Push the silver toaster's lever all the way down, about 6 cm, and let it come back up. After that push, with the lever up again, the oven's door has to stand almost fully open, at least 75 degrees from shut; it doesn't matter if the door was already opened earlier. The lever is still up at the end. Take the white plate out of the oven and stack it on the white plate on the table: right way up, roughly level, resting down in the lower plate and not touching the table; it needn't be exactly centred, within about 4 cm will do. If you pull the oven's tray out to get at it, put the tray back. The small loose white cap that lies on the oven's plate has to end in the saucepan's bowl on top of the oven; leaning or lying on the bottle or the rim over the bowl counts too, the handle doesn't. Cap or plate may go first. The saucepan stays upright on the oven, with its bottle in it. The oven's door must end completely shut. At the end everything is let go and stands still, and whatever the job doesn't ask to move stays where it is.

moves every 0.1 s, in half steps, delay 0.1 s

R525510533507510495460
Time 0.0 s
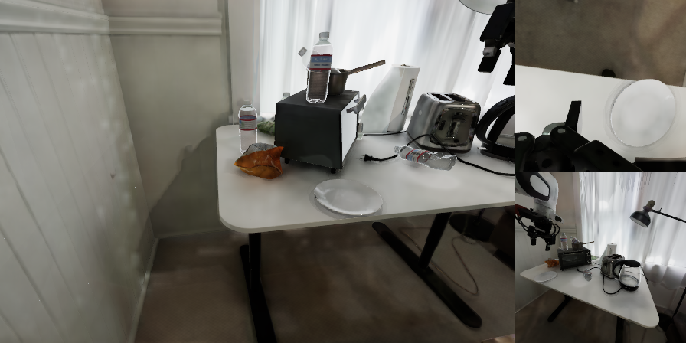C527 R608522378476595480410471468088e673436283

R549518566517522491460
R573526593523530488460
R585532605524536486460
R588534607525536485460
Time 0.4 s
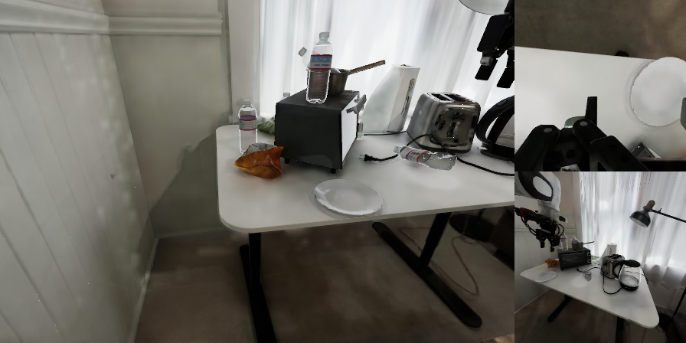C527 R616525389478597493406477476058e672435283

R587534609525538485460
R584536609525538485460
R583536611523536484461
R583536611524536482470
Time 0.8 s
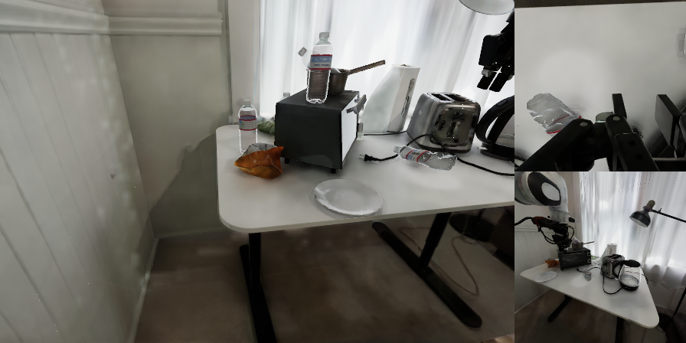C527 R629529405484598510401485492021e669435285

R582536610524536482479
R572534602522534485488
R565532591520530486500
R550526573515524490500
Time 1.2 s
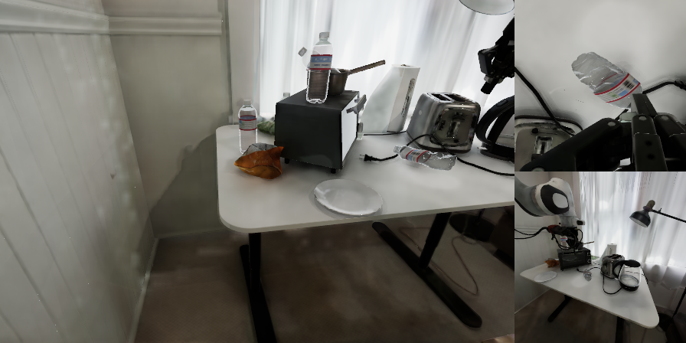C527 R640533418493597523400492506000e666433291

R538520557512518491500
R522512538506512494500
R511506525503508495500
R506502517502504497500
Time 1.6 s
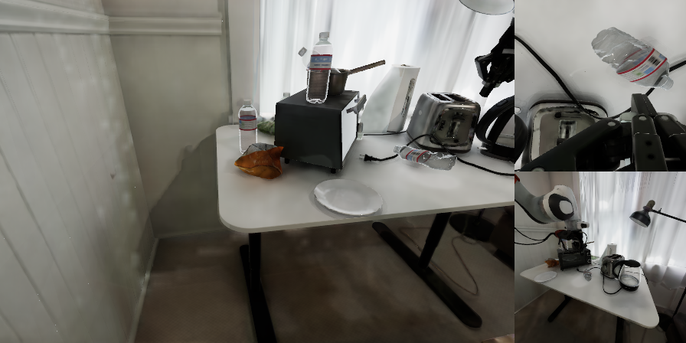C527 R645536425499596529401494514000e664433296

R504498516
R504498516
R505500515
R504500514
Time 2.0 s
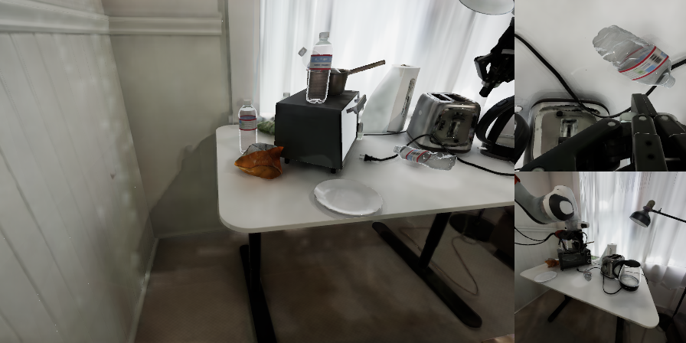C527 R645535425499596529401495514000e663433296

R501502510
R500502507
hold
hold
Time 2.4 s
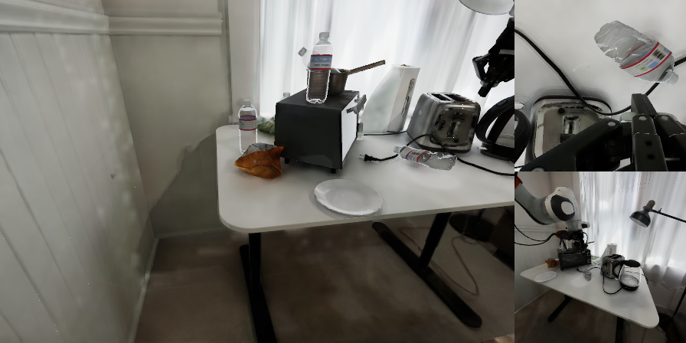C527 R646536427500596529401496515000e663433298

hold
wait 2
R526508534509512496500
R556518570519524491500
R579530599524534486500
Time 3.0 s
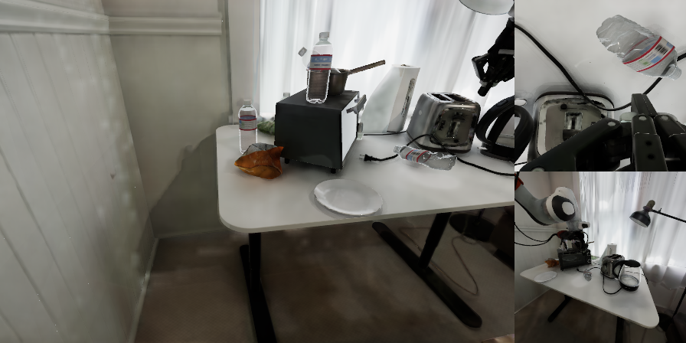C527 R649535431504594534402497520000e662432301

R587540613526536487500
R577540610524534491500
R567538604520532493500
R548528584516524496500
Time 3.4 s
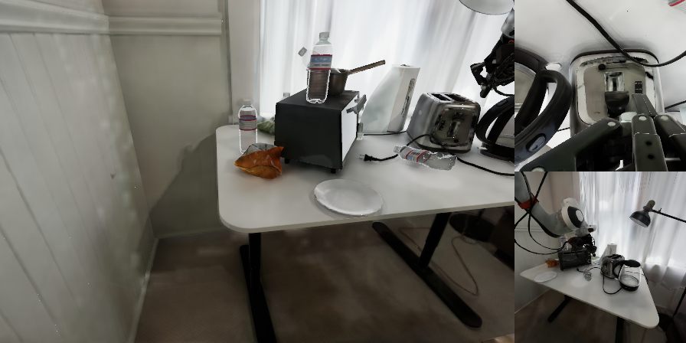C527 R663541445519588544407501537000e661433312

R532518568513518498500
R516508544507510500500
R504500525504506500500
R499496513
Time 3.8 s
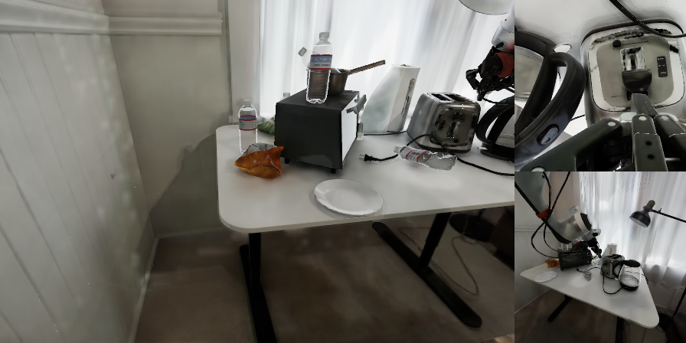C527 R667544453523585547410500544000e663434321

R499496506
hold
hold
hold
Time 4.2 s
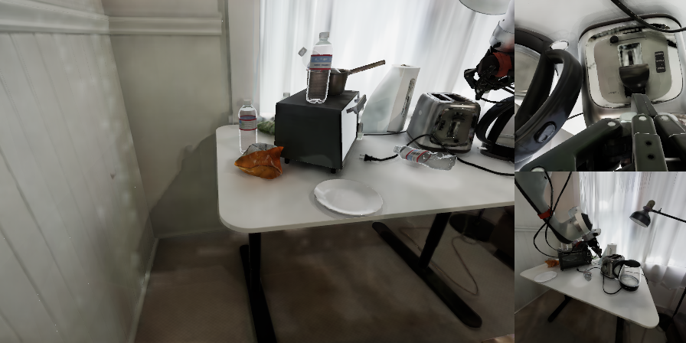C527 R667543454523585547410500544000e664434323

hold
R505520519
R511540541500498500500
R511552553
R512566567499496502500
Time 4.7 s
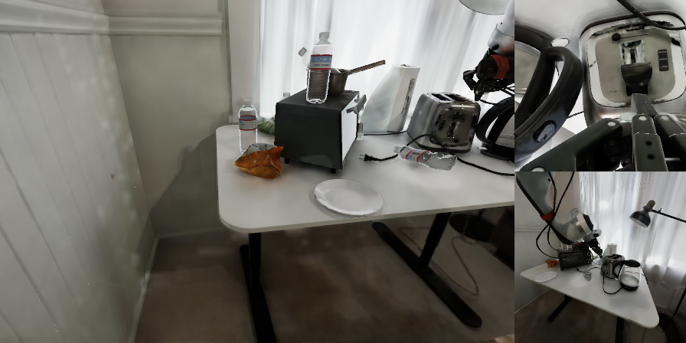C527 R668546457524585548410501544000e665436327

R512572574499494502500
R510568571501494503500
R507576555
R503584539
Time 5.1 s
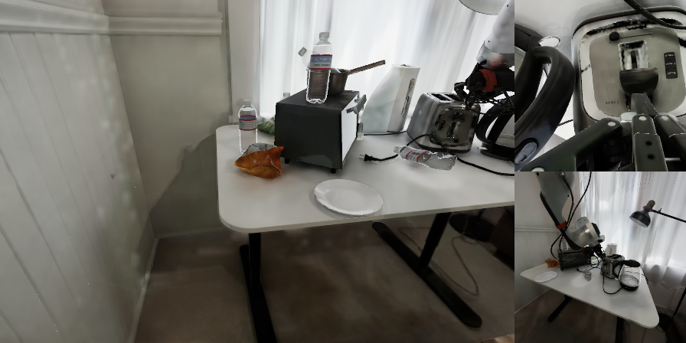C527 R670556465523585548409501542000e669440339

R498586524
R492580514
R488566512
R490544513
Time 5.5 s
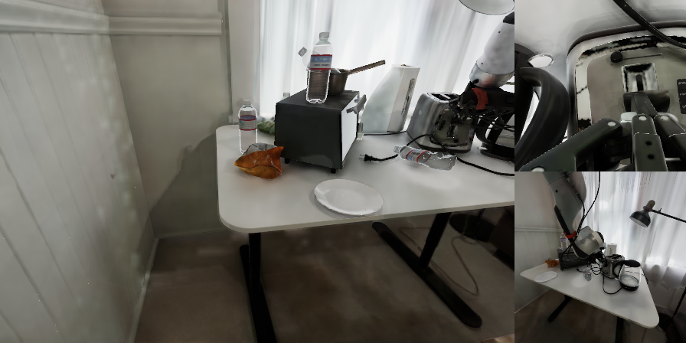C527 R671568466523585548409501542000e671445347

R490540513
R490536513
R489536515
R491534516
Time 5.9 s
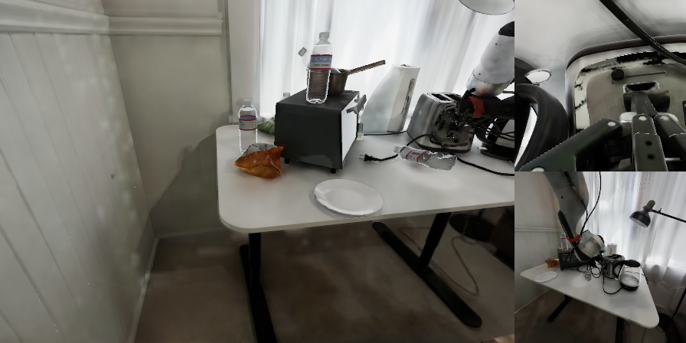C527 R671573466523585548409501542000e671447350

R491530516
R491528516
R491526516
R491526516
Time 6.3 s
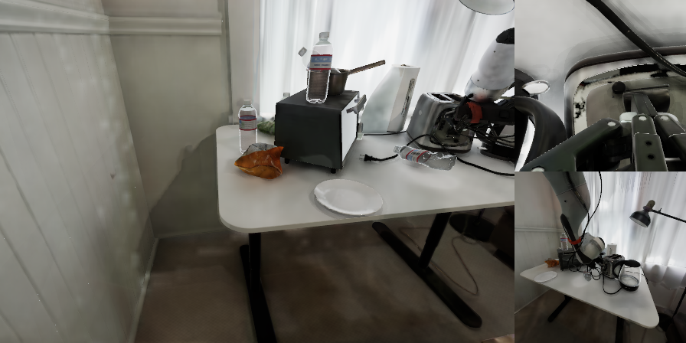C527 R671576466523585547409501543000e671448352

R491520516
R491514516
R491510516
R491510516
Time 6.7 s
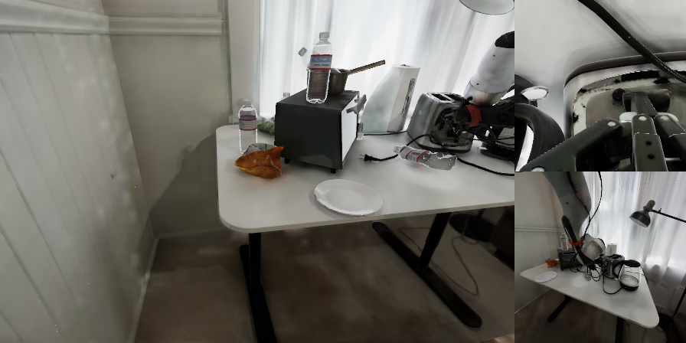C527 R671578466523585548409501543000e671449353

R491510516
R491510516
R491510516
R491510516
R491510516
R491510516
R491510516
R491510516
R491510516
R491510516
R491474516
R491438516
R491404516
R493380508
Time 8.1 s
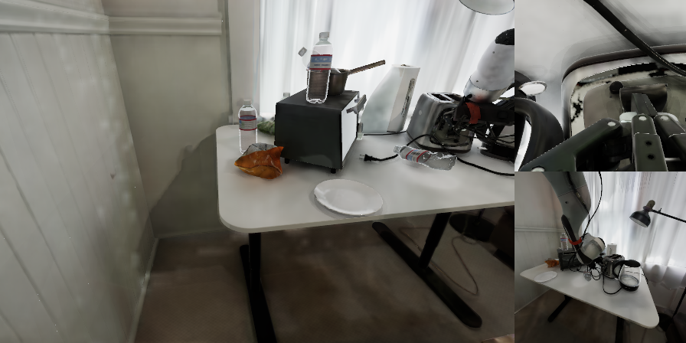C527 R670573468522585548410499543000e671447350

R493368489
R492370470496498495500
R468374440495498497500
R449378417494498499500
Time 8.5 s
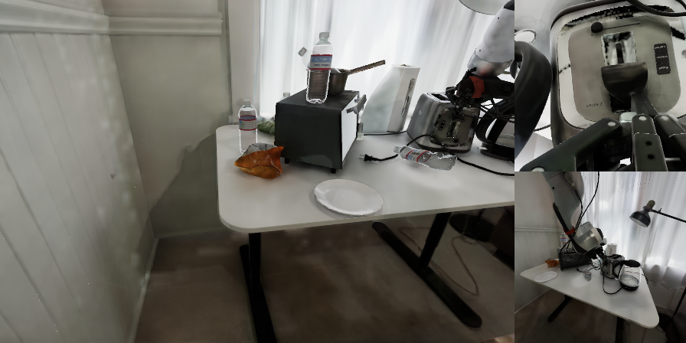C527 R668554471520584550410496542000e669442341

R419398413491494516500
R436430423491494516500
R426444432490490524500
R448466446491492520500
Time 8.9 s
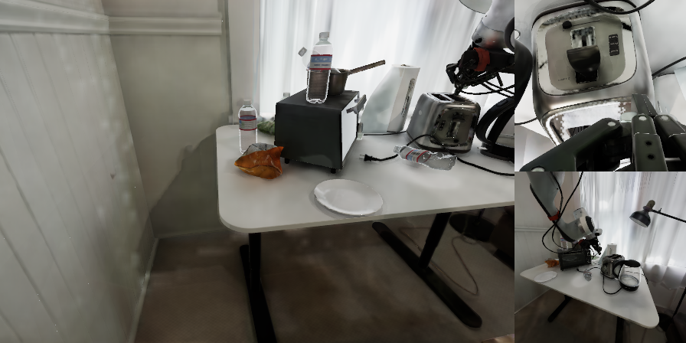C527 R656540464511586550410488541000e664436330

R434474459492490530500
R443482467493490528500
R427480471492488537500
R438484475493488531500
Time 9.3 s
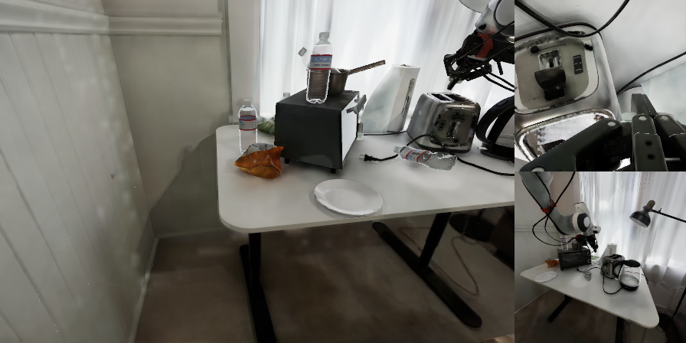C527 R646537462495588548412474539000e662435325

R421478477493486540500
R438480480494488534500
R415468483494486545500
R394462487494484557500
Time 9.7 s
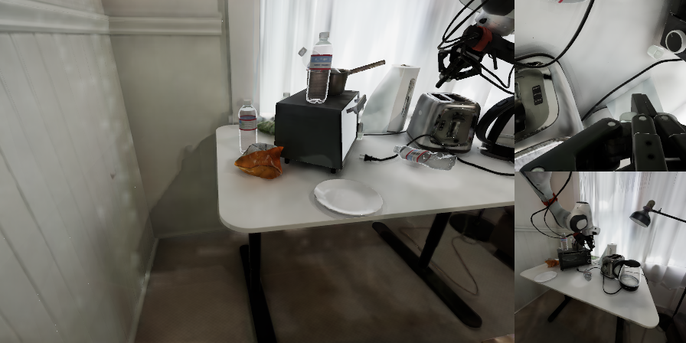C527 R636535461476586545417458537000e661435325

R373454488495480569500
R374454494496480567500
R384456500498482563500
R411468506499484550500
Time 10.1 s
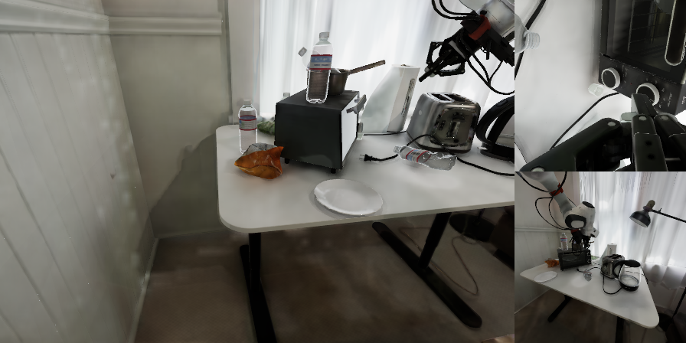C527 R618529459446575539433434534000e660435326

R431476506500488539500
R457484507502492524500
R474488505503494515500
R483488502503496511500
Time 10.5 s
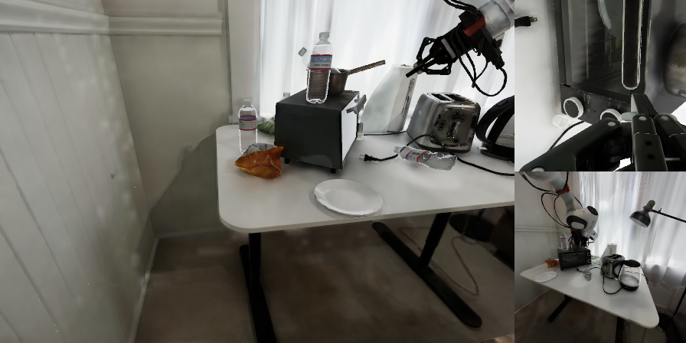C527 R611528459435567536441426533000e661436328

R487488502504496509500
R488490500505496507500
R491490499503496506500
R493494500502496504500
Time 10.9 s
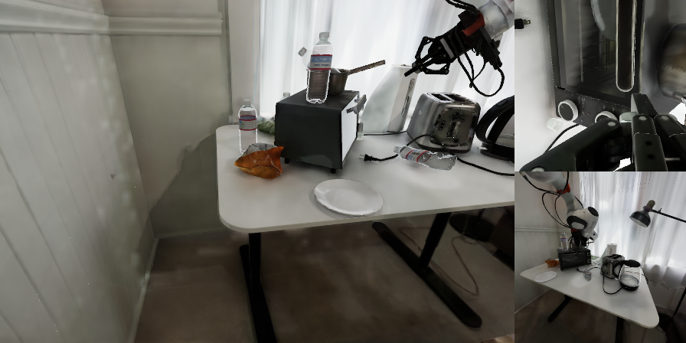C527 R610527459434566536443425532000e661436329

R496496500
hold
hold
hold
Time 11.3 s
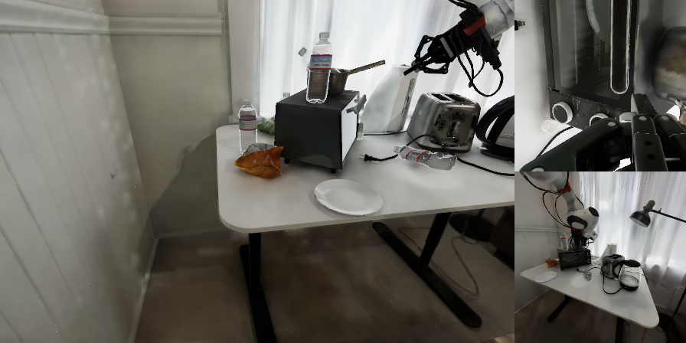C527 R609526459432564536443423530000e661436329

hold
hold
R465524489502500504540
R430548477503500506540
R399572467505500507538
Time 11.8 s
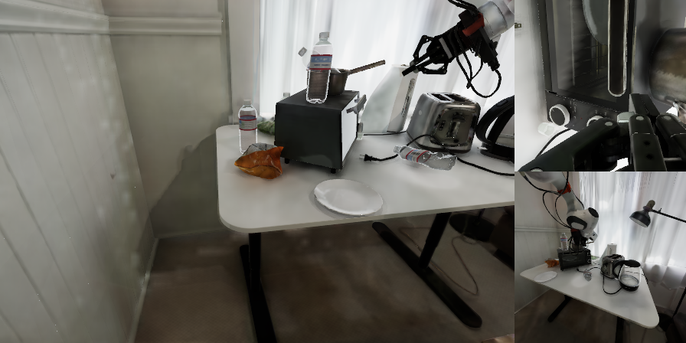C527 R606527459431562536445422529007e660437330

R391590460504502505529
R396592464505502503521
R406588475504504500512
R430576494
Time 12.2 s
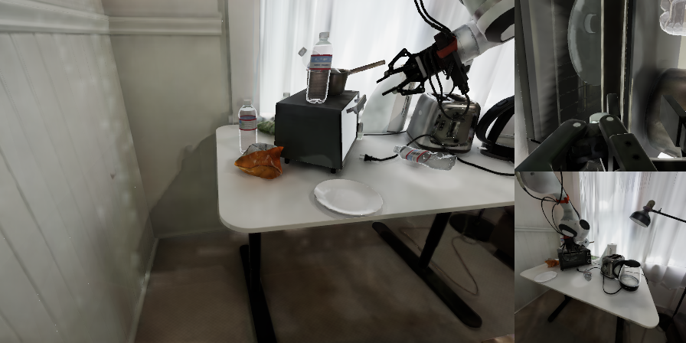C527 R586539453425556536451417527042e657439336

R446562510503504495500
R460548525503504495500
R467538532503504495500
R478532529501506494500
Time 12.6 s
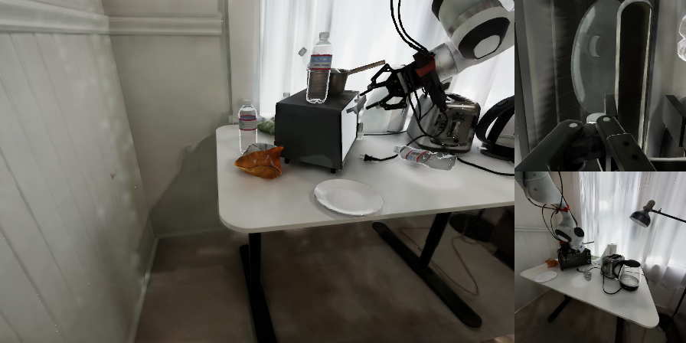C527 R578547453425556536451417526041e654442342

R483526525501506494500
R491518516501506494500
R497510510501506494500
R502506508501504494500
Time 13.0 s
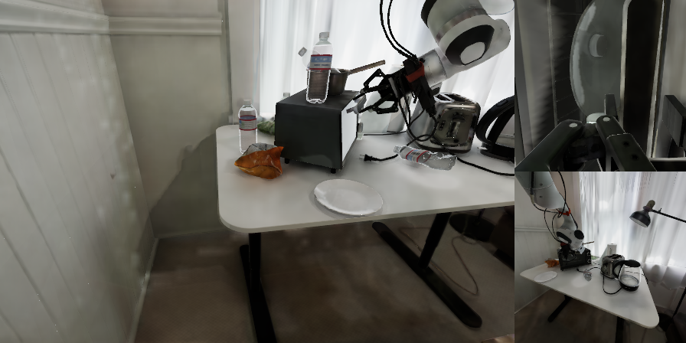C527 R575549456425556536451417526041e653445346

R504504505501504494500
R505504503501504494500
R505506503501504494500
R504504500501504494500
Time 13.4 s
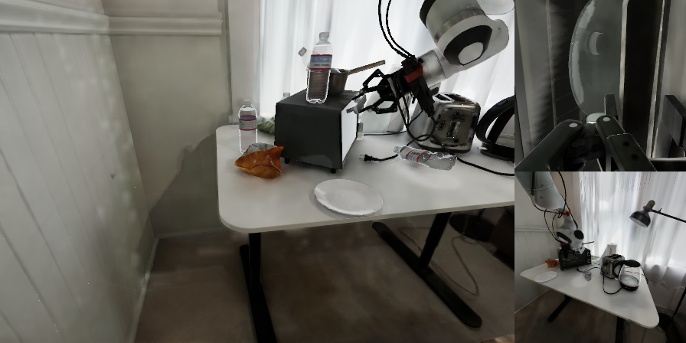C527 R575550456426556537450417526041e653445346

R502504501
hold
hold
hold
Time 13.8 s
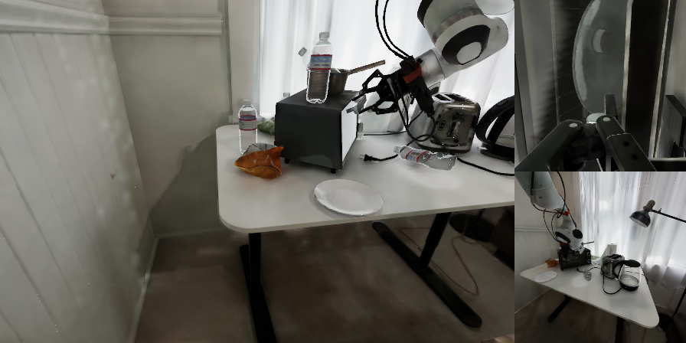C527 R575550456428558538449418526041e652445346

hold
R502498501499500502460
R502498501499500502460
R502498501499500502462
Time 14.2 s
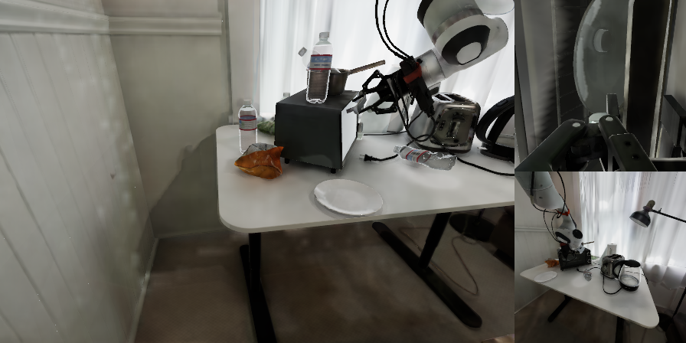C527 R575550456428558538449418527029e652445346

R502498501499500502471
R500496500499500502474
R500496500499500502474
R500496500499500502474
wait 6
R523502488
R546506476502500504490
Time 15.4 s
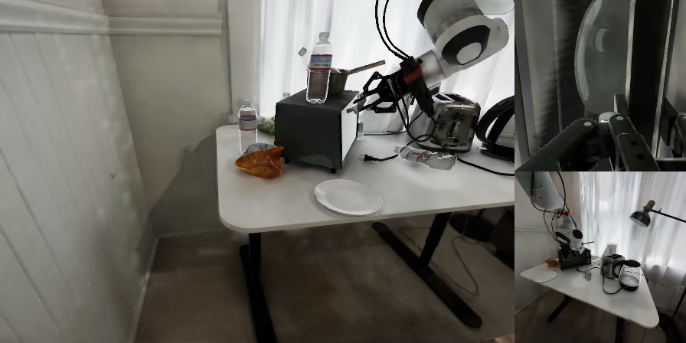C527 R576550456428558538449418527026e653445346

R580520459501500505490
R608532445504502505490
R626552435
R634570430505502499490
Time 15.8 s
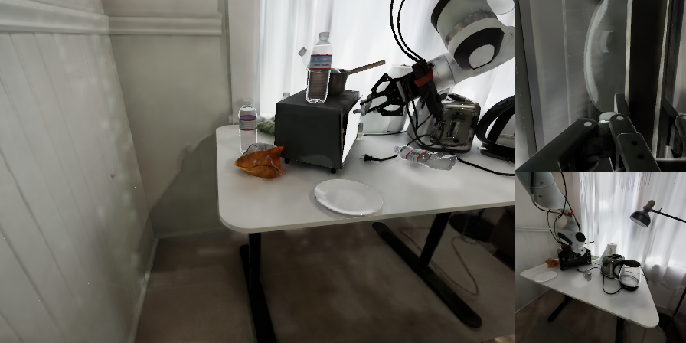C527 R584552452423552538455415526025e656443344

R628590431505502496490
R619606435505502496490
R601620443505502496490
R583626449504500498478
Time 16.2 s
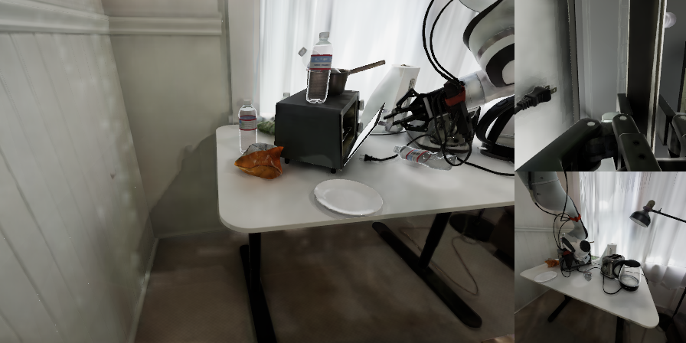C527 R598562445423550539456414525022e660443344

R560622461504500498479
R543616470503498499480
R525594477503498499482
R515574483503498499483
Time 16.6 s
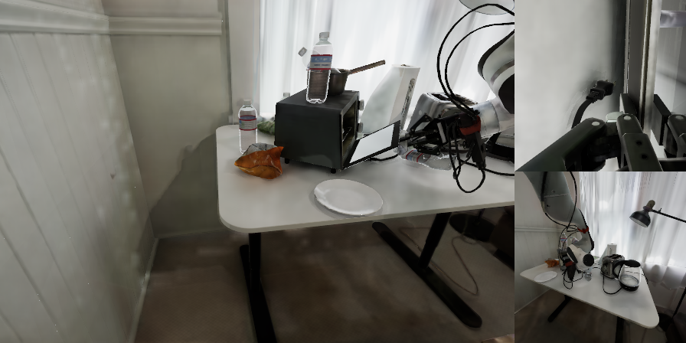C527 R609579440423549540458413524016e664447351

R505546487503498499484
R499528490504498498484
R496514491502498497485
R495510493
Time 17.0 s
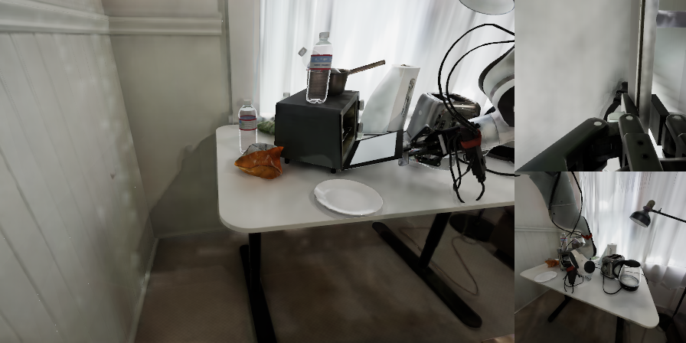C527 R610584440422548541458412524015e665450355

R495508493
R495508493
R495508493
R495508493
R495508493
R495508493
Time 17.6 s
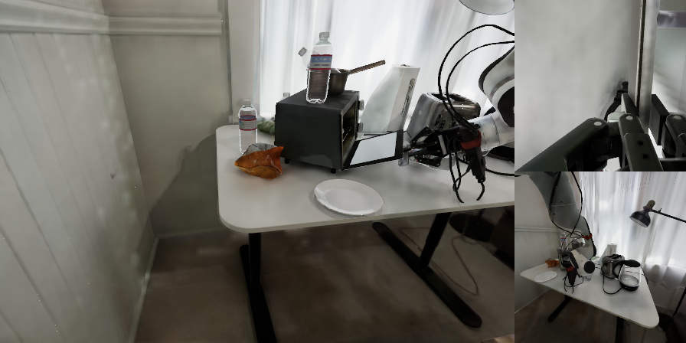C527 R610584440423548541458412523015e665450355

R495506493
R495506493
R495506493
R495506493
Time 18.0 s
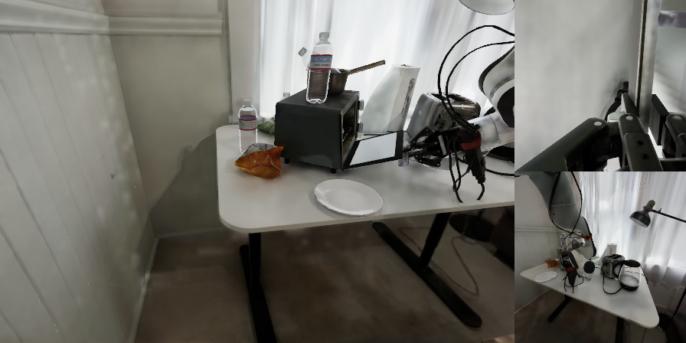C527 R610584440423548541457413523015e664450355

R495506493
R495506493
R495506493
R495504493
R495504493498498499515
R495504493498498499515
R495504493498498499515
R501500498500500500507
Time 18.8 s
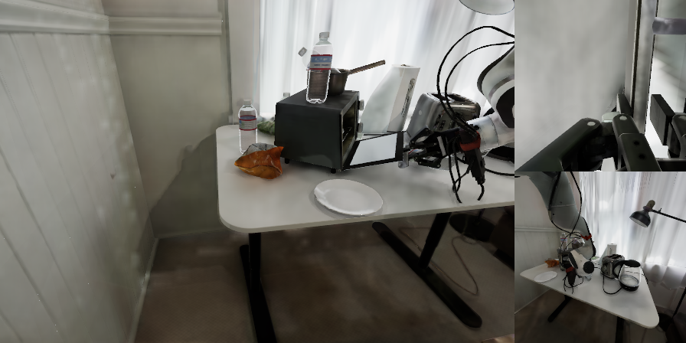C527 R608586438423550539456413523030e664451356

R509492508
R515488514
R515488514
R514488513
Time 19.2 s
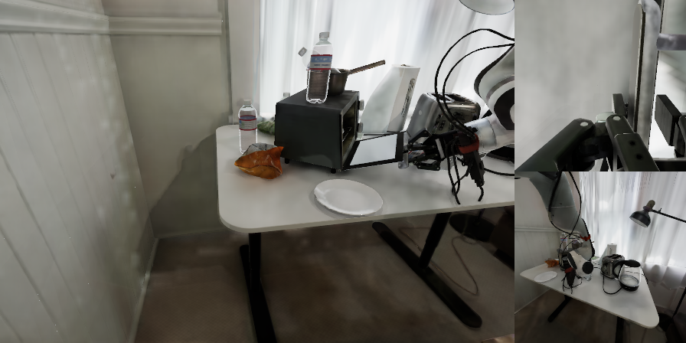C527 R608586437423550539456413523030e663451356

R510488511
R505488507
R500488504
R514480492
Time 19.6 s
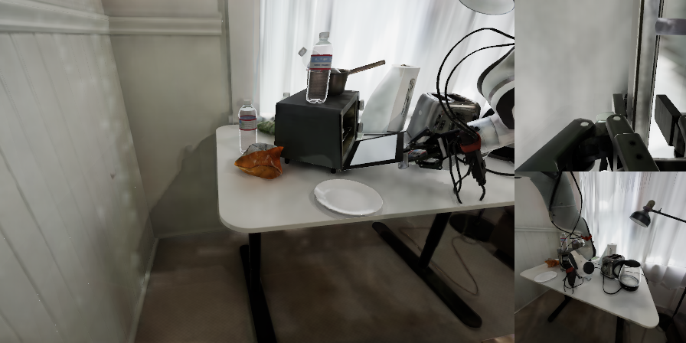C527 R610586439423550541456413523029e664451355

R532470481
R548460470
R559454458
R544436461499498506500
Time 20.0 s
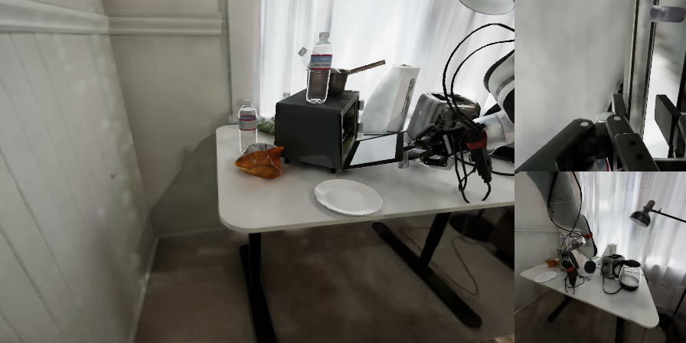C527 R616582438424549542455413521029e665448352

R526420464497498510500
R485412478497498512500
R456410488498498515500
R418440505496498511500
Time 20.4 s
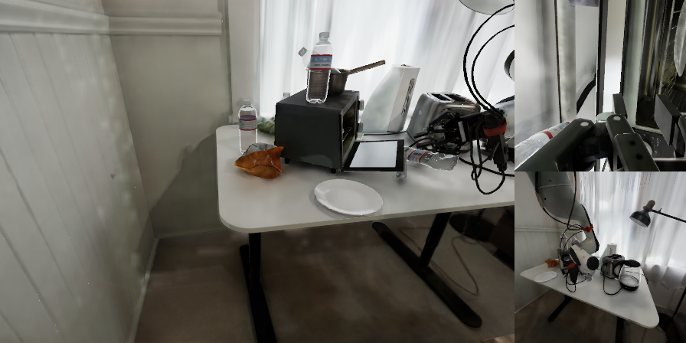C527 R618570438422545544459411518029e666443345

R390470517493498508500
R371500531493500505500
R365522544493500500500
R378534549491502499500
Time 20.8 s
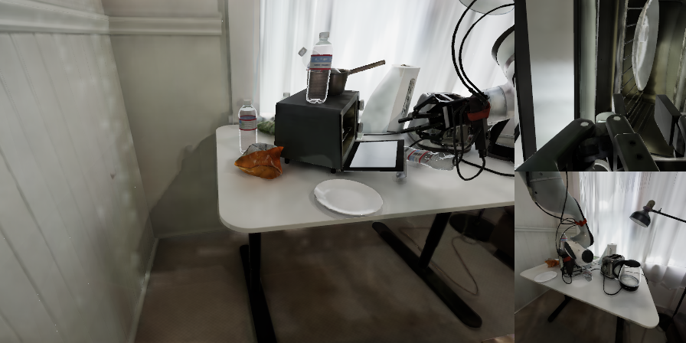C527 R600561441419540543463408515029e662442343

R393544553489502498500
R422546547489504498500
R442544540490506497500
R468540527492506498500
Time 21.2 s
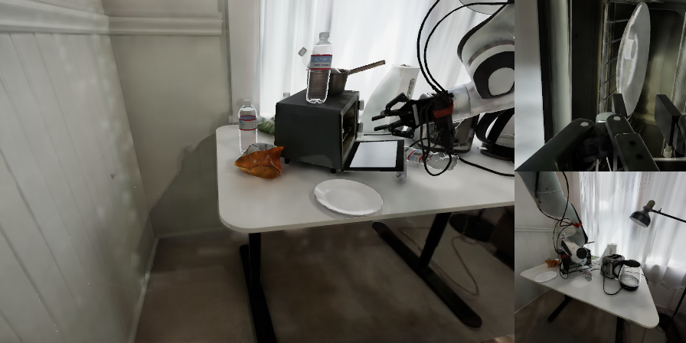C527 R585562447418540542463408516029e658445348

R483536518492504498500
R494534510492504498500
R499532506492504498500
R500530504493504496500
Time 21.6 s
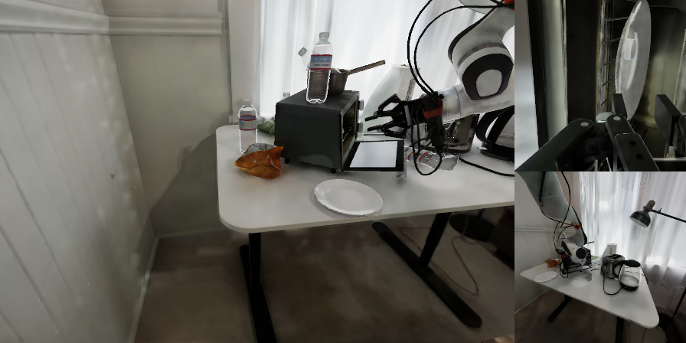C527 R583563449418540542464408516029e657447351

R500530504493504496500
R498526503492504498500
R495518501
R496510502
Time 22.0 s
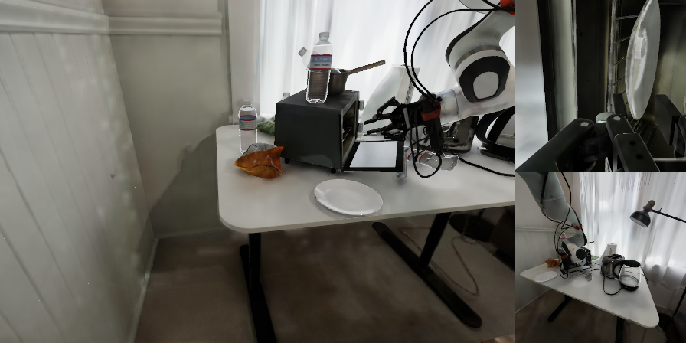C527 R584566449419542542463409519029e657448352

hold
hold
R504496500
R503496499
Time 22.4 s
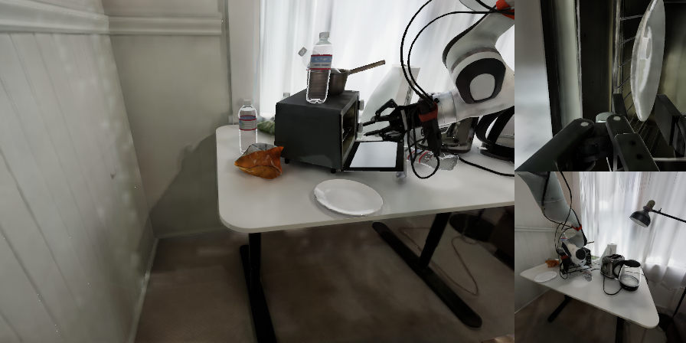C527 R583567450420542542463409520029e656449353

R502496497
R500496496
R500496496
R500496496
R500496496
R500496496
R482508508502498501488
R461518519502498501488
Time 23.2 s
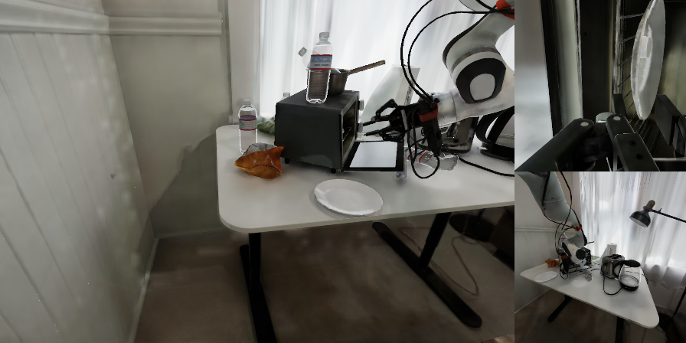C527 R583567450420542542463409520027e655449353

R445526530502500501491
R436534539
R451536536
R455534537
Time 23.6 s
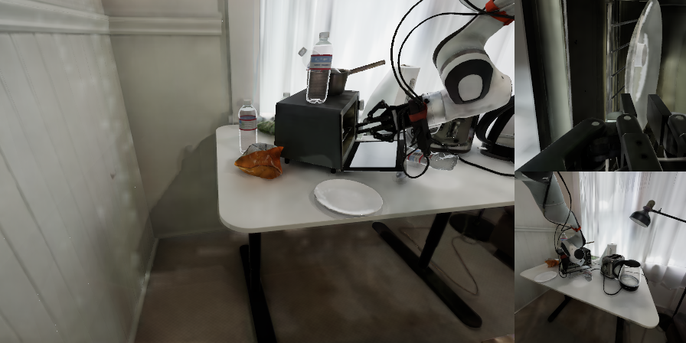C527 R575568452419542542464409521017e653452356

R463528536
R465524535
R474520529
R476520525
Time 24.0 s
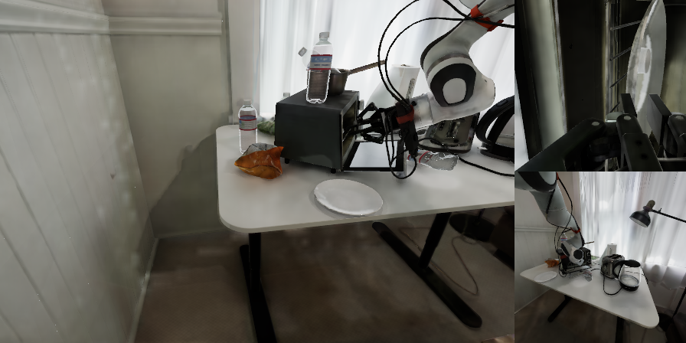C527 R570570455419542542464409521017e651455359

R480518523
R480518523
R478516522
R478518522
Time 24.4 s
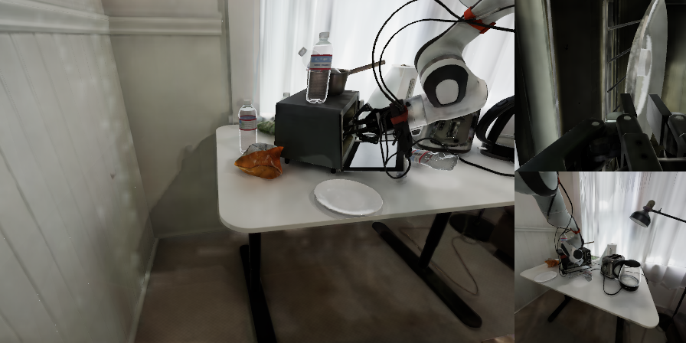C527 R568570457419542542464409521017e650456360

R476518521
R482516519
R486516515
R492514514
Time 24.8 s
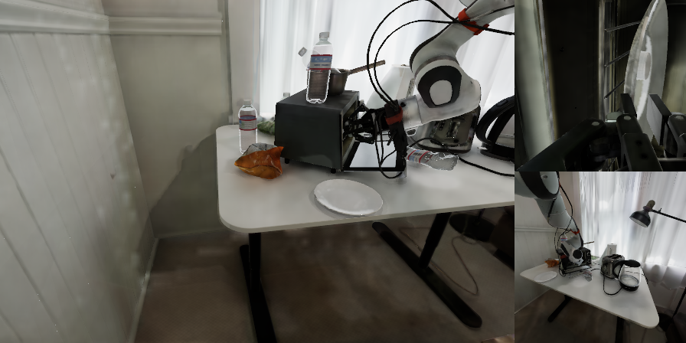C527 R566571458419542542463409520017e649458361

R495512513
R496512511
R496512511
R497510510
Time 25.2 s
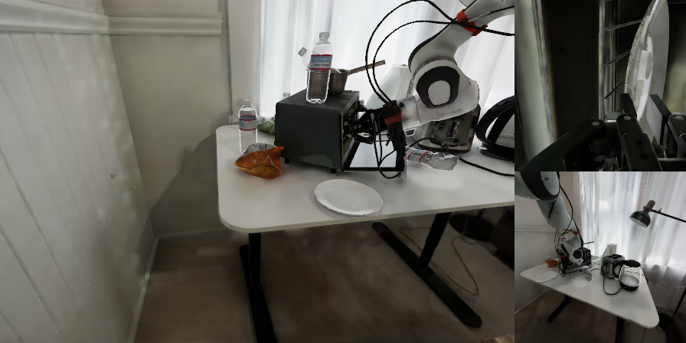C527 R565572459419542542464409521017e648458362

R498508508
R500504504
R502504501
R503504499
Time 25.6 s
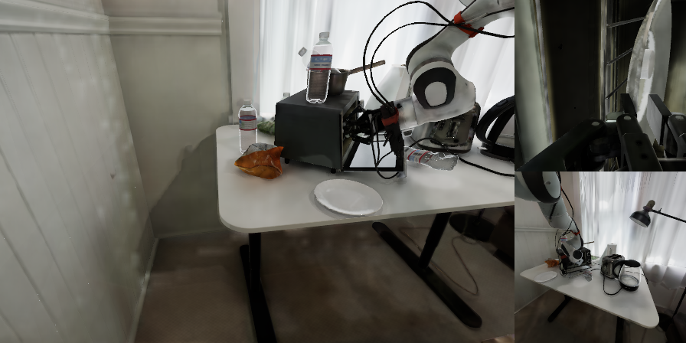C527 R564572460419542542463409520017e648459363

R504504498
R504504498
R504504498
R504504498
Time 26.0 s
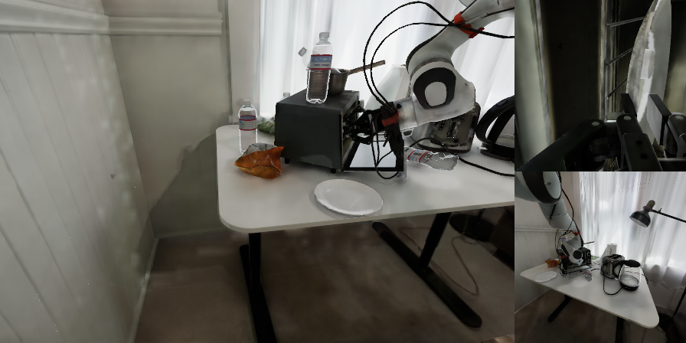C527 R564572460419541542463409520017e648460363

R504504498
R504504498
R504504498
R503502499499500497482
R500498500499500497482
R498496499500500500485
R493488500502498501495
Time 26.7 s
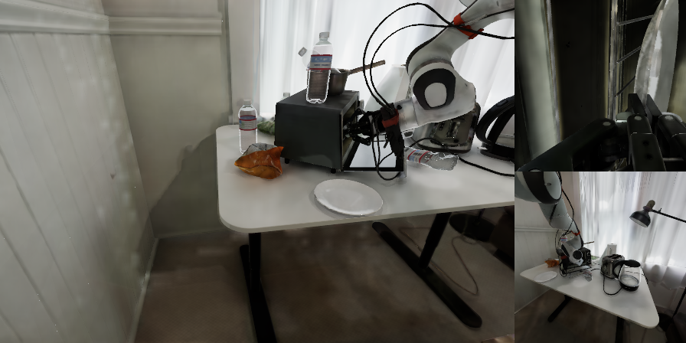C527 R565574459420543542462410520004e649459363

R512470491500498500500
R530452480499498497500
R556452468
R574452453
R584452443
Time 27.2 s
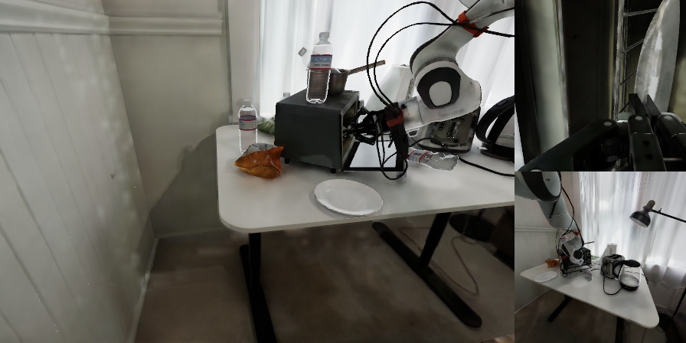C527 R572573458422545543460411521004e651457361

R564452447500496504496
R562454441501494505496
R561454439500492507496
R569452434502492508496
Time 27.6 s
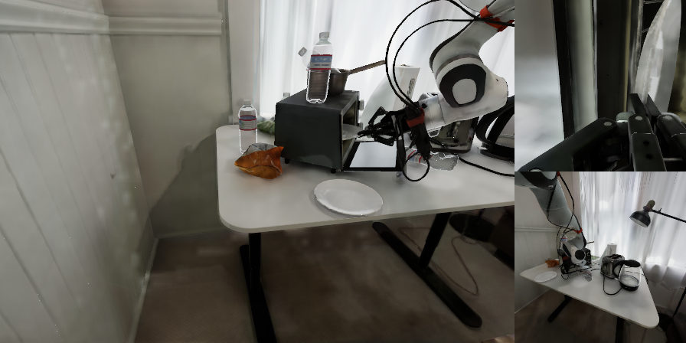C527 R583573453423547544459412523004e655452357

R556452444502492508496
R558450444503492506496
R560450440503492506496
R567450437503492506496
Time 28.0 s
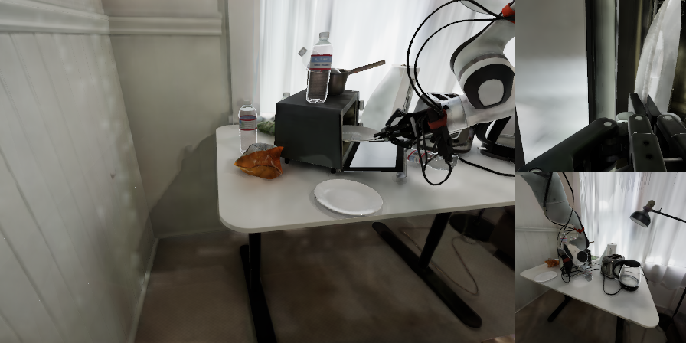C527 R593573448423547543459412523004e658449353

R553450445502494508496
R552450438504492509496
R550452430504492509496
R556454419502490508496
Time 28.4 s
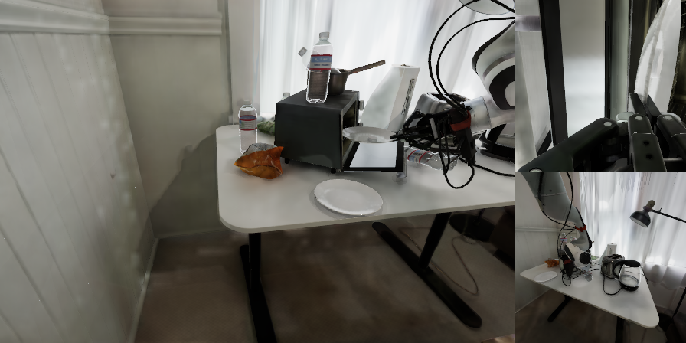C527 R604572441423547543459412522004e661445347

R539454433502492508496
R513454422502488508496
R486456409504484509496
R471460391502482508496
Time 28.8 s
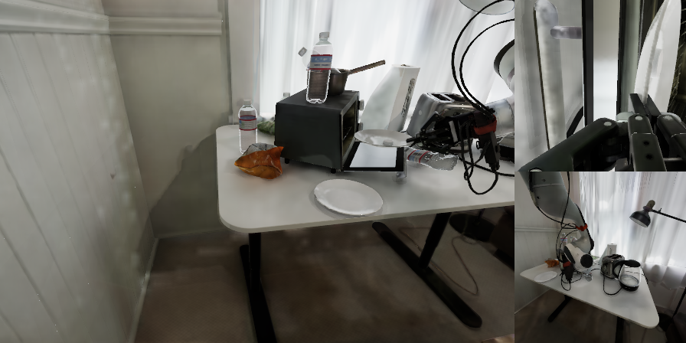C527 R611572434422547542458412522004e663442343

R472462409502484508496
R464462407502484508496
R455462407502482508496
R446464399502480508496
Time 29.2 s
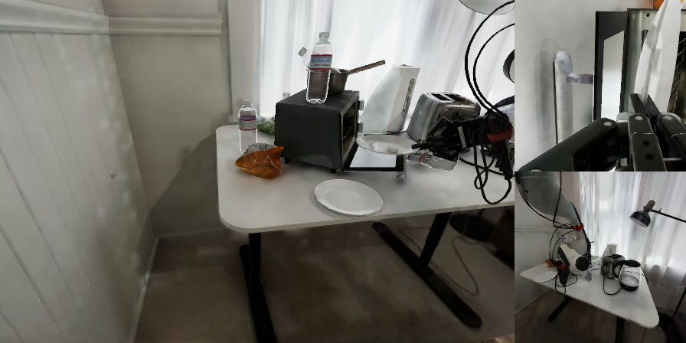C527 R608573422420547538457412520004e662440339

R453464414502484508496
R450466415502484508496
R446468415502486508496
R441472407502486508496
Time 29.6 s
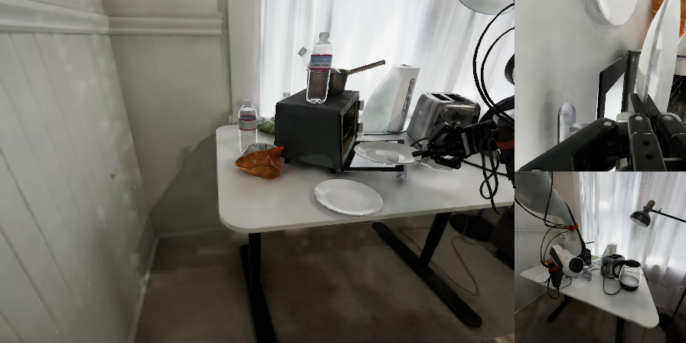C527 R603574411418548531455412517004e661439335

R449470424502488508496
R442478433502488508496
R432486442501490505496
R422496443501490505496
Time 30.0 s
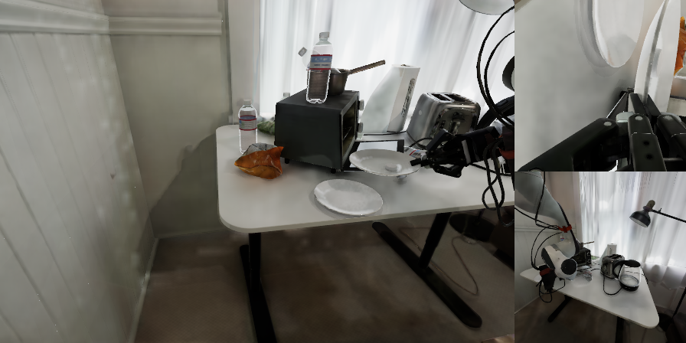C527 R596575401416548526454412514004e659438333

R413510447499490502496
R414524457498490499496
R420530467498490496496
R436524483498492499496
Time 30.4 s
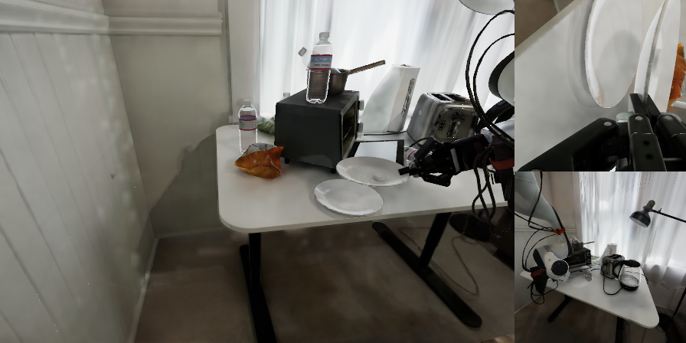C527 R583579392416549522452413512004e655439335

R449526496498496499496
R461526503
R467526504498498499496
R470520503
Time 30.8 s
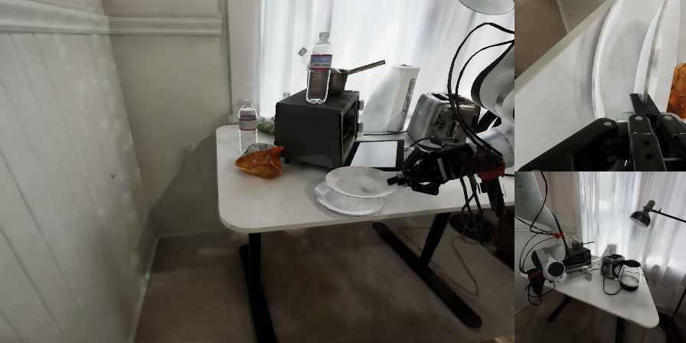C527 R578584391416551520451414511004e653442341

R475516504
R476512505
R481510505
R483510506
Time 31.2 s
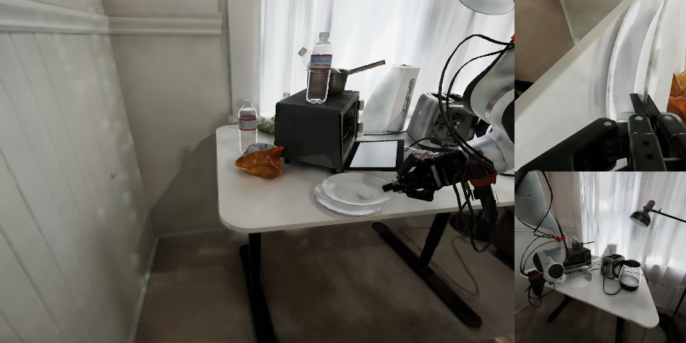C527 R577588390416552519450414512004e651444345

R483508506500500500496
R484506507
R484500507
R487494506
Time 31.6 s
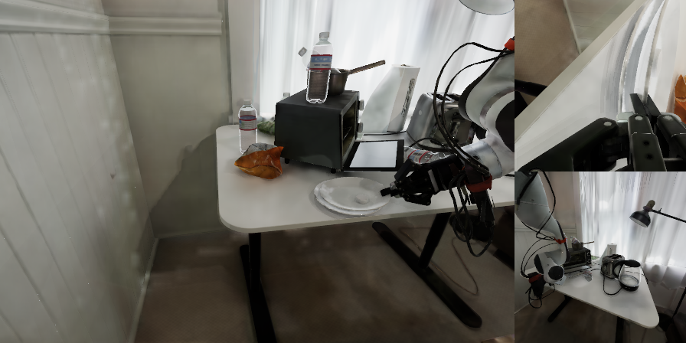C527 R576591390417552518449415512004e651446348

R487490506
R489488507
R489486507
R490486506
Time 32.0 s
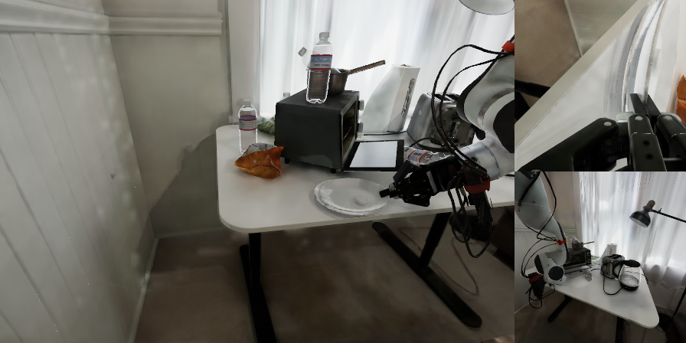C527 R576591391417552518449415512004e650447348

R491488504
R494490503
R497490501
R500490500
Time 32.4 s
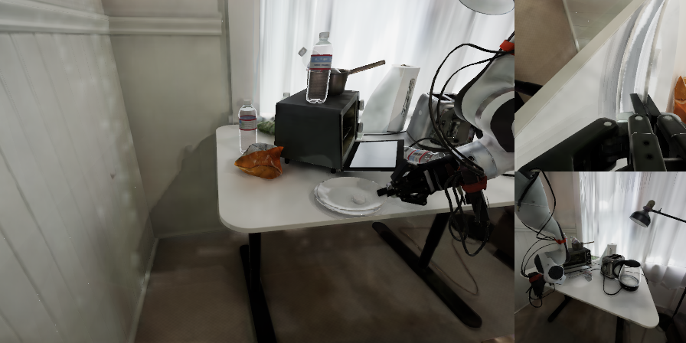C527 R574591391417552518449415511004e650446348

R502492501
R502492501
R501492498
R500494496
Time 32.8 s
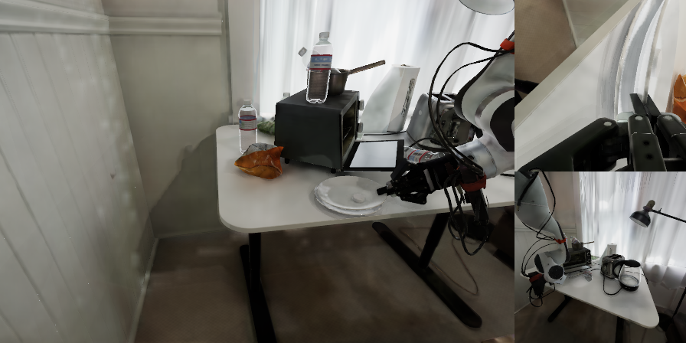C527 R575590392417552519449415511004e650446348

R500496496
R501498494
R501498494
R500498496
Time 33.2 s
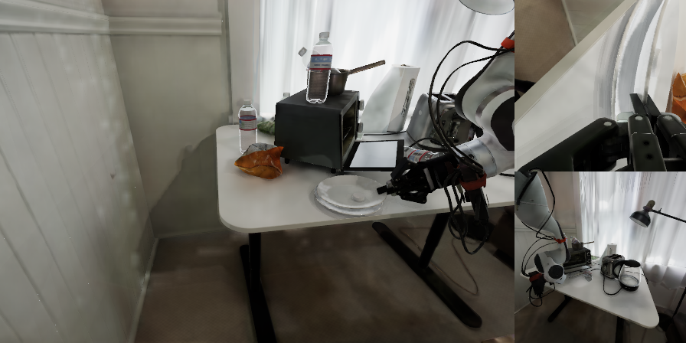C527 R575590392417552519449415512004e650446347

hold
hold
hold
hold
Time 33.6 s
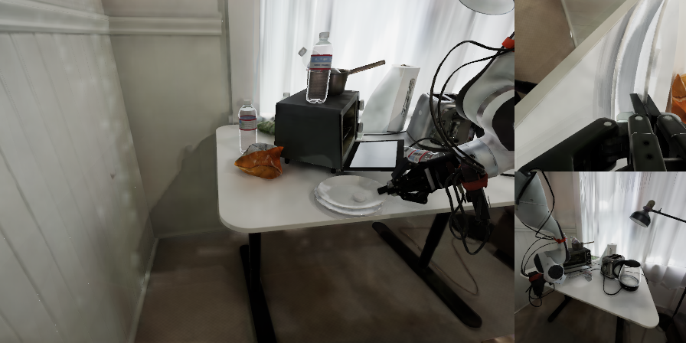C527 R575590391416552519450414512004e650446347

hold
hold
R500502500500500500514
R503504499500500500512
R503504499500500500510
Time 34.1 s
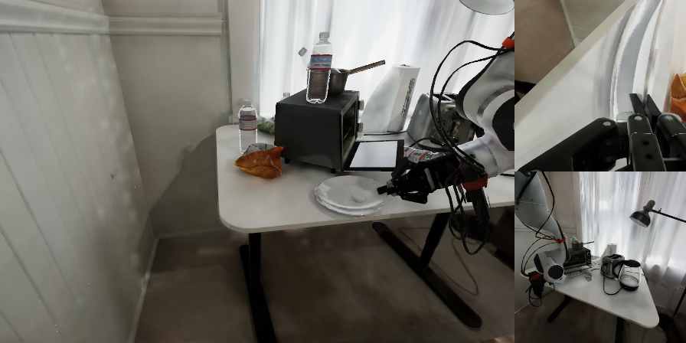C527 R574589391416551519450414512014e650446347

R503506499
R525502496
R546498492
R574490492501504498500
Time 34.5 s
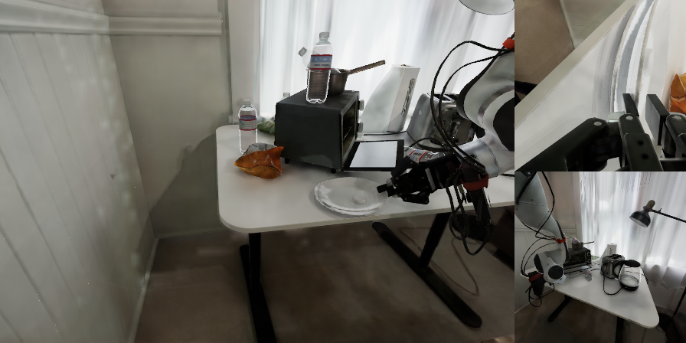C527 R576590391416551519450414512015e651445346

R594482497500508500500
R609474515500518500500
R619472530500524500500
R610480557500530500500
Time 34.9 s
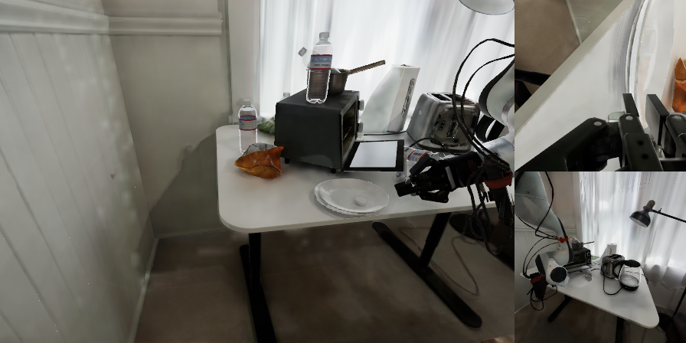C527 R590587393418551525451414516015e655442343

R595492579500532500500
R565504582500526500500
R544514579500520500500
R523520567498514499500
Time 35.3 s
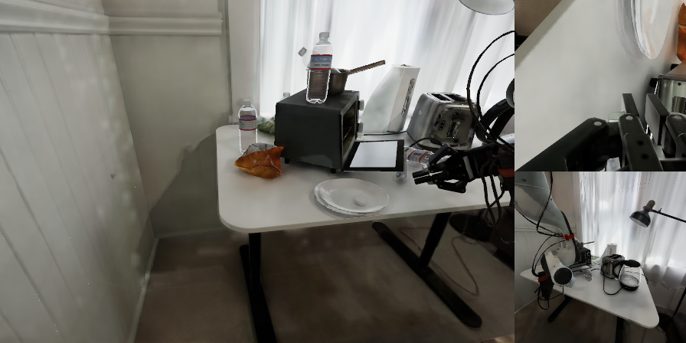C527 R602584403422551537454414521015e659441340

R515526557498510499500
R509530540498508496500
R509532528498506496500
R508532518498504496500
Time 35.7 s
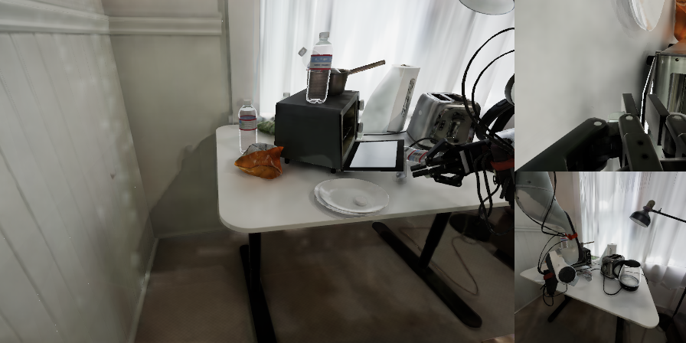C527 R603584409422549539456413522015e659442341

R510530515498504496500
R510528515498504496500
R510528515498504496500
R508526514499504495500
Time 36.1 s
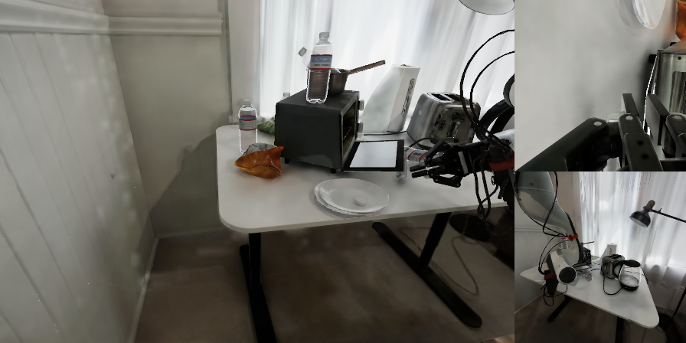C527 R603585409423550539456413523015e659442343

R507520508
R502514504
R500506500
hold
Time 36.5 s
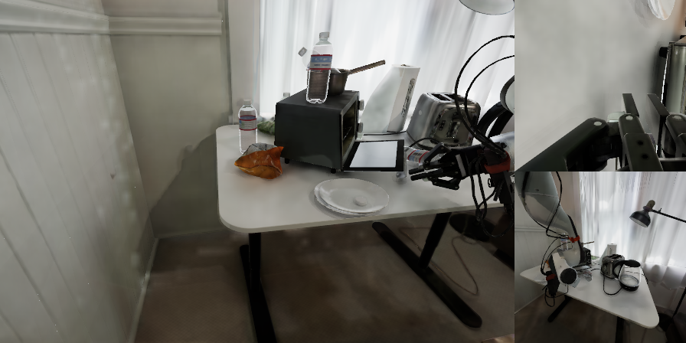C527 R604588411424551540455414525015e659444345

R499496497
R499496497
R501494498
R501494498
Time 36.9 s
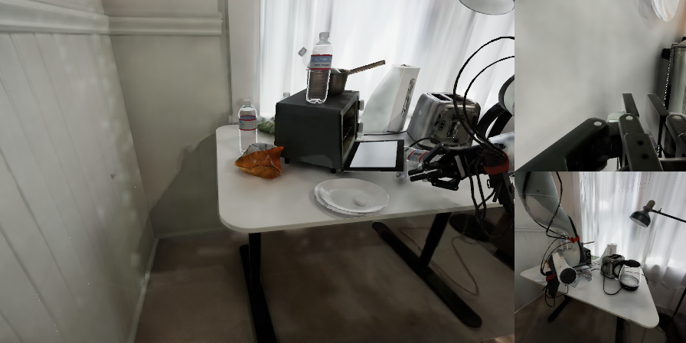C527 R604588411424552540454414524015e659444346

R503494499
R503494499
R501494498
R501494498
R499496497
R499496497
R500498496
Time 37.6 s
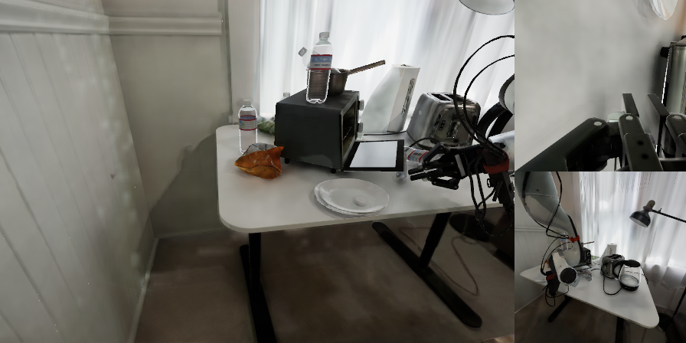C527 R604588411424552540454414524015e659444345

R500500496
R500500496
hold
hold
hold
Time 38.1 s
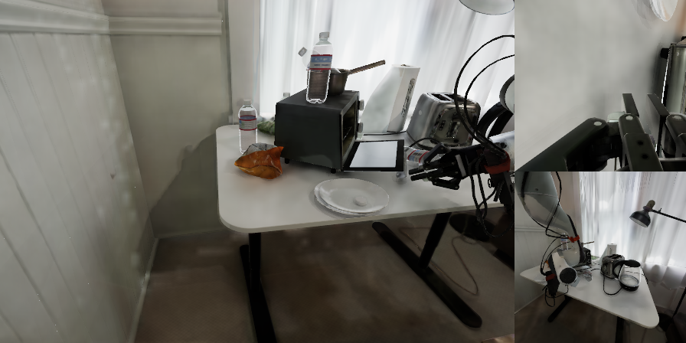C527 R604587410424552540454414524015e659443345

hold
R475504515499500502484
R449510528499500502484
R435488536499500502488
R432468537
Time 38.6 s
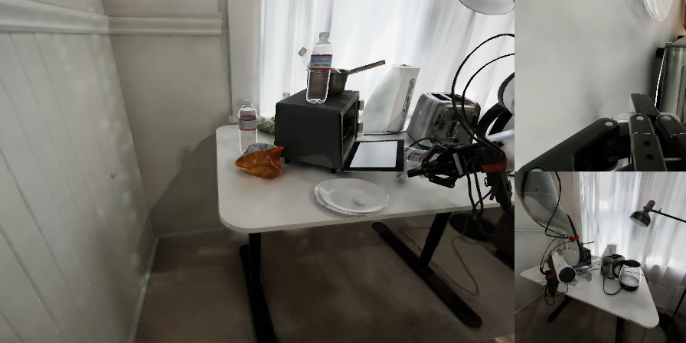C527 R600586412424551541455414523000e658443344

R438436535
R427392541
R406360554502498508500
R386340561504496509500
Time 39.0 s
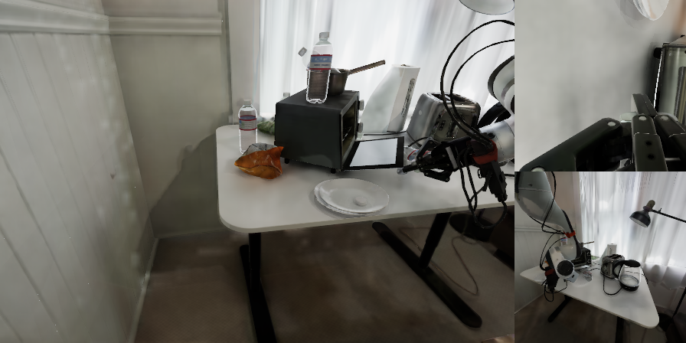C527 R598580415427555541452416526000e656441339

R373350563502496508500
R376374557500496504500
R377406560
R375430564
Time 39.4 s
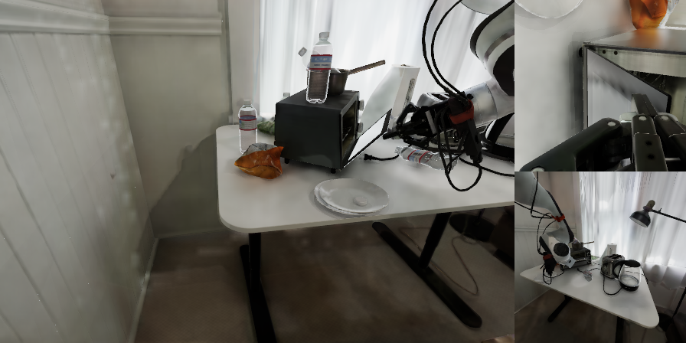C527 R581559423425552542454414524000e654437330

R381458565
R387480566
R406502558
R422514554
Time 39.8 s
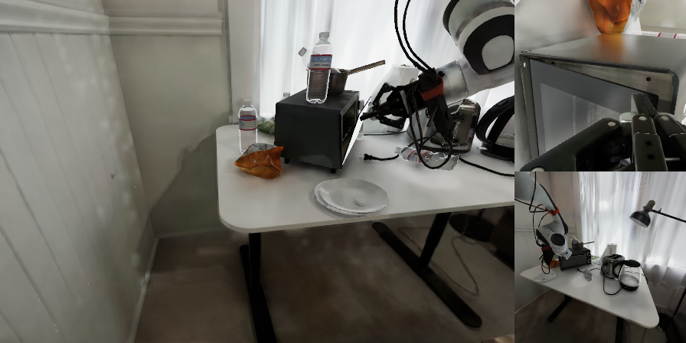C527 R568551428425551542454414523000e651438331

R432520548
R439522545
R454522536
R465520528
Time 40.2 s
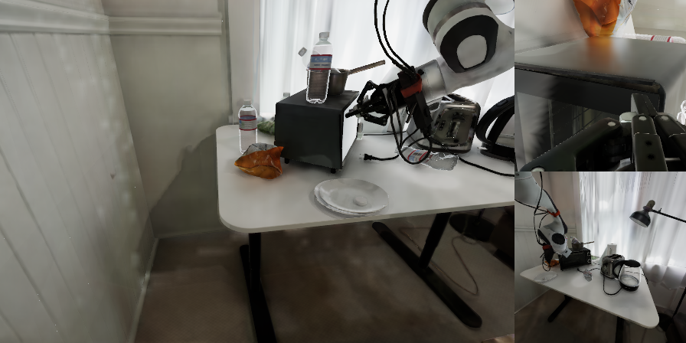C527 R560551433424551541455414523000e648440336

R478520522
R479516520
R477516519
R477516519
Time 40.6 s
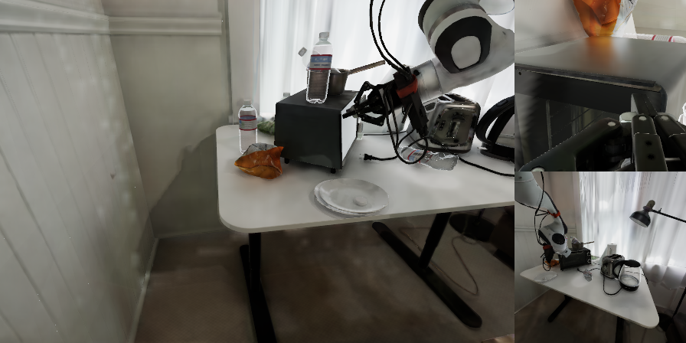C527 R559552434425551541454414523000e648441337

R513514498497492494500
R549514475496488486500
R554524448497476470500
R553528422496466456500
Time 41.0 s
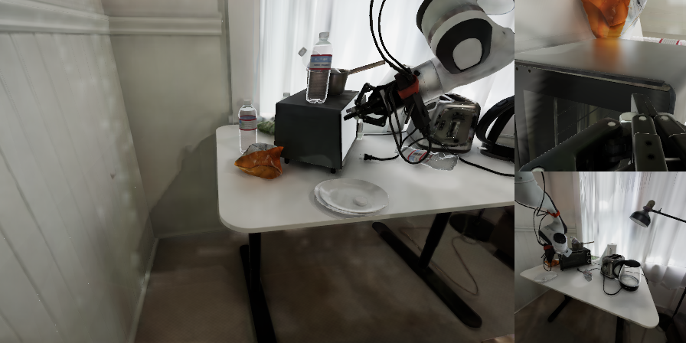C527 R562554432426557536447418521000e648441336

R530526404495460446500
R512524396496456440500
R500524398497460442500
R501522419497470457500
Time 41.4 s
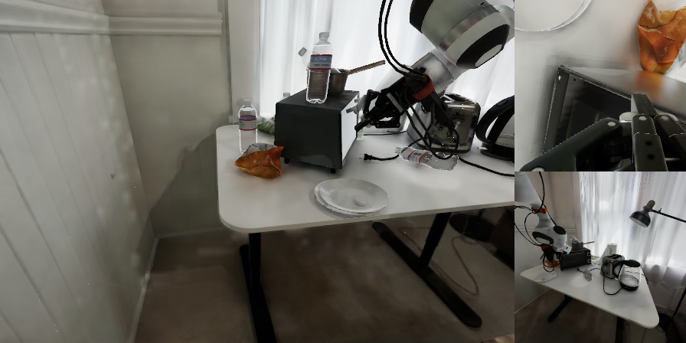C527 R565558422437574521426434510000e648439332

R505528424496472459500
R512526444496478467500
R509536445494474462500
R510532455495480469500
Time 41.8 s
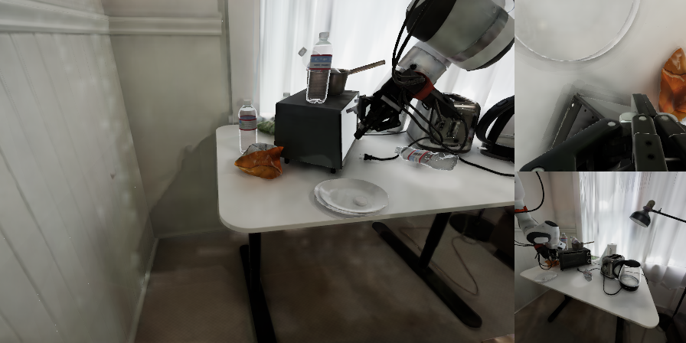C527 R562561412452587513412453496000e647438329

R501544443492474458500
R492560435491466448500
R484574433490460438500
R478574443489462440500
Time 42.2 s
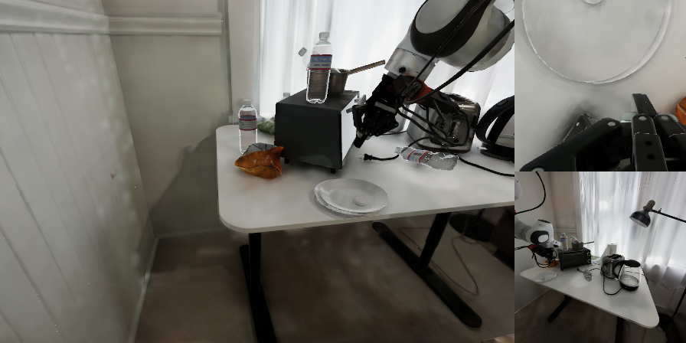C527 R560566403471595507406473480000e644439330

R479572457489466443500
R491562476491474453500
R500552488493480461500
R511538502496490472500
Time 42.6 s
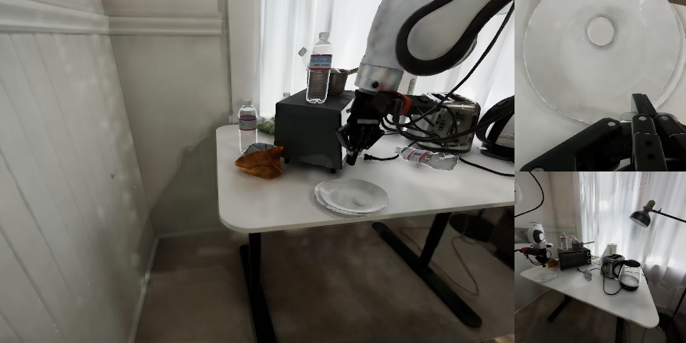C527 R554573396491600502407492465000e638442334

R518526506496496479500
R524516507496498484500
R526512506496500486500
R526512503496500486500
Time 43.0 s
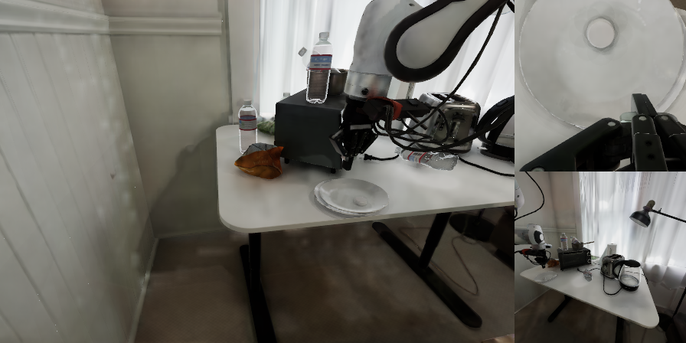C527 R553575396494600502407495463000e636444336

R527512502496500486500
R521512500497500489500
R512508500497500494500
R505506499
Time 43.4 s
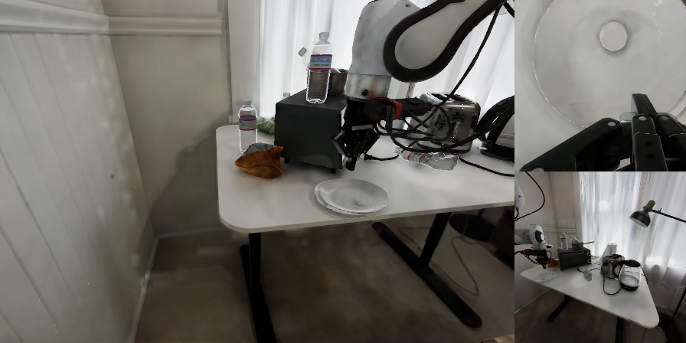C527 R556576397499600500407499463000e635444336

hold
hold
hold
hold
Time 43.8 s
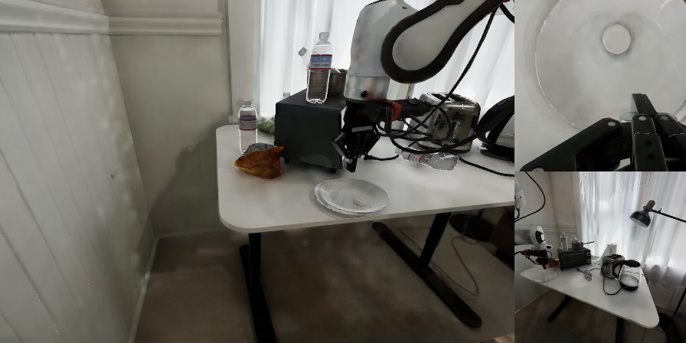C527 R556576397500600500407500463000e635445337

hold
R513520482500500500540
R525542466500500500540
R527544465500500500539
R528552463502500501531
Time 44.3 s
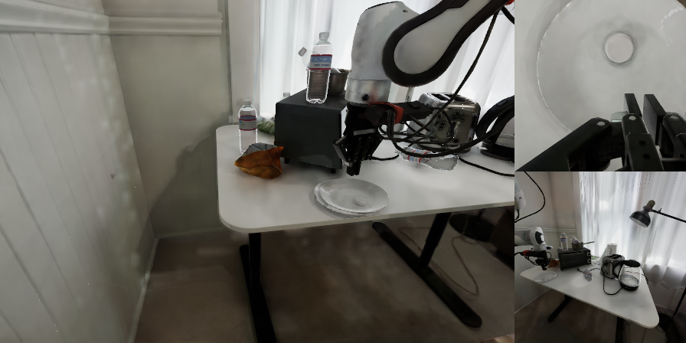C527 R558579394501600499407501463016e635445337

R524552467504500505522
R522550471504500505514
R516550477504500505505
R511544485504500505500
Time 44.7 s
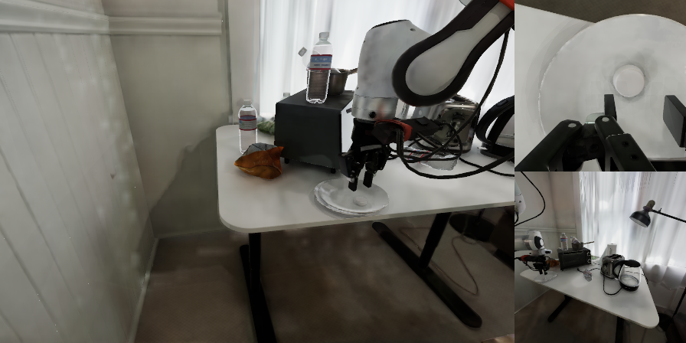C527 R562587389503600498407502463042e634446338

R505538491503502506500
R500526496503502506500
R499522497503500506500
R498520499504500505500
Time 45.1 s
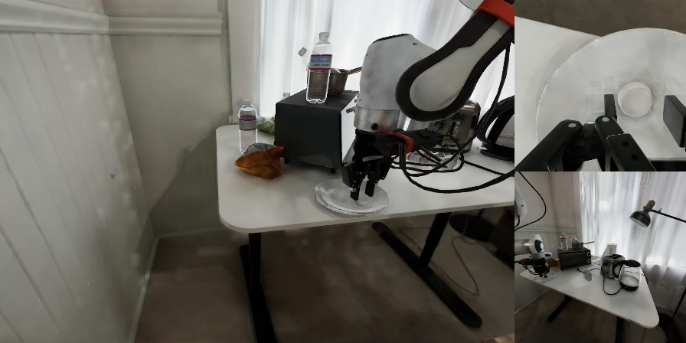C527 R562591388502600498407501463042e632447339

R498522499504500505500
R498522499504500505500
R498524499503500506500
R498520499501500505500
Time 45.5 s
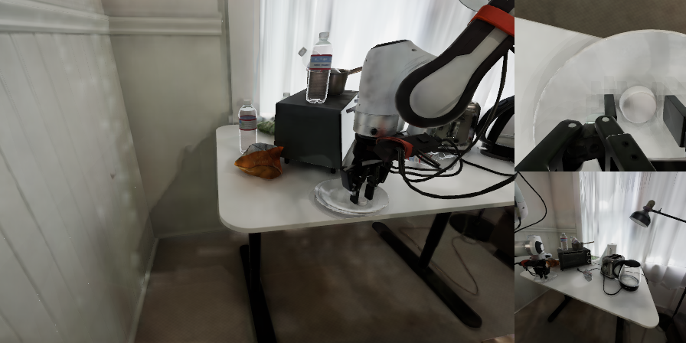C527 R563594388503600499407502463042e631448340

R498514499501500505500
R496508500503500506500
R496506500503500506500
R496506500503500506500
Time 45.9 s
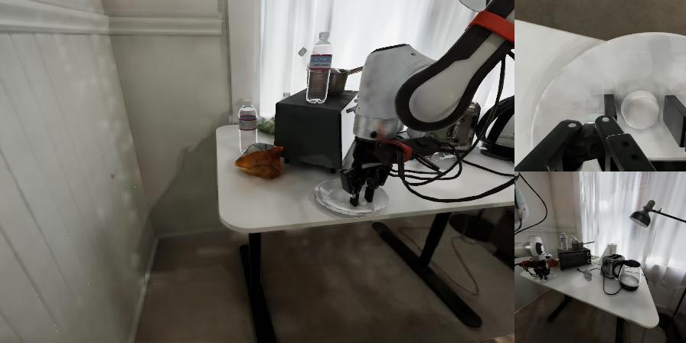C527 R562595388502600499407501463042e631449341

R499506497
R504504498
R505504496
R507504495
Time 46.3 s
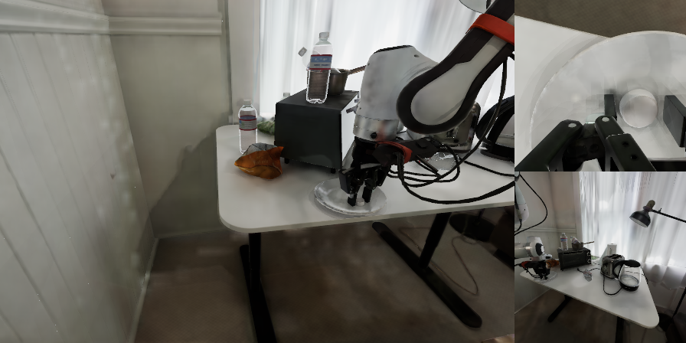C527 R561595389499600500407499463042e631449341

R507502495
R507502495
R507502495
R507502495
R507502495
R506502497
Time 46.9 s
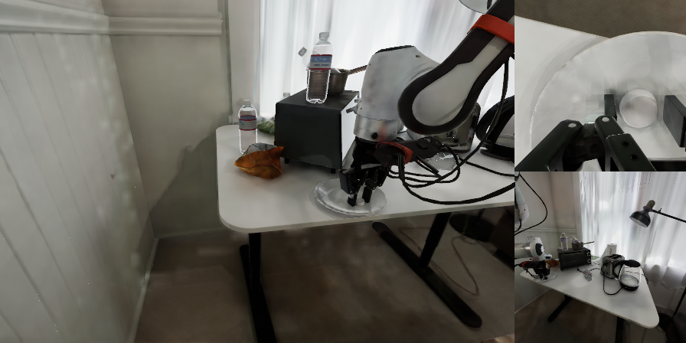C527 R562595389499600500407499463042e631448341

R505502499
R504502498
hold
hold
R499500502498500499460
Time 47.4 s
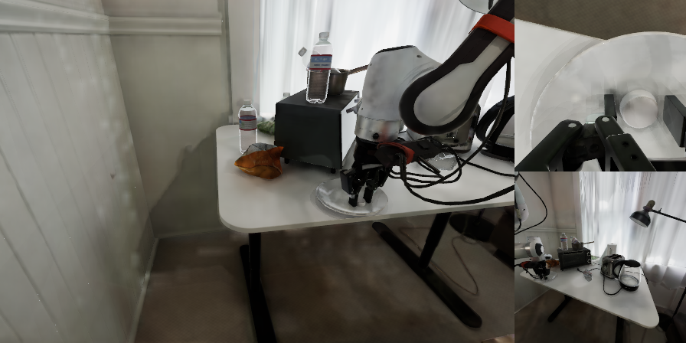C527 R562595388499600500407500463042e631448341

R496498502498500499460
R496498502498500499461
R493498500498500499470
R493460500498500499473
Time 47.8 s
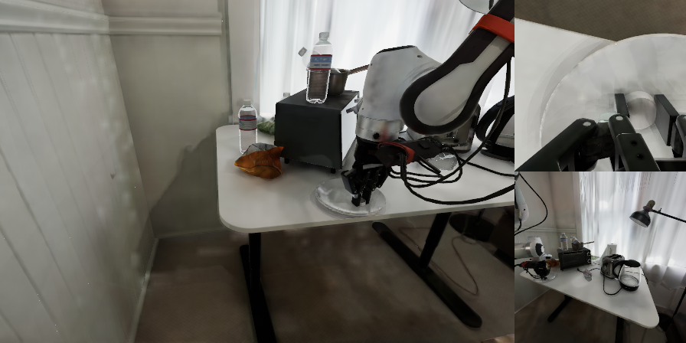C527 R563596389499600500407500463027e631448340

R493424500498500499473
R498384515503500499473
R500352528505502503490
R507336543509502505490
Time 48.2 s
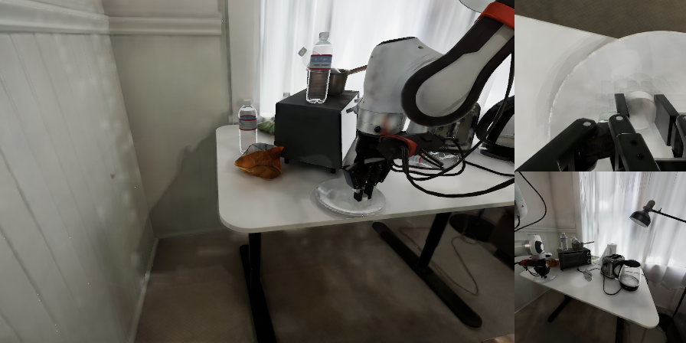C527 R564588390501600502407501464027e635445337

R516332551509500508490
R521336556509500508490
R523342555509498508490
R521346559509498508490
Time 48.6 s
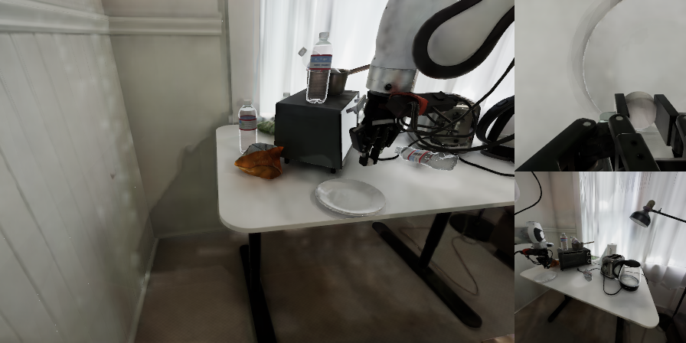C527 R567567400499600509406502466027e643439328

R517348563509498508490
R508352577509498508490
R501358586509498508490
R490368601509498508490
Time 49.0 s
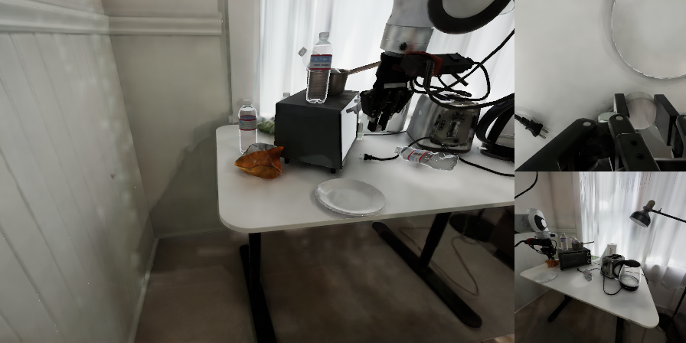C527 R572551409497599515405502468027e649436322

R484380611509498508490
R476390620510498506490
R471400629510498506490
R467408636511498504490
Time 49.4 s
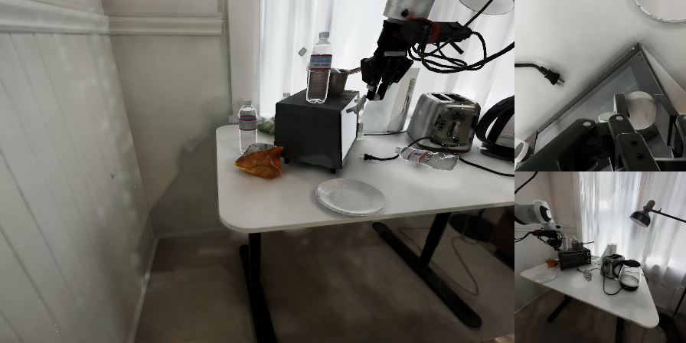C527 R573534426493597523404500471027e650436324

R466412642512498503490
R465412647512498503490
R464410648514498504490
R461418651514498504490
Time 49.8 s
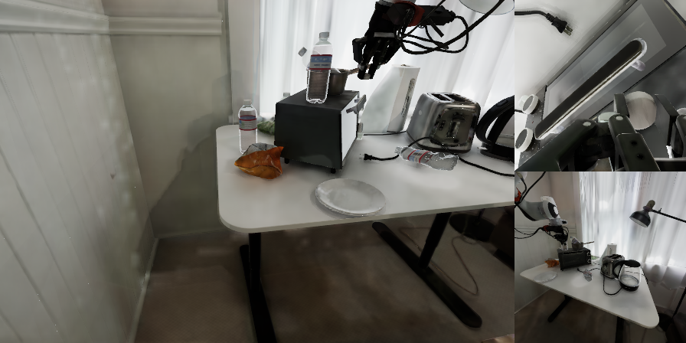C527 R571525442492595529404500473027e648438330

R460424652514498504490
R457446644514498504490
R455462636513498501490
R459474610511496502490
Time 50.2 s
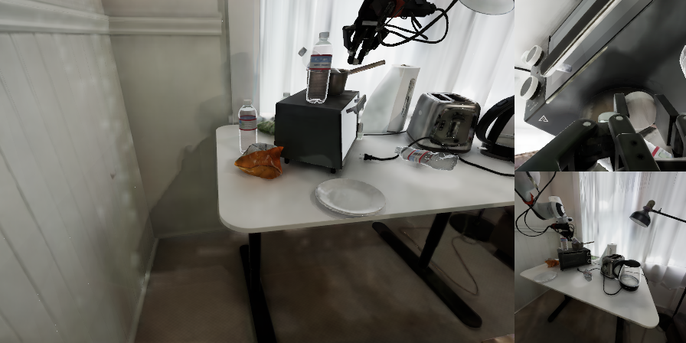C527 R569518464490592537403499476027e642444341

R460476588509496501490
R466472561506494501490
R471464541506494501490
R476462525504494500490
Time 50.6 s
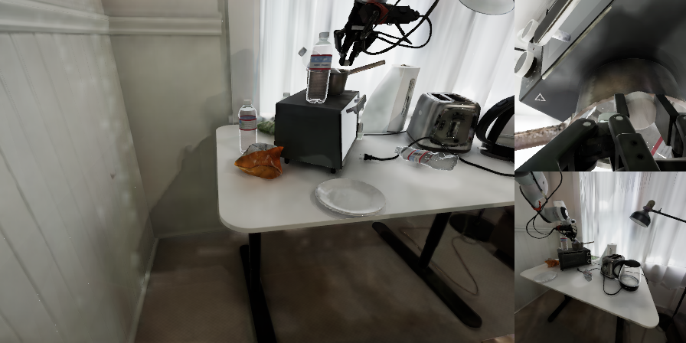C527 R566520473490591539403500477027e639449347

R480460518504494500490
R482462515504494500490
R483464513503494499490
R484468512
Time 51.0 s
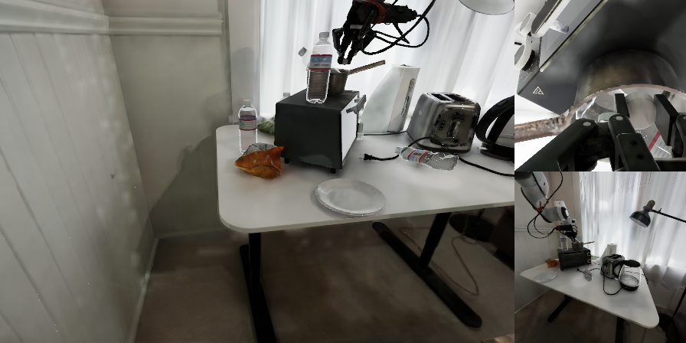C527 R566518474490591540403500476027e638450348

R486474508
R488482505
R492492502
R496498500
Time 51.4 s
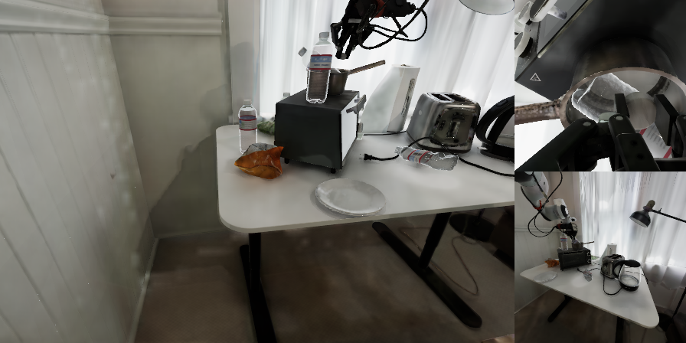C527 R564515475490591541403501474027e638450349

hold
hold
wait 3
R494520518487504499490
R488542537474508497490
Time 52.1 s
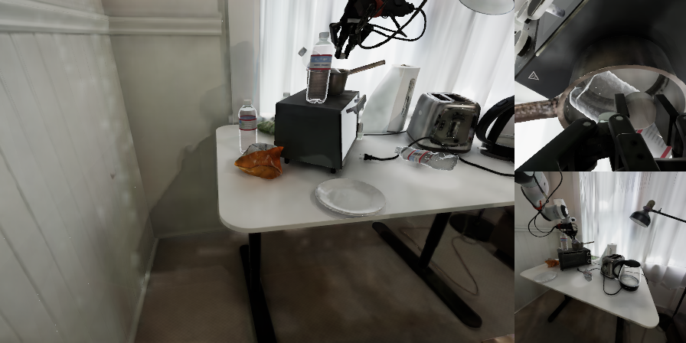C527 R564516475491591539403501475027e636453351

R481544544474508497490
R476556553476506498490
R477562551479506500490
R479548543486504501490
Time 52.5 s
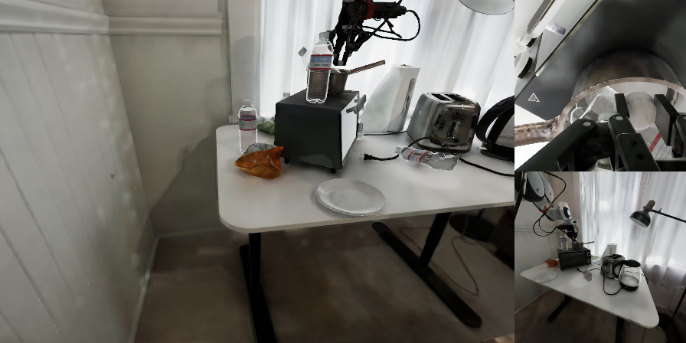C527 R563523478496596526402502478027e632462358

R484542535492502502490
R489536526494502503490
R492530518494500503490
R494518515
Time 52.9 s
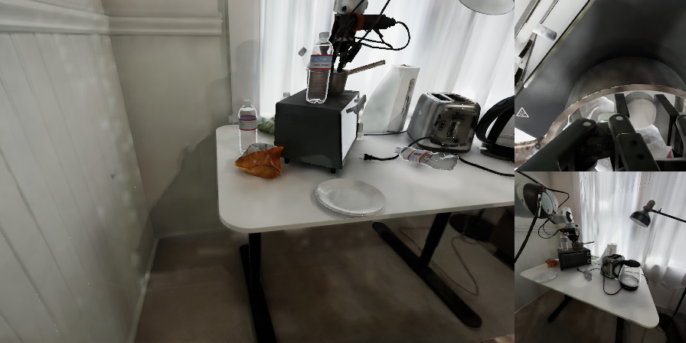C527 R562531481497598521402502479027e628472364

R495514513
R496514511
R497514510498502503490
R498516508
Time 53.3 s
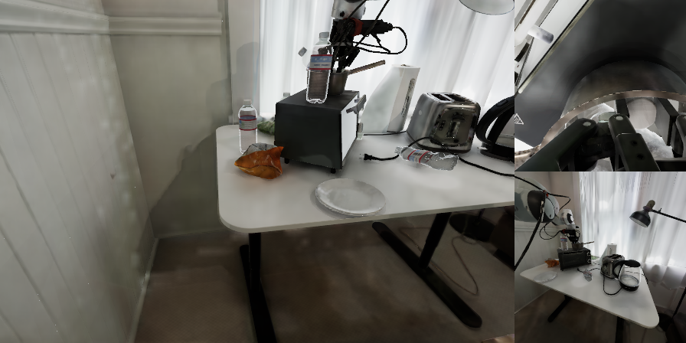C527 R561533482497598520402502479027e627475366

R497518510496502502490
R498518508e496526514
R497512510
R497506510
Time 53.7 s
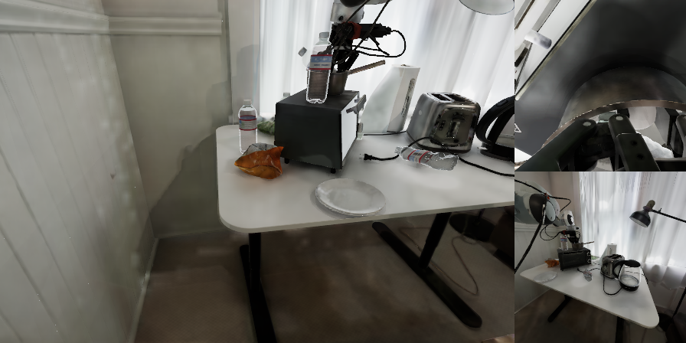C527 R561536482498598519402502479027e627477367

R498502508
R499500506
R499500506
R499500506
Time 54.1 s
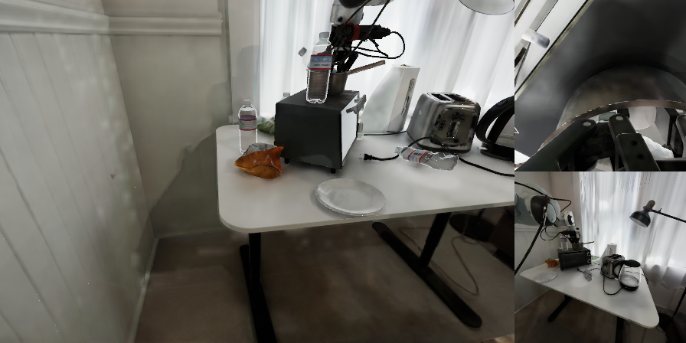C527 R561536482497598519402501479027e626478367

R500500504
hold
hold
hold
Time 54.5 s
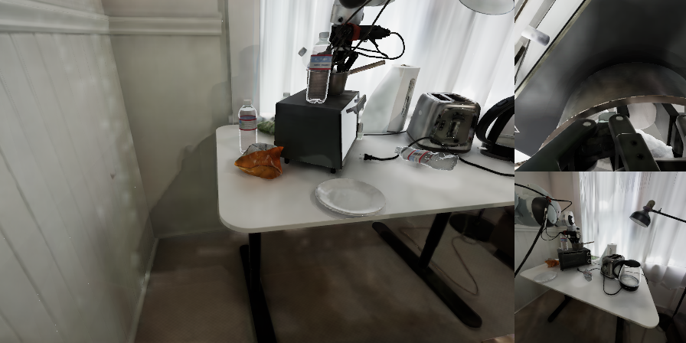C527 R561536483496598519402500480027e627478368

hold
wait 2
R501500498500500500514
R501500498500500500509
R501500498500500500509
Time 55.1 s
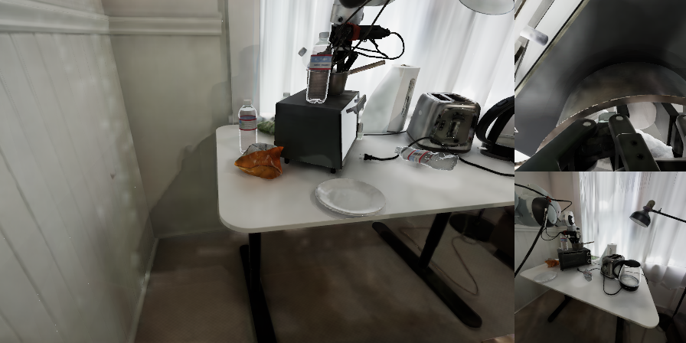C527 R561536483496598519402500480033e627478368

hold
hold
hold
hold
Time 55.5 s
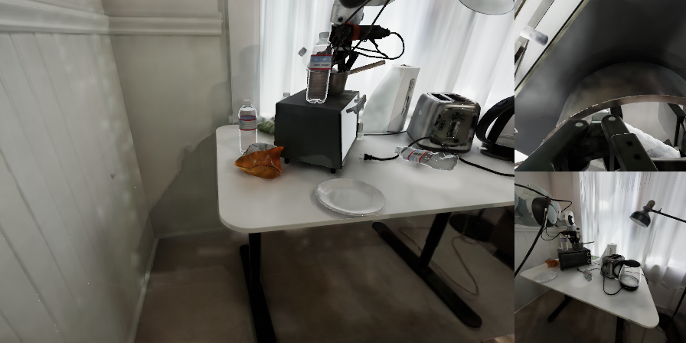C527 R561537483496598518402500480035e627477367

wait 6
R500470500506500501500
R501442498512500503500
R506416490519500504500
R512402479523500504500
R531398446524502502500
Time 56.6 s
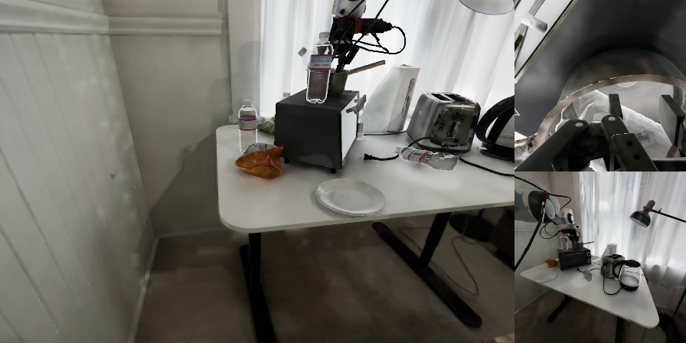C527 R560527483492597525402498478035e629470363

R547400419525502501500
R558414404524504498500
R563426400521504496500
R558448413516504496500
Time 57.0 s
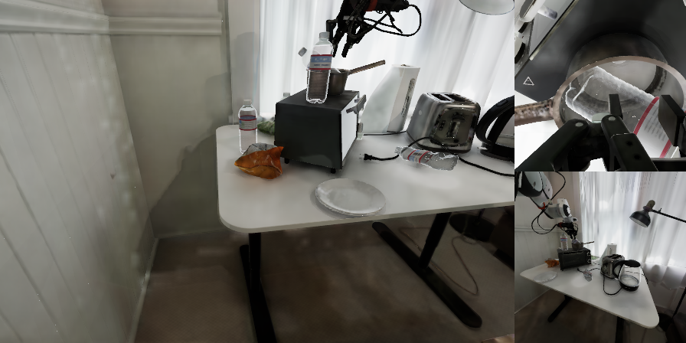C527 R564511474490593535403498478035e636453351

R547466432514504496500
R533484459511504497500
R521498480508504498500
R512504495508504498500
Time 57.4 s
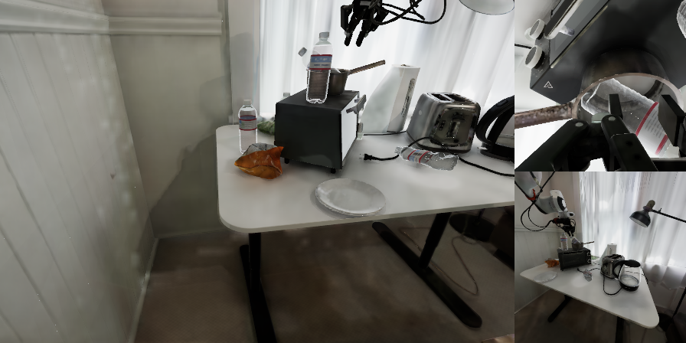C527 R569506466490592538403498478035e642444341

R507504504508504498500
R503502506506504497500
R502498508506504497500
R500496504
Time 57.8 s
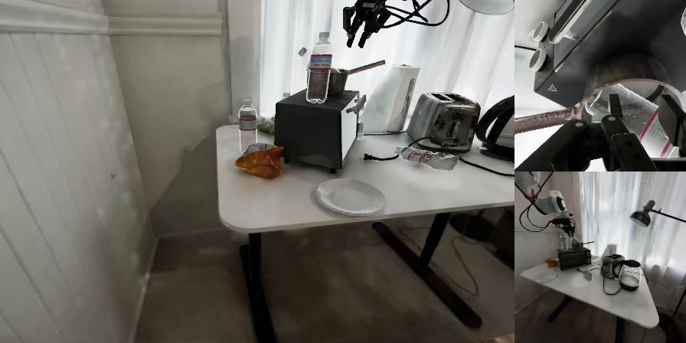C527 R570507465491591540402500479035e643443340

R500496504
hold
hold
hold
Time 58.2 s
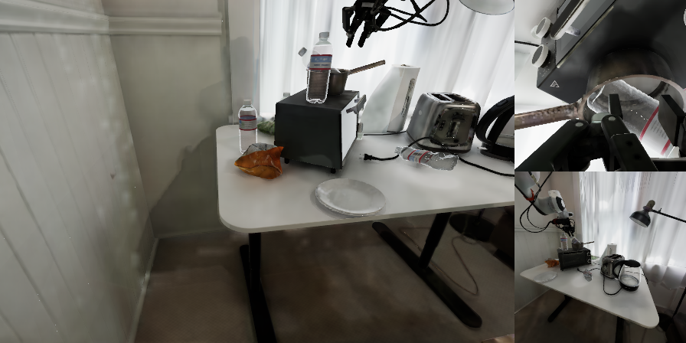C527 R570507466492591541402500480035e643443339

hold
hold
hold
hold
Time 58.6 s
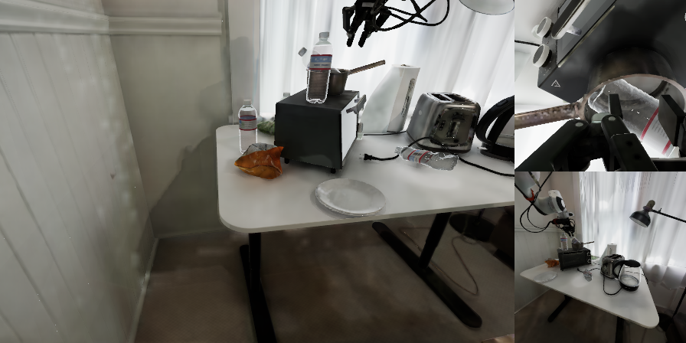C527 R570507466492591541402500480035e643443339

hold
hold
hold
hold
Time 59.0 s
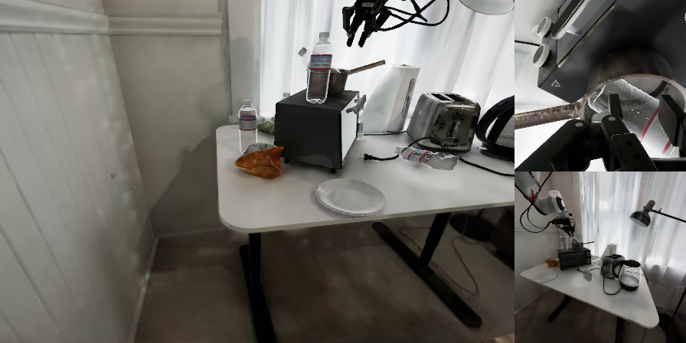C527 R570507466492591541402500480035e643443339

hold
hold
hold
hold
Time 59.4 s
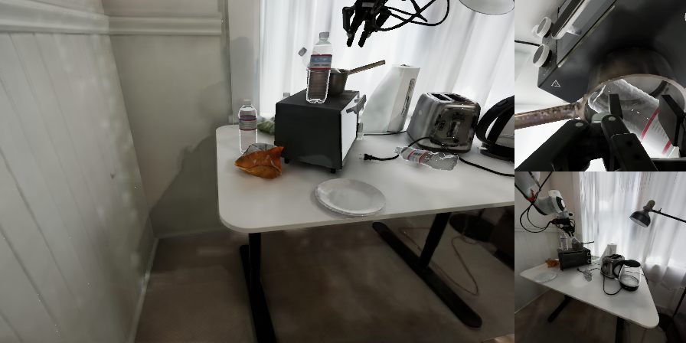C527 R570507466492591541402500480035e643443339

done
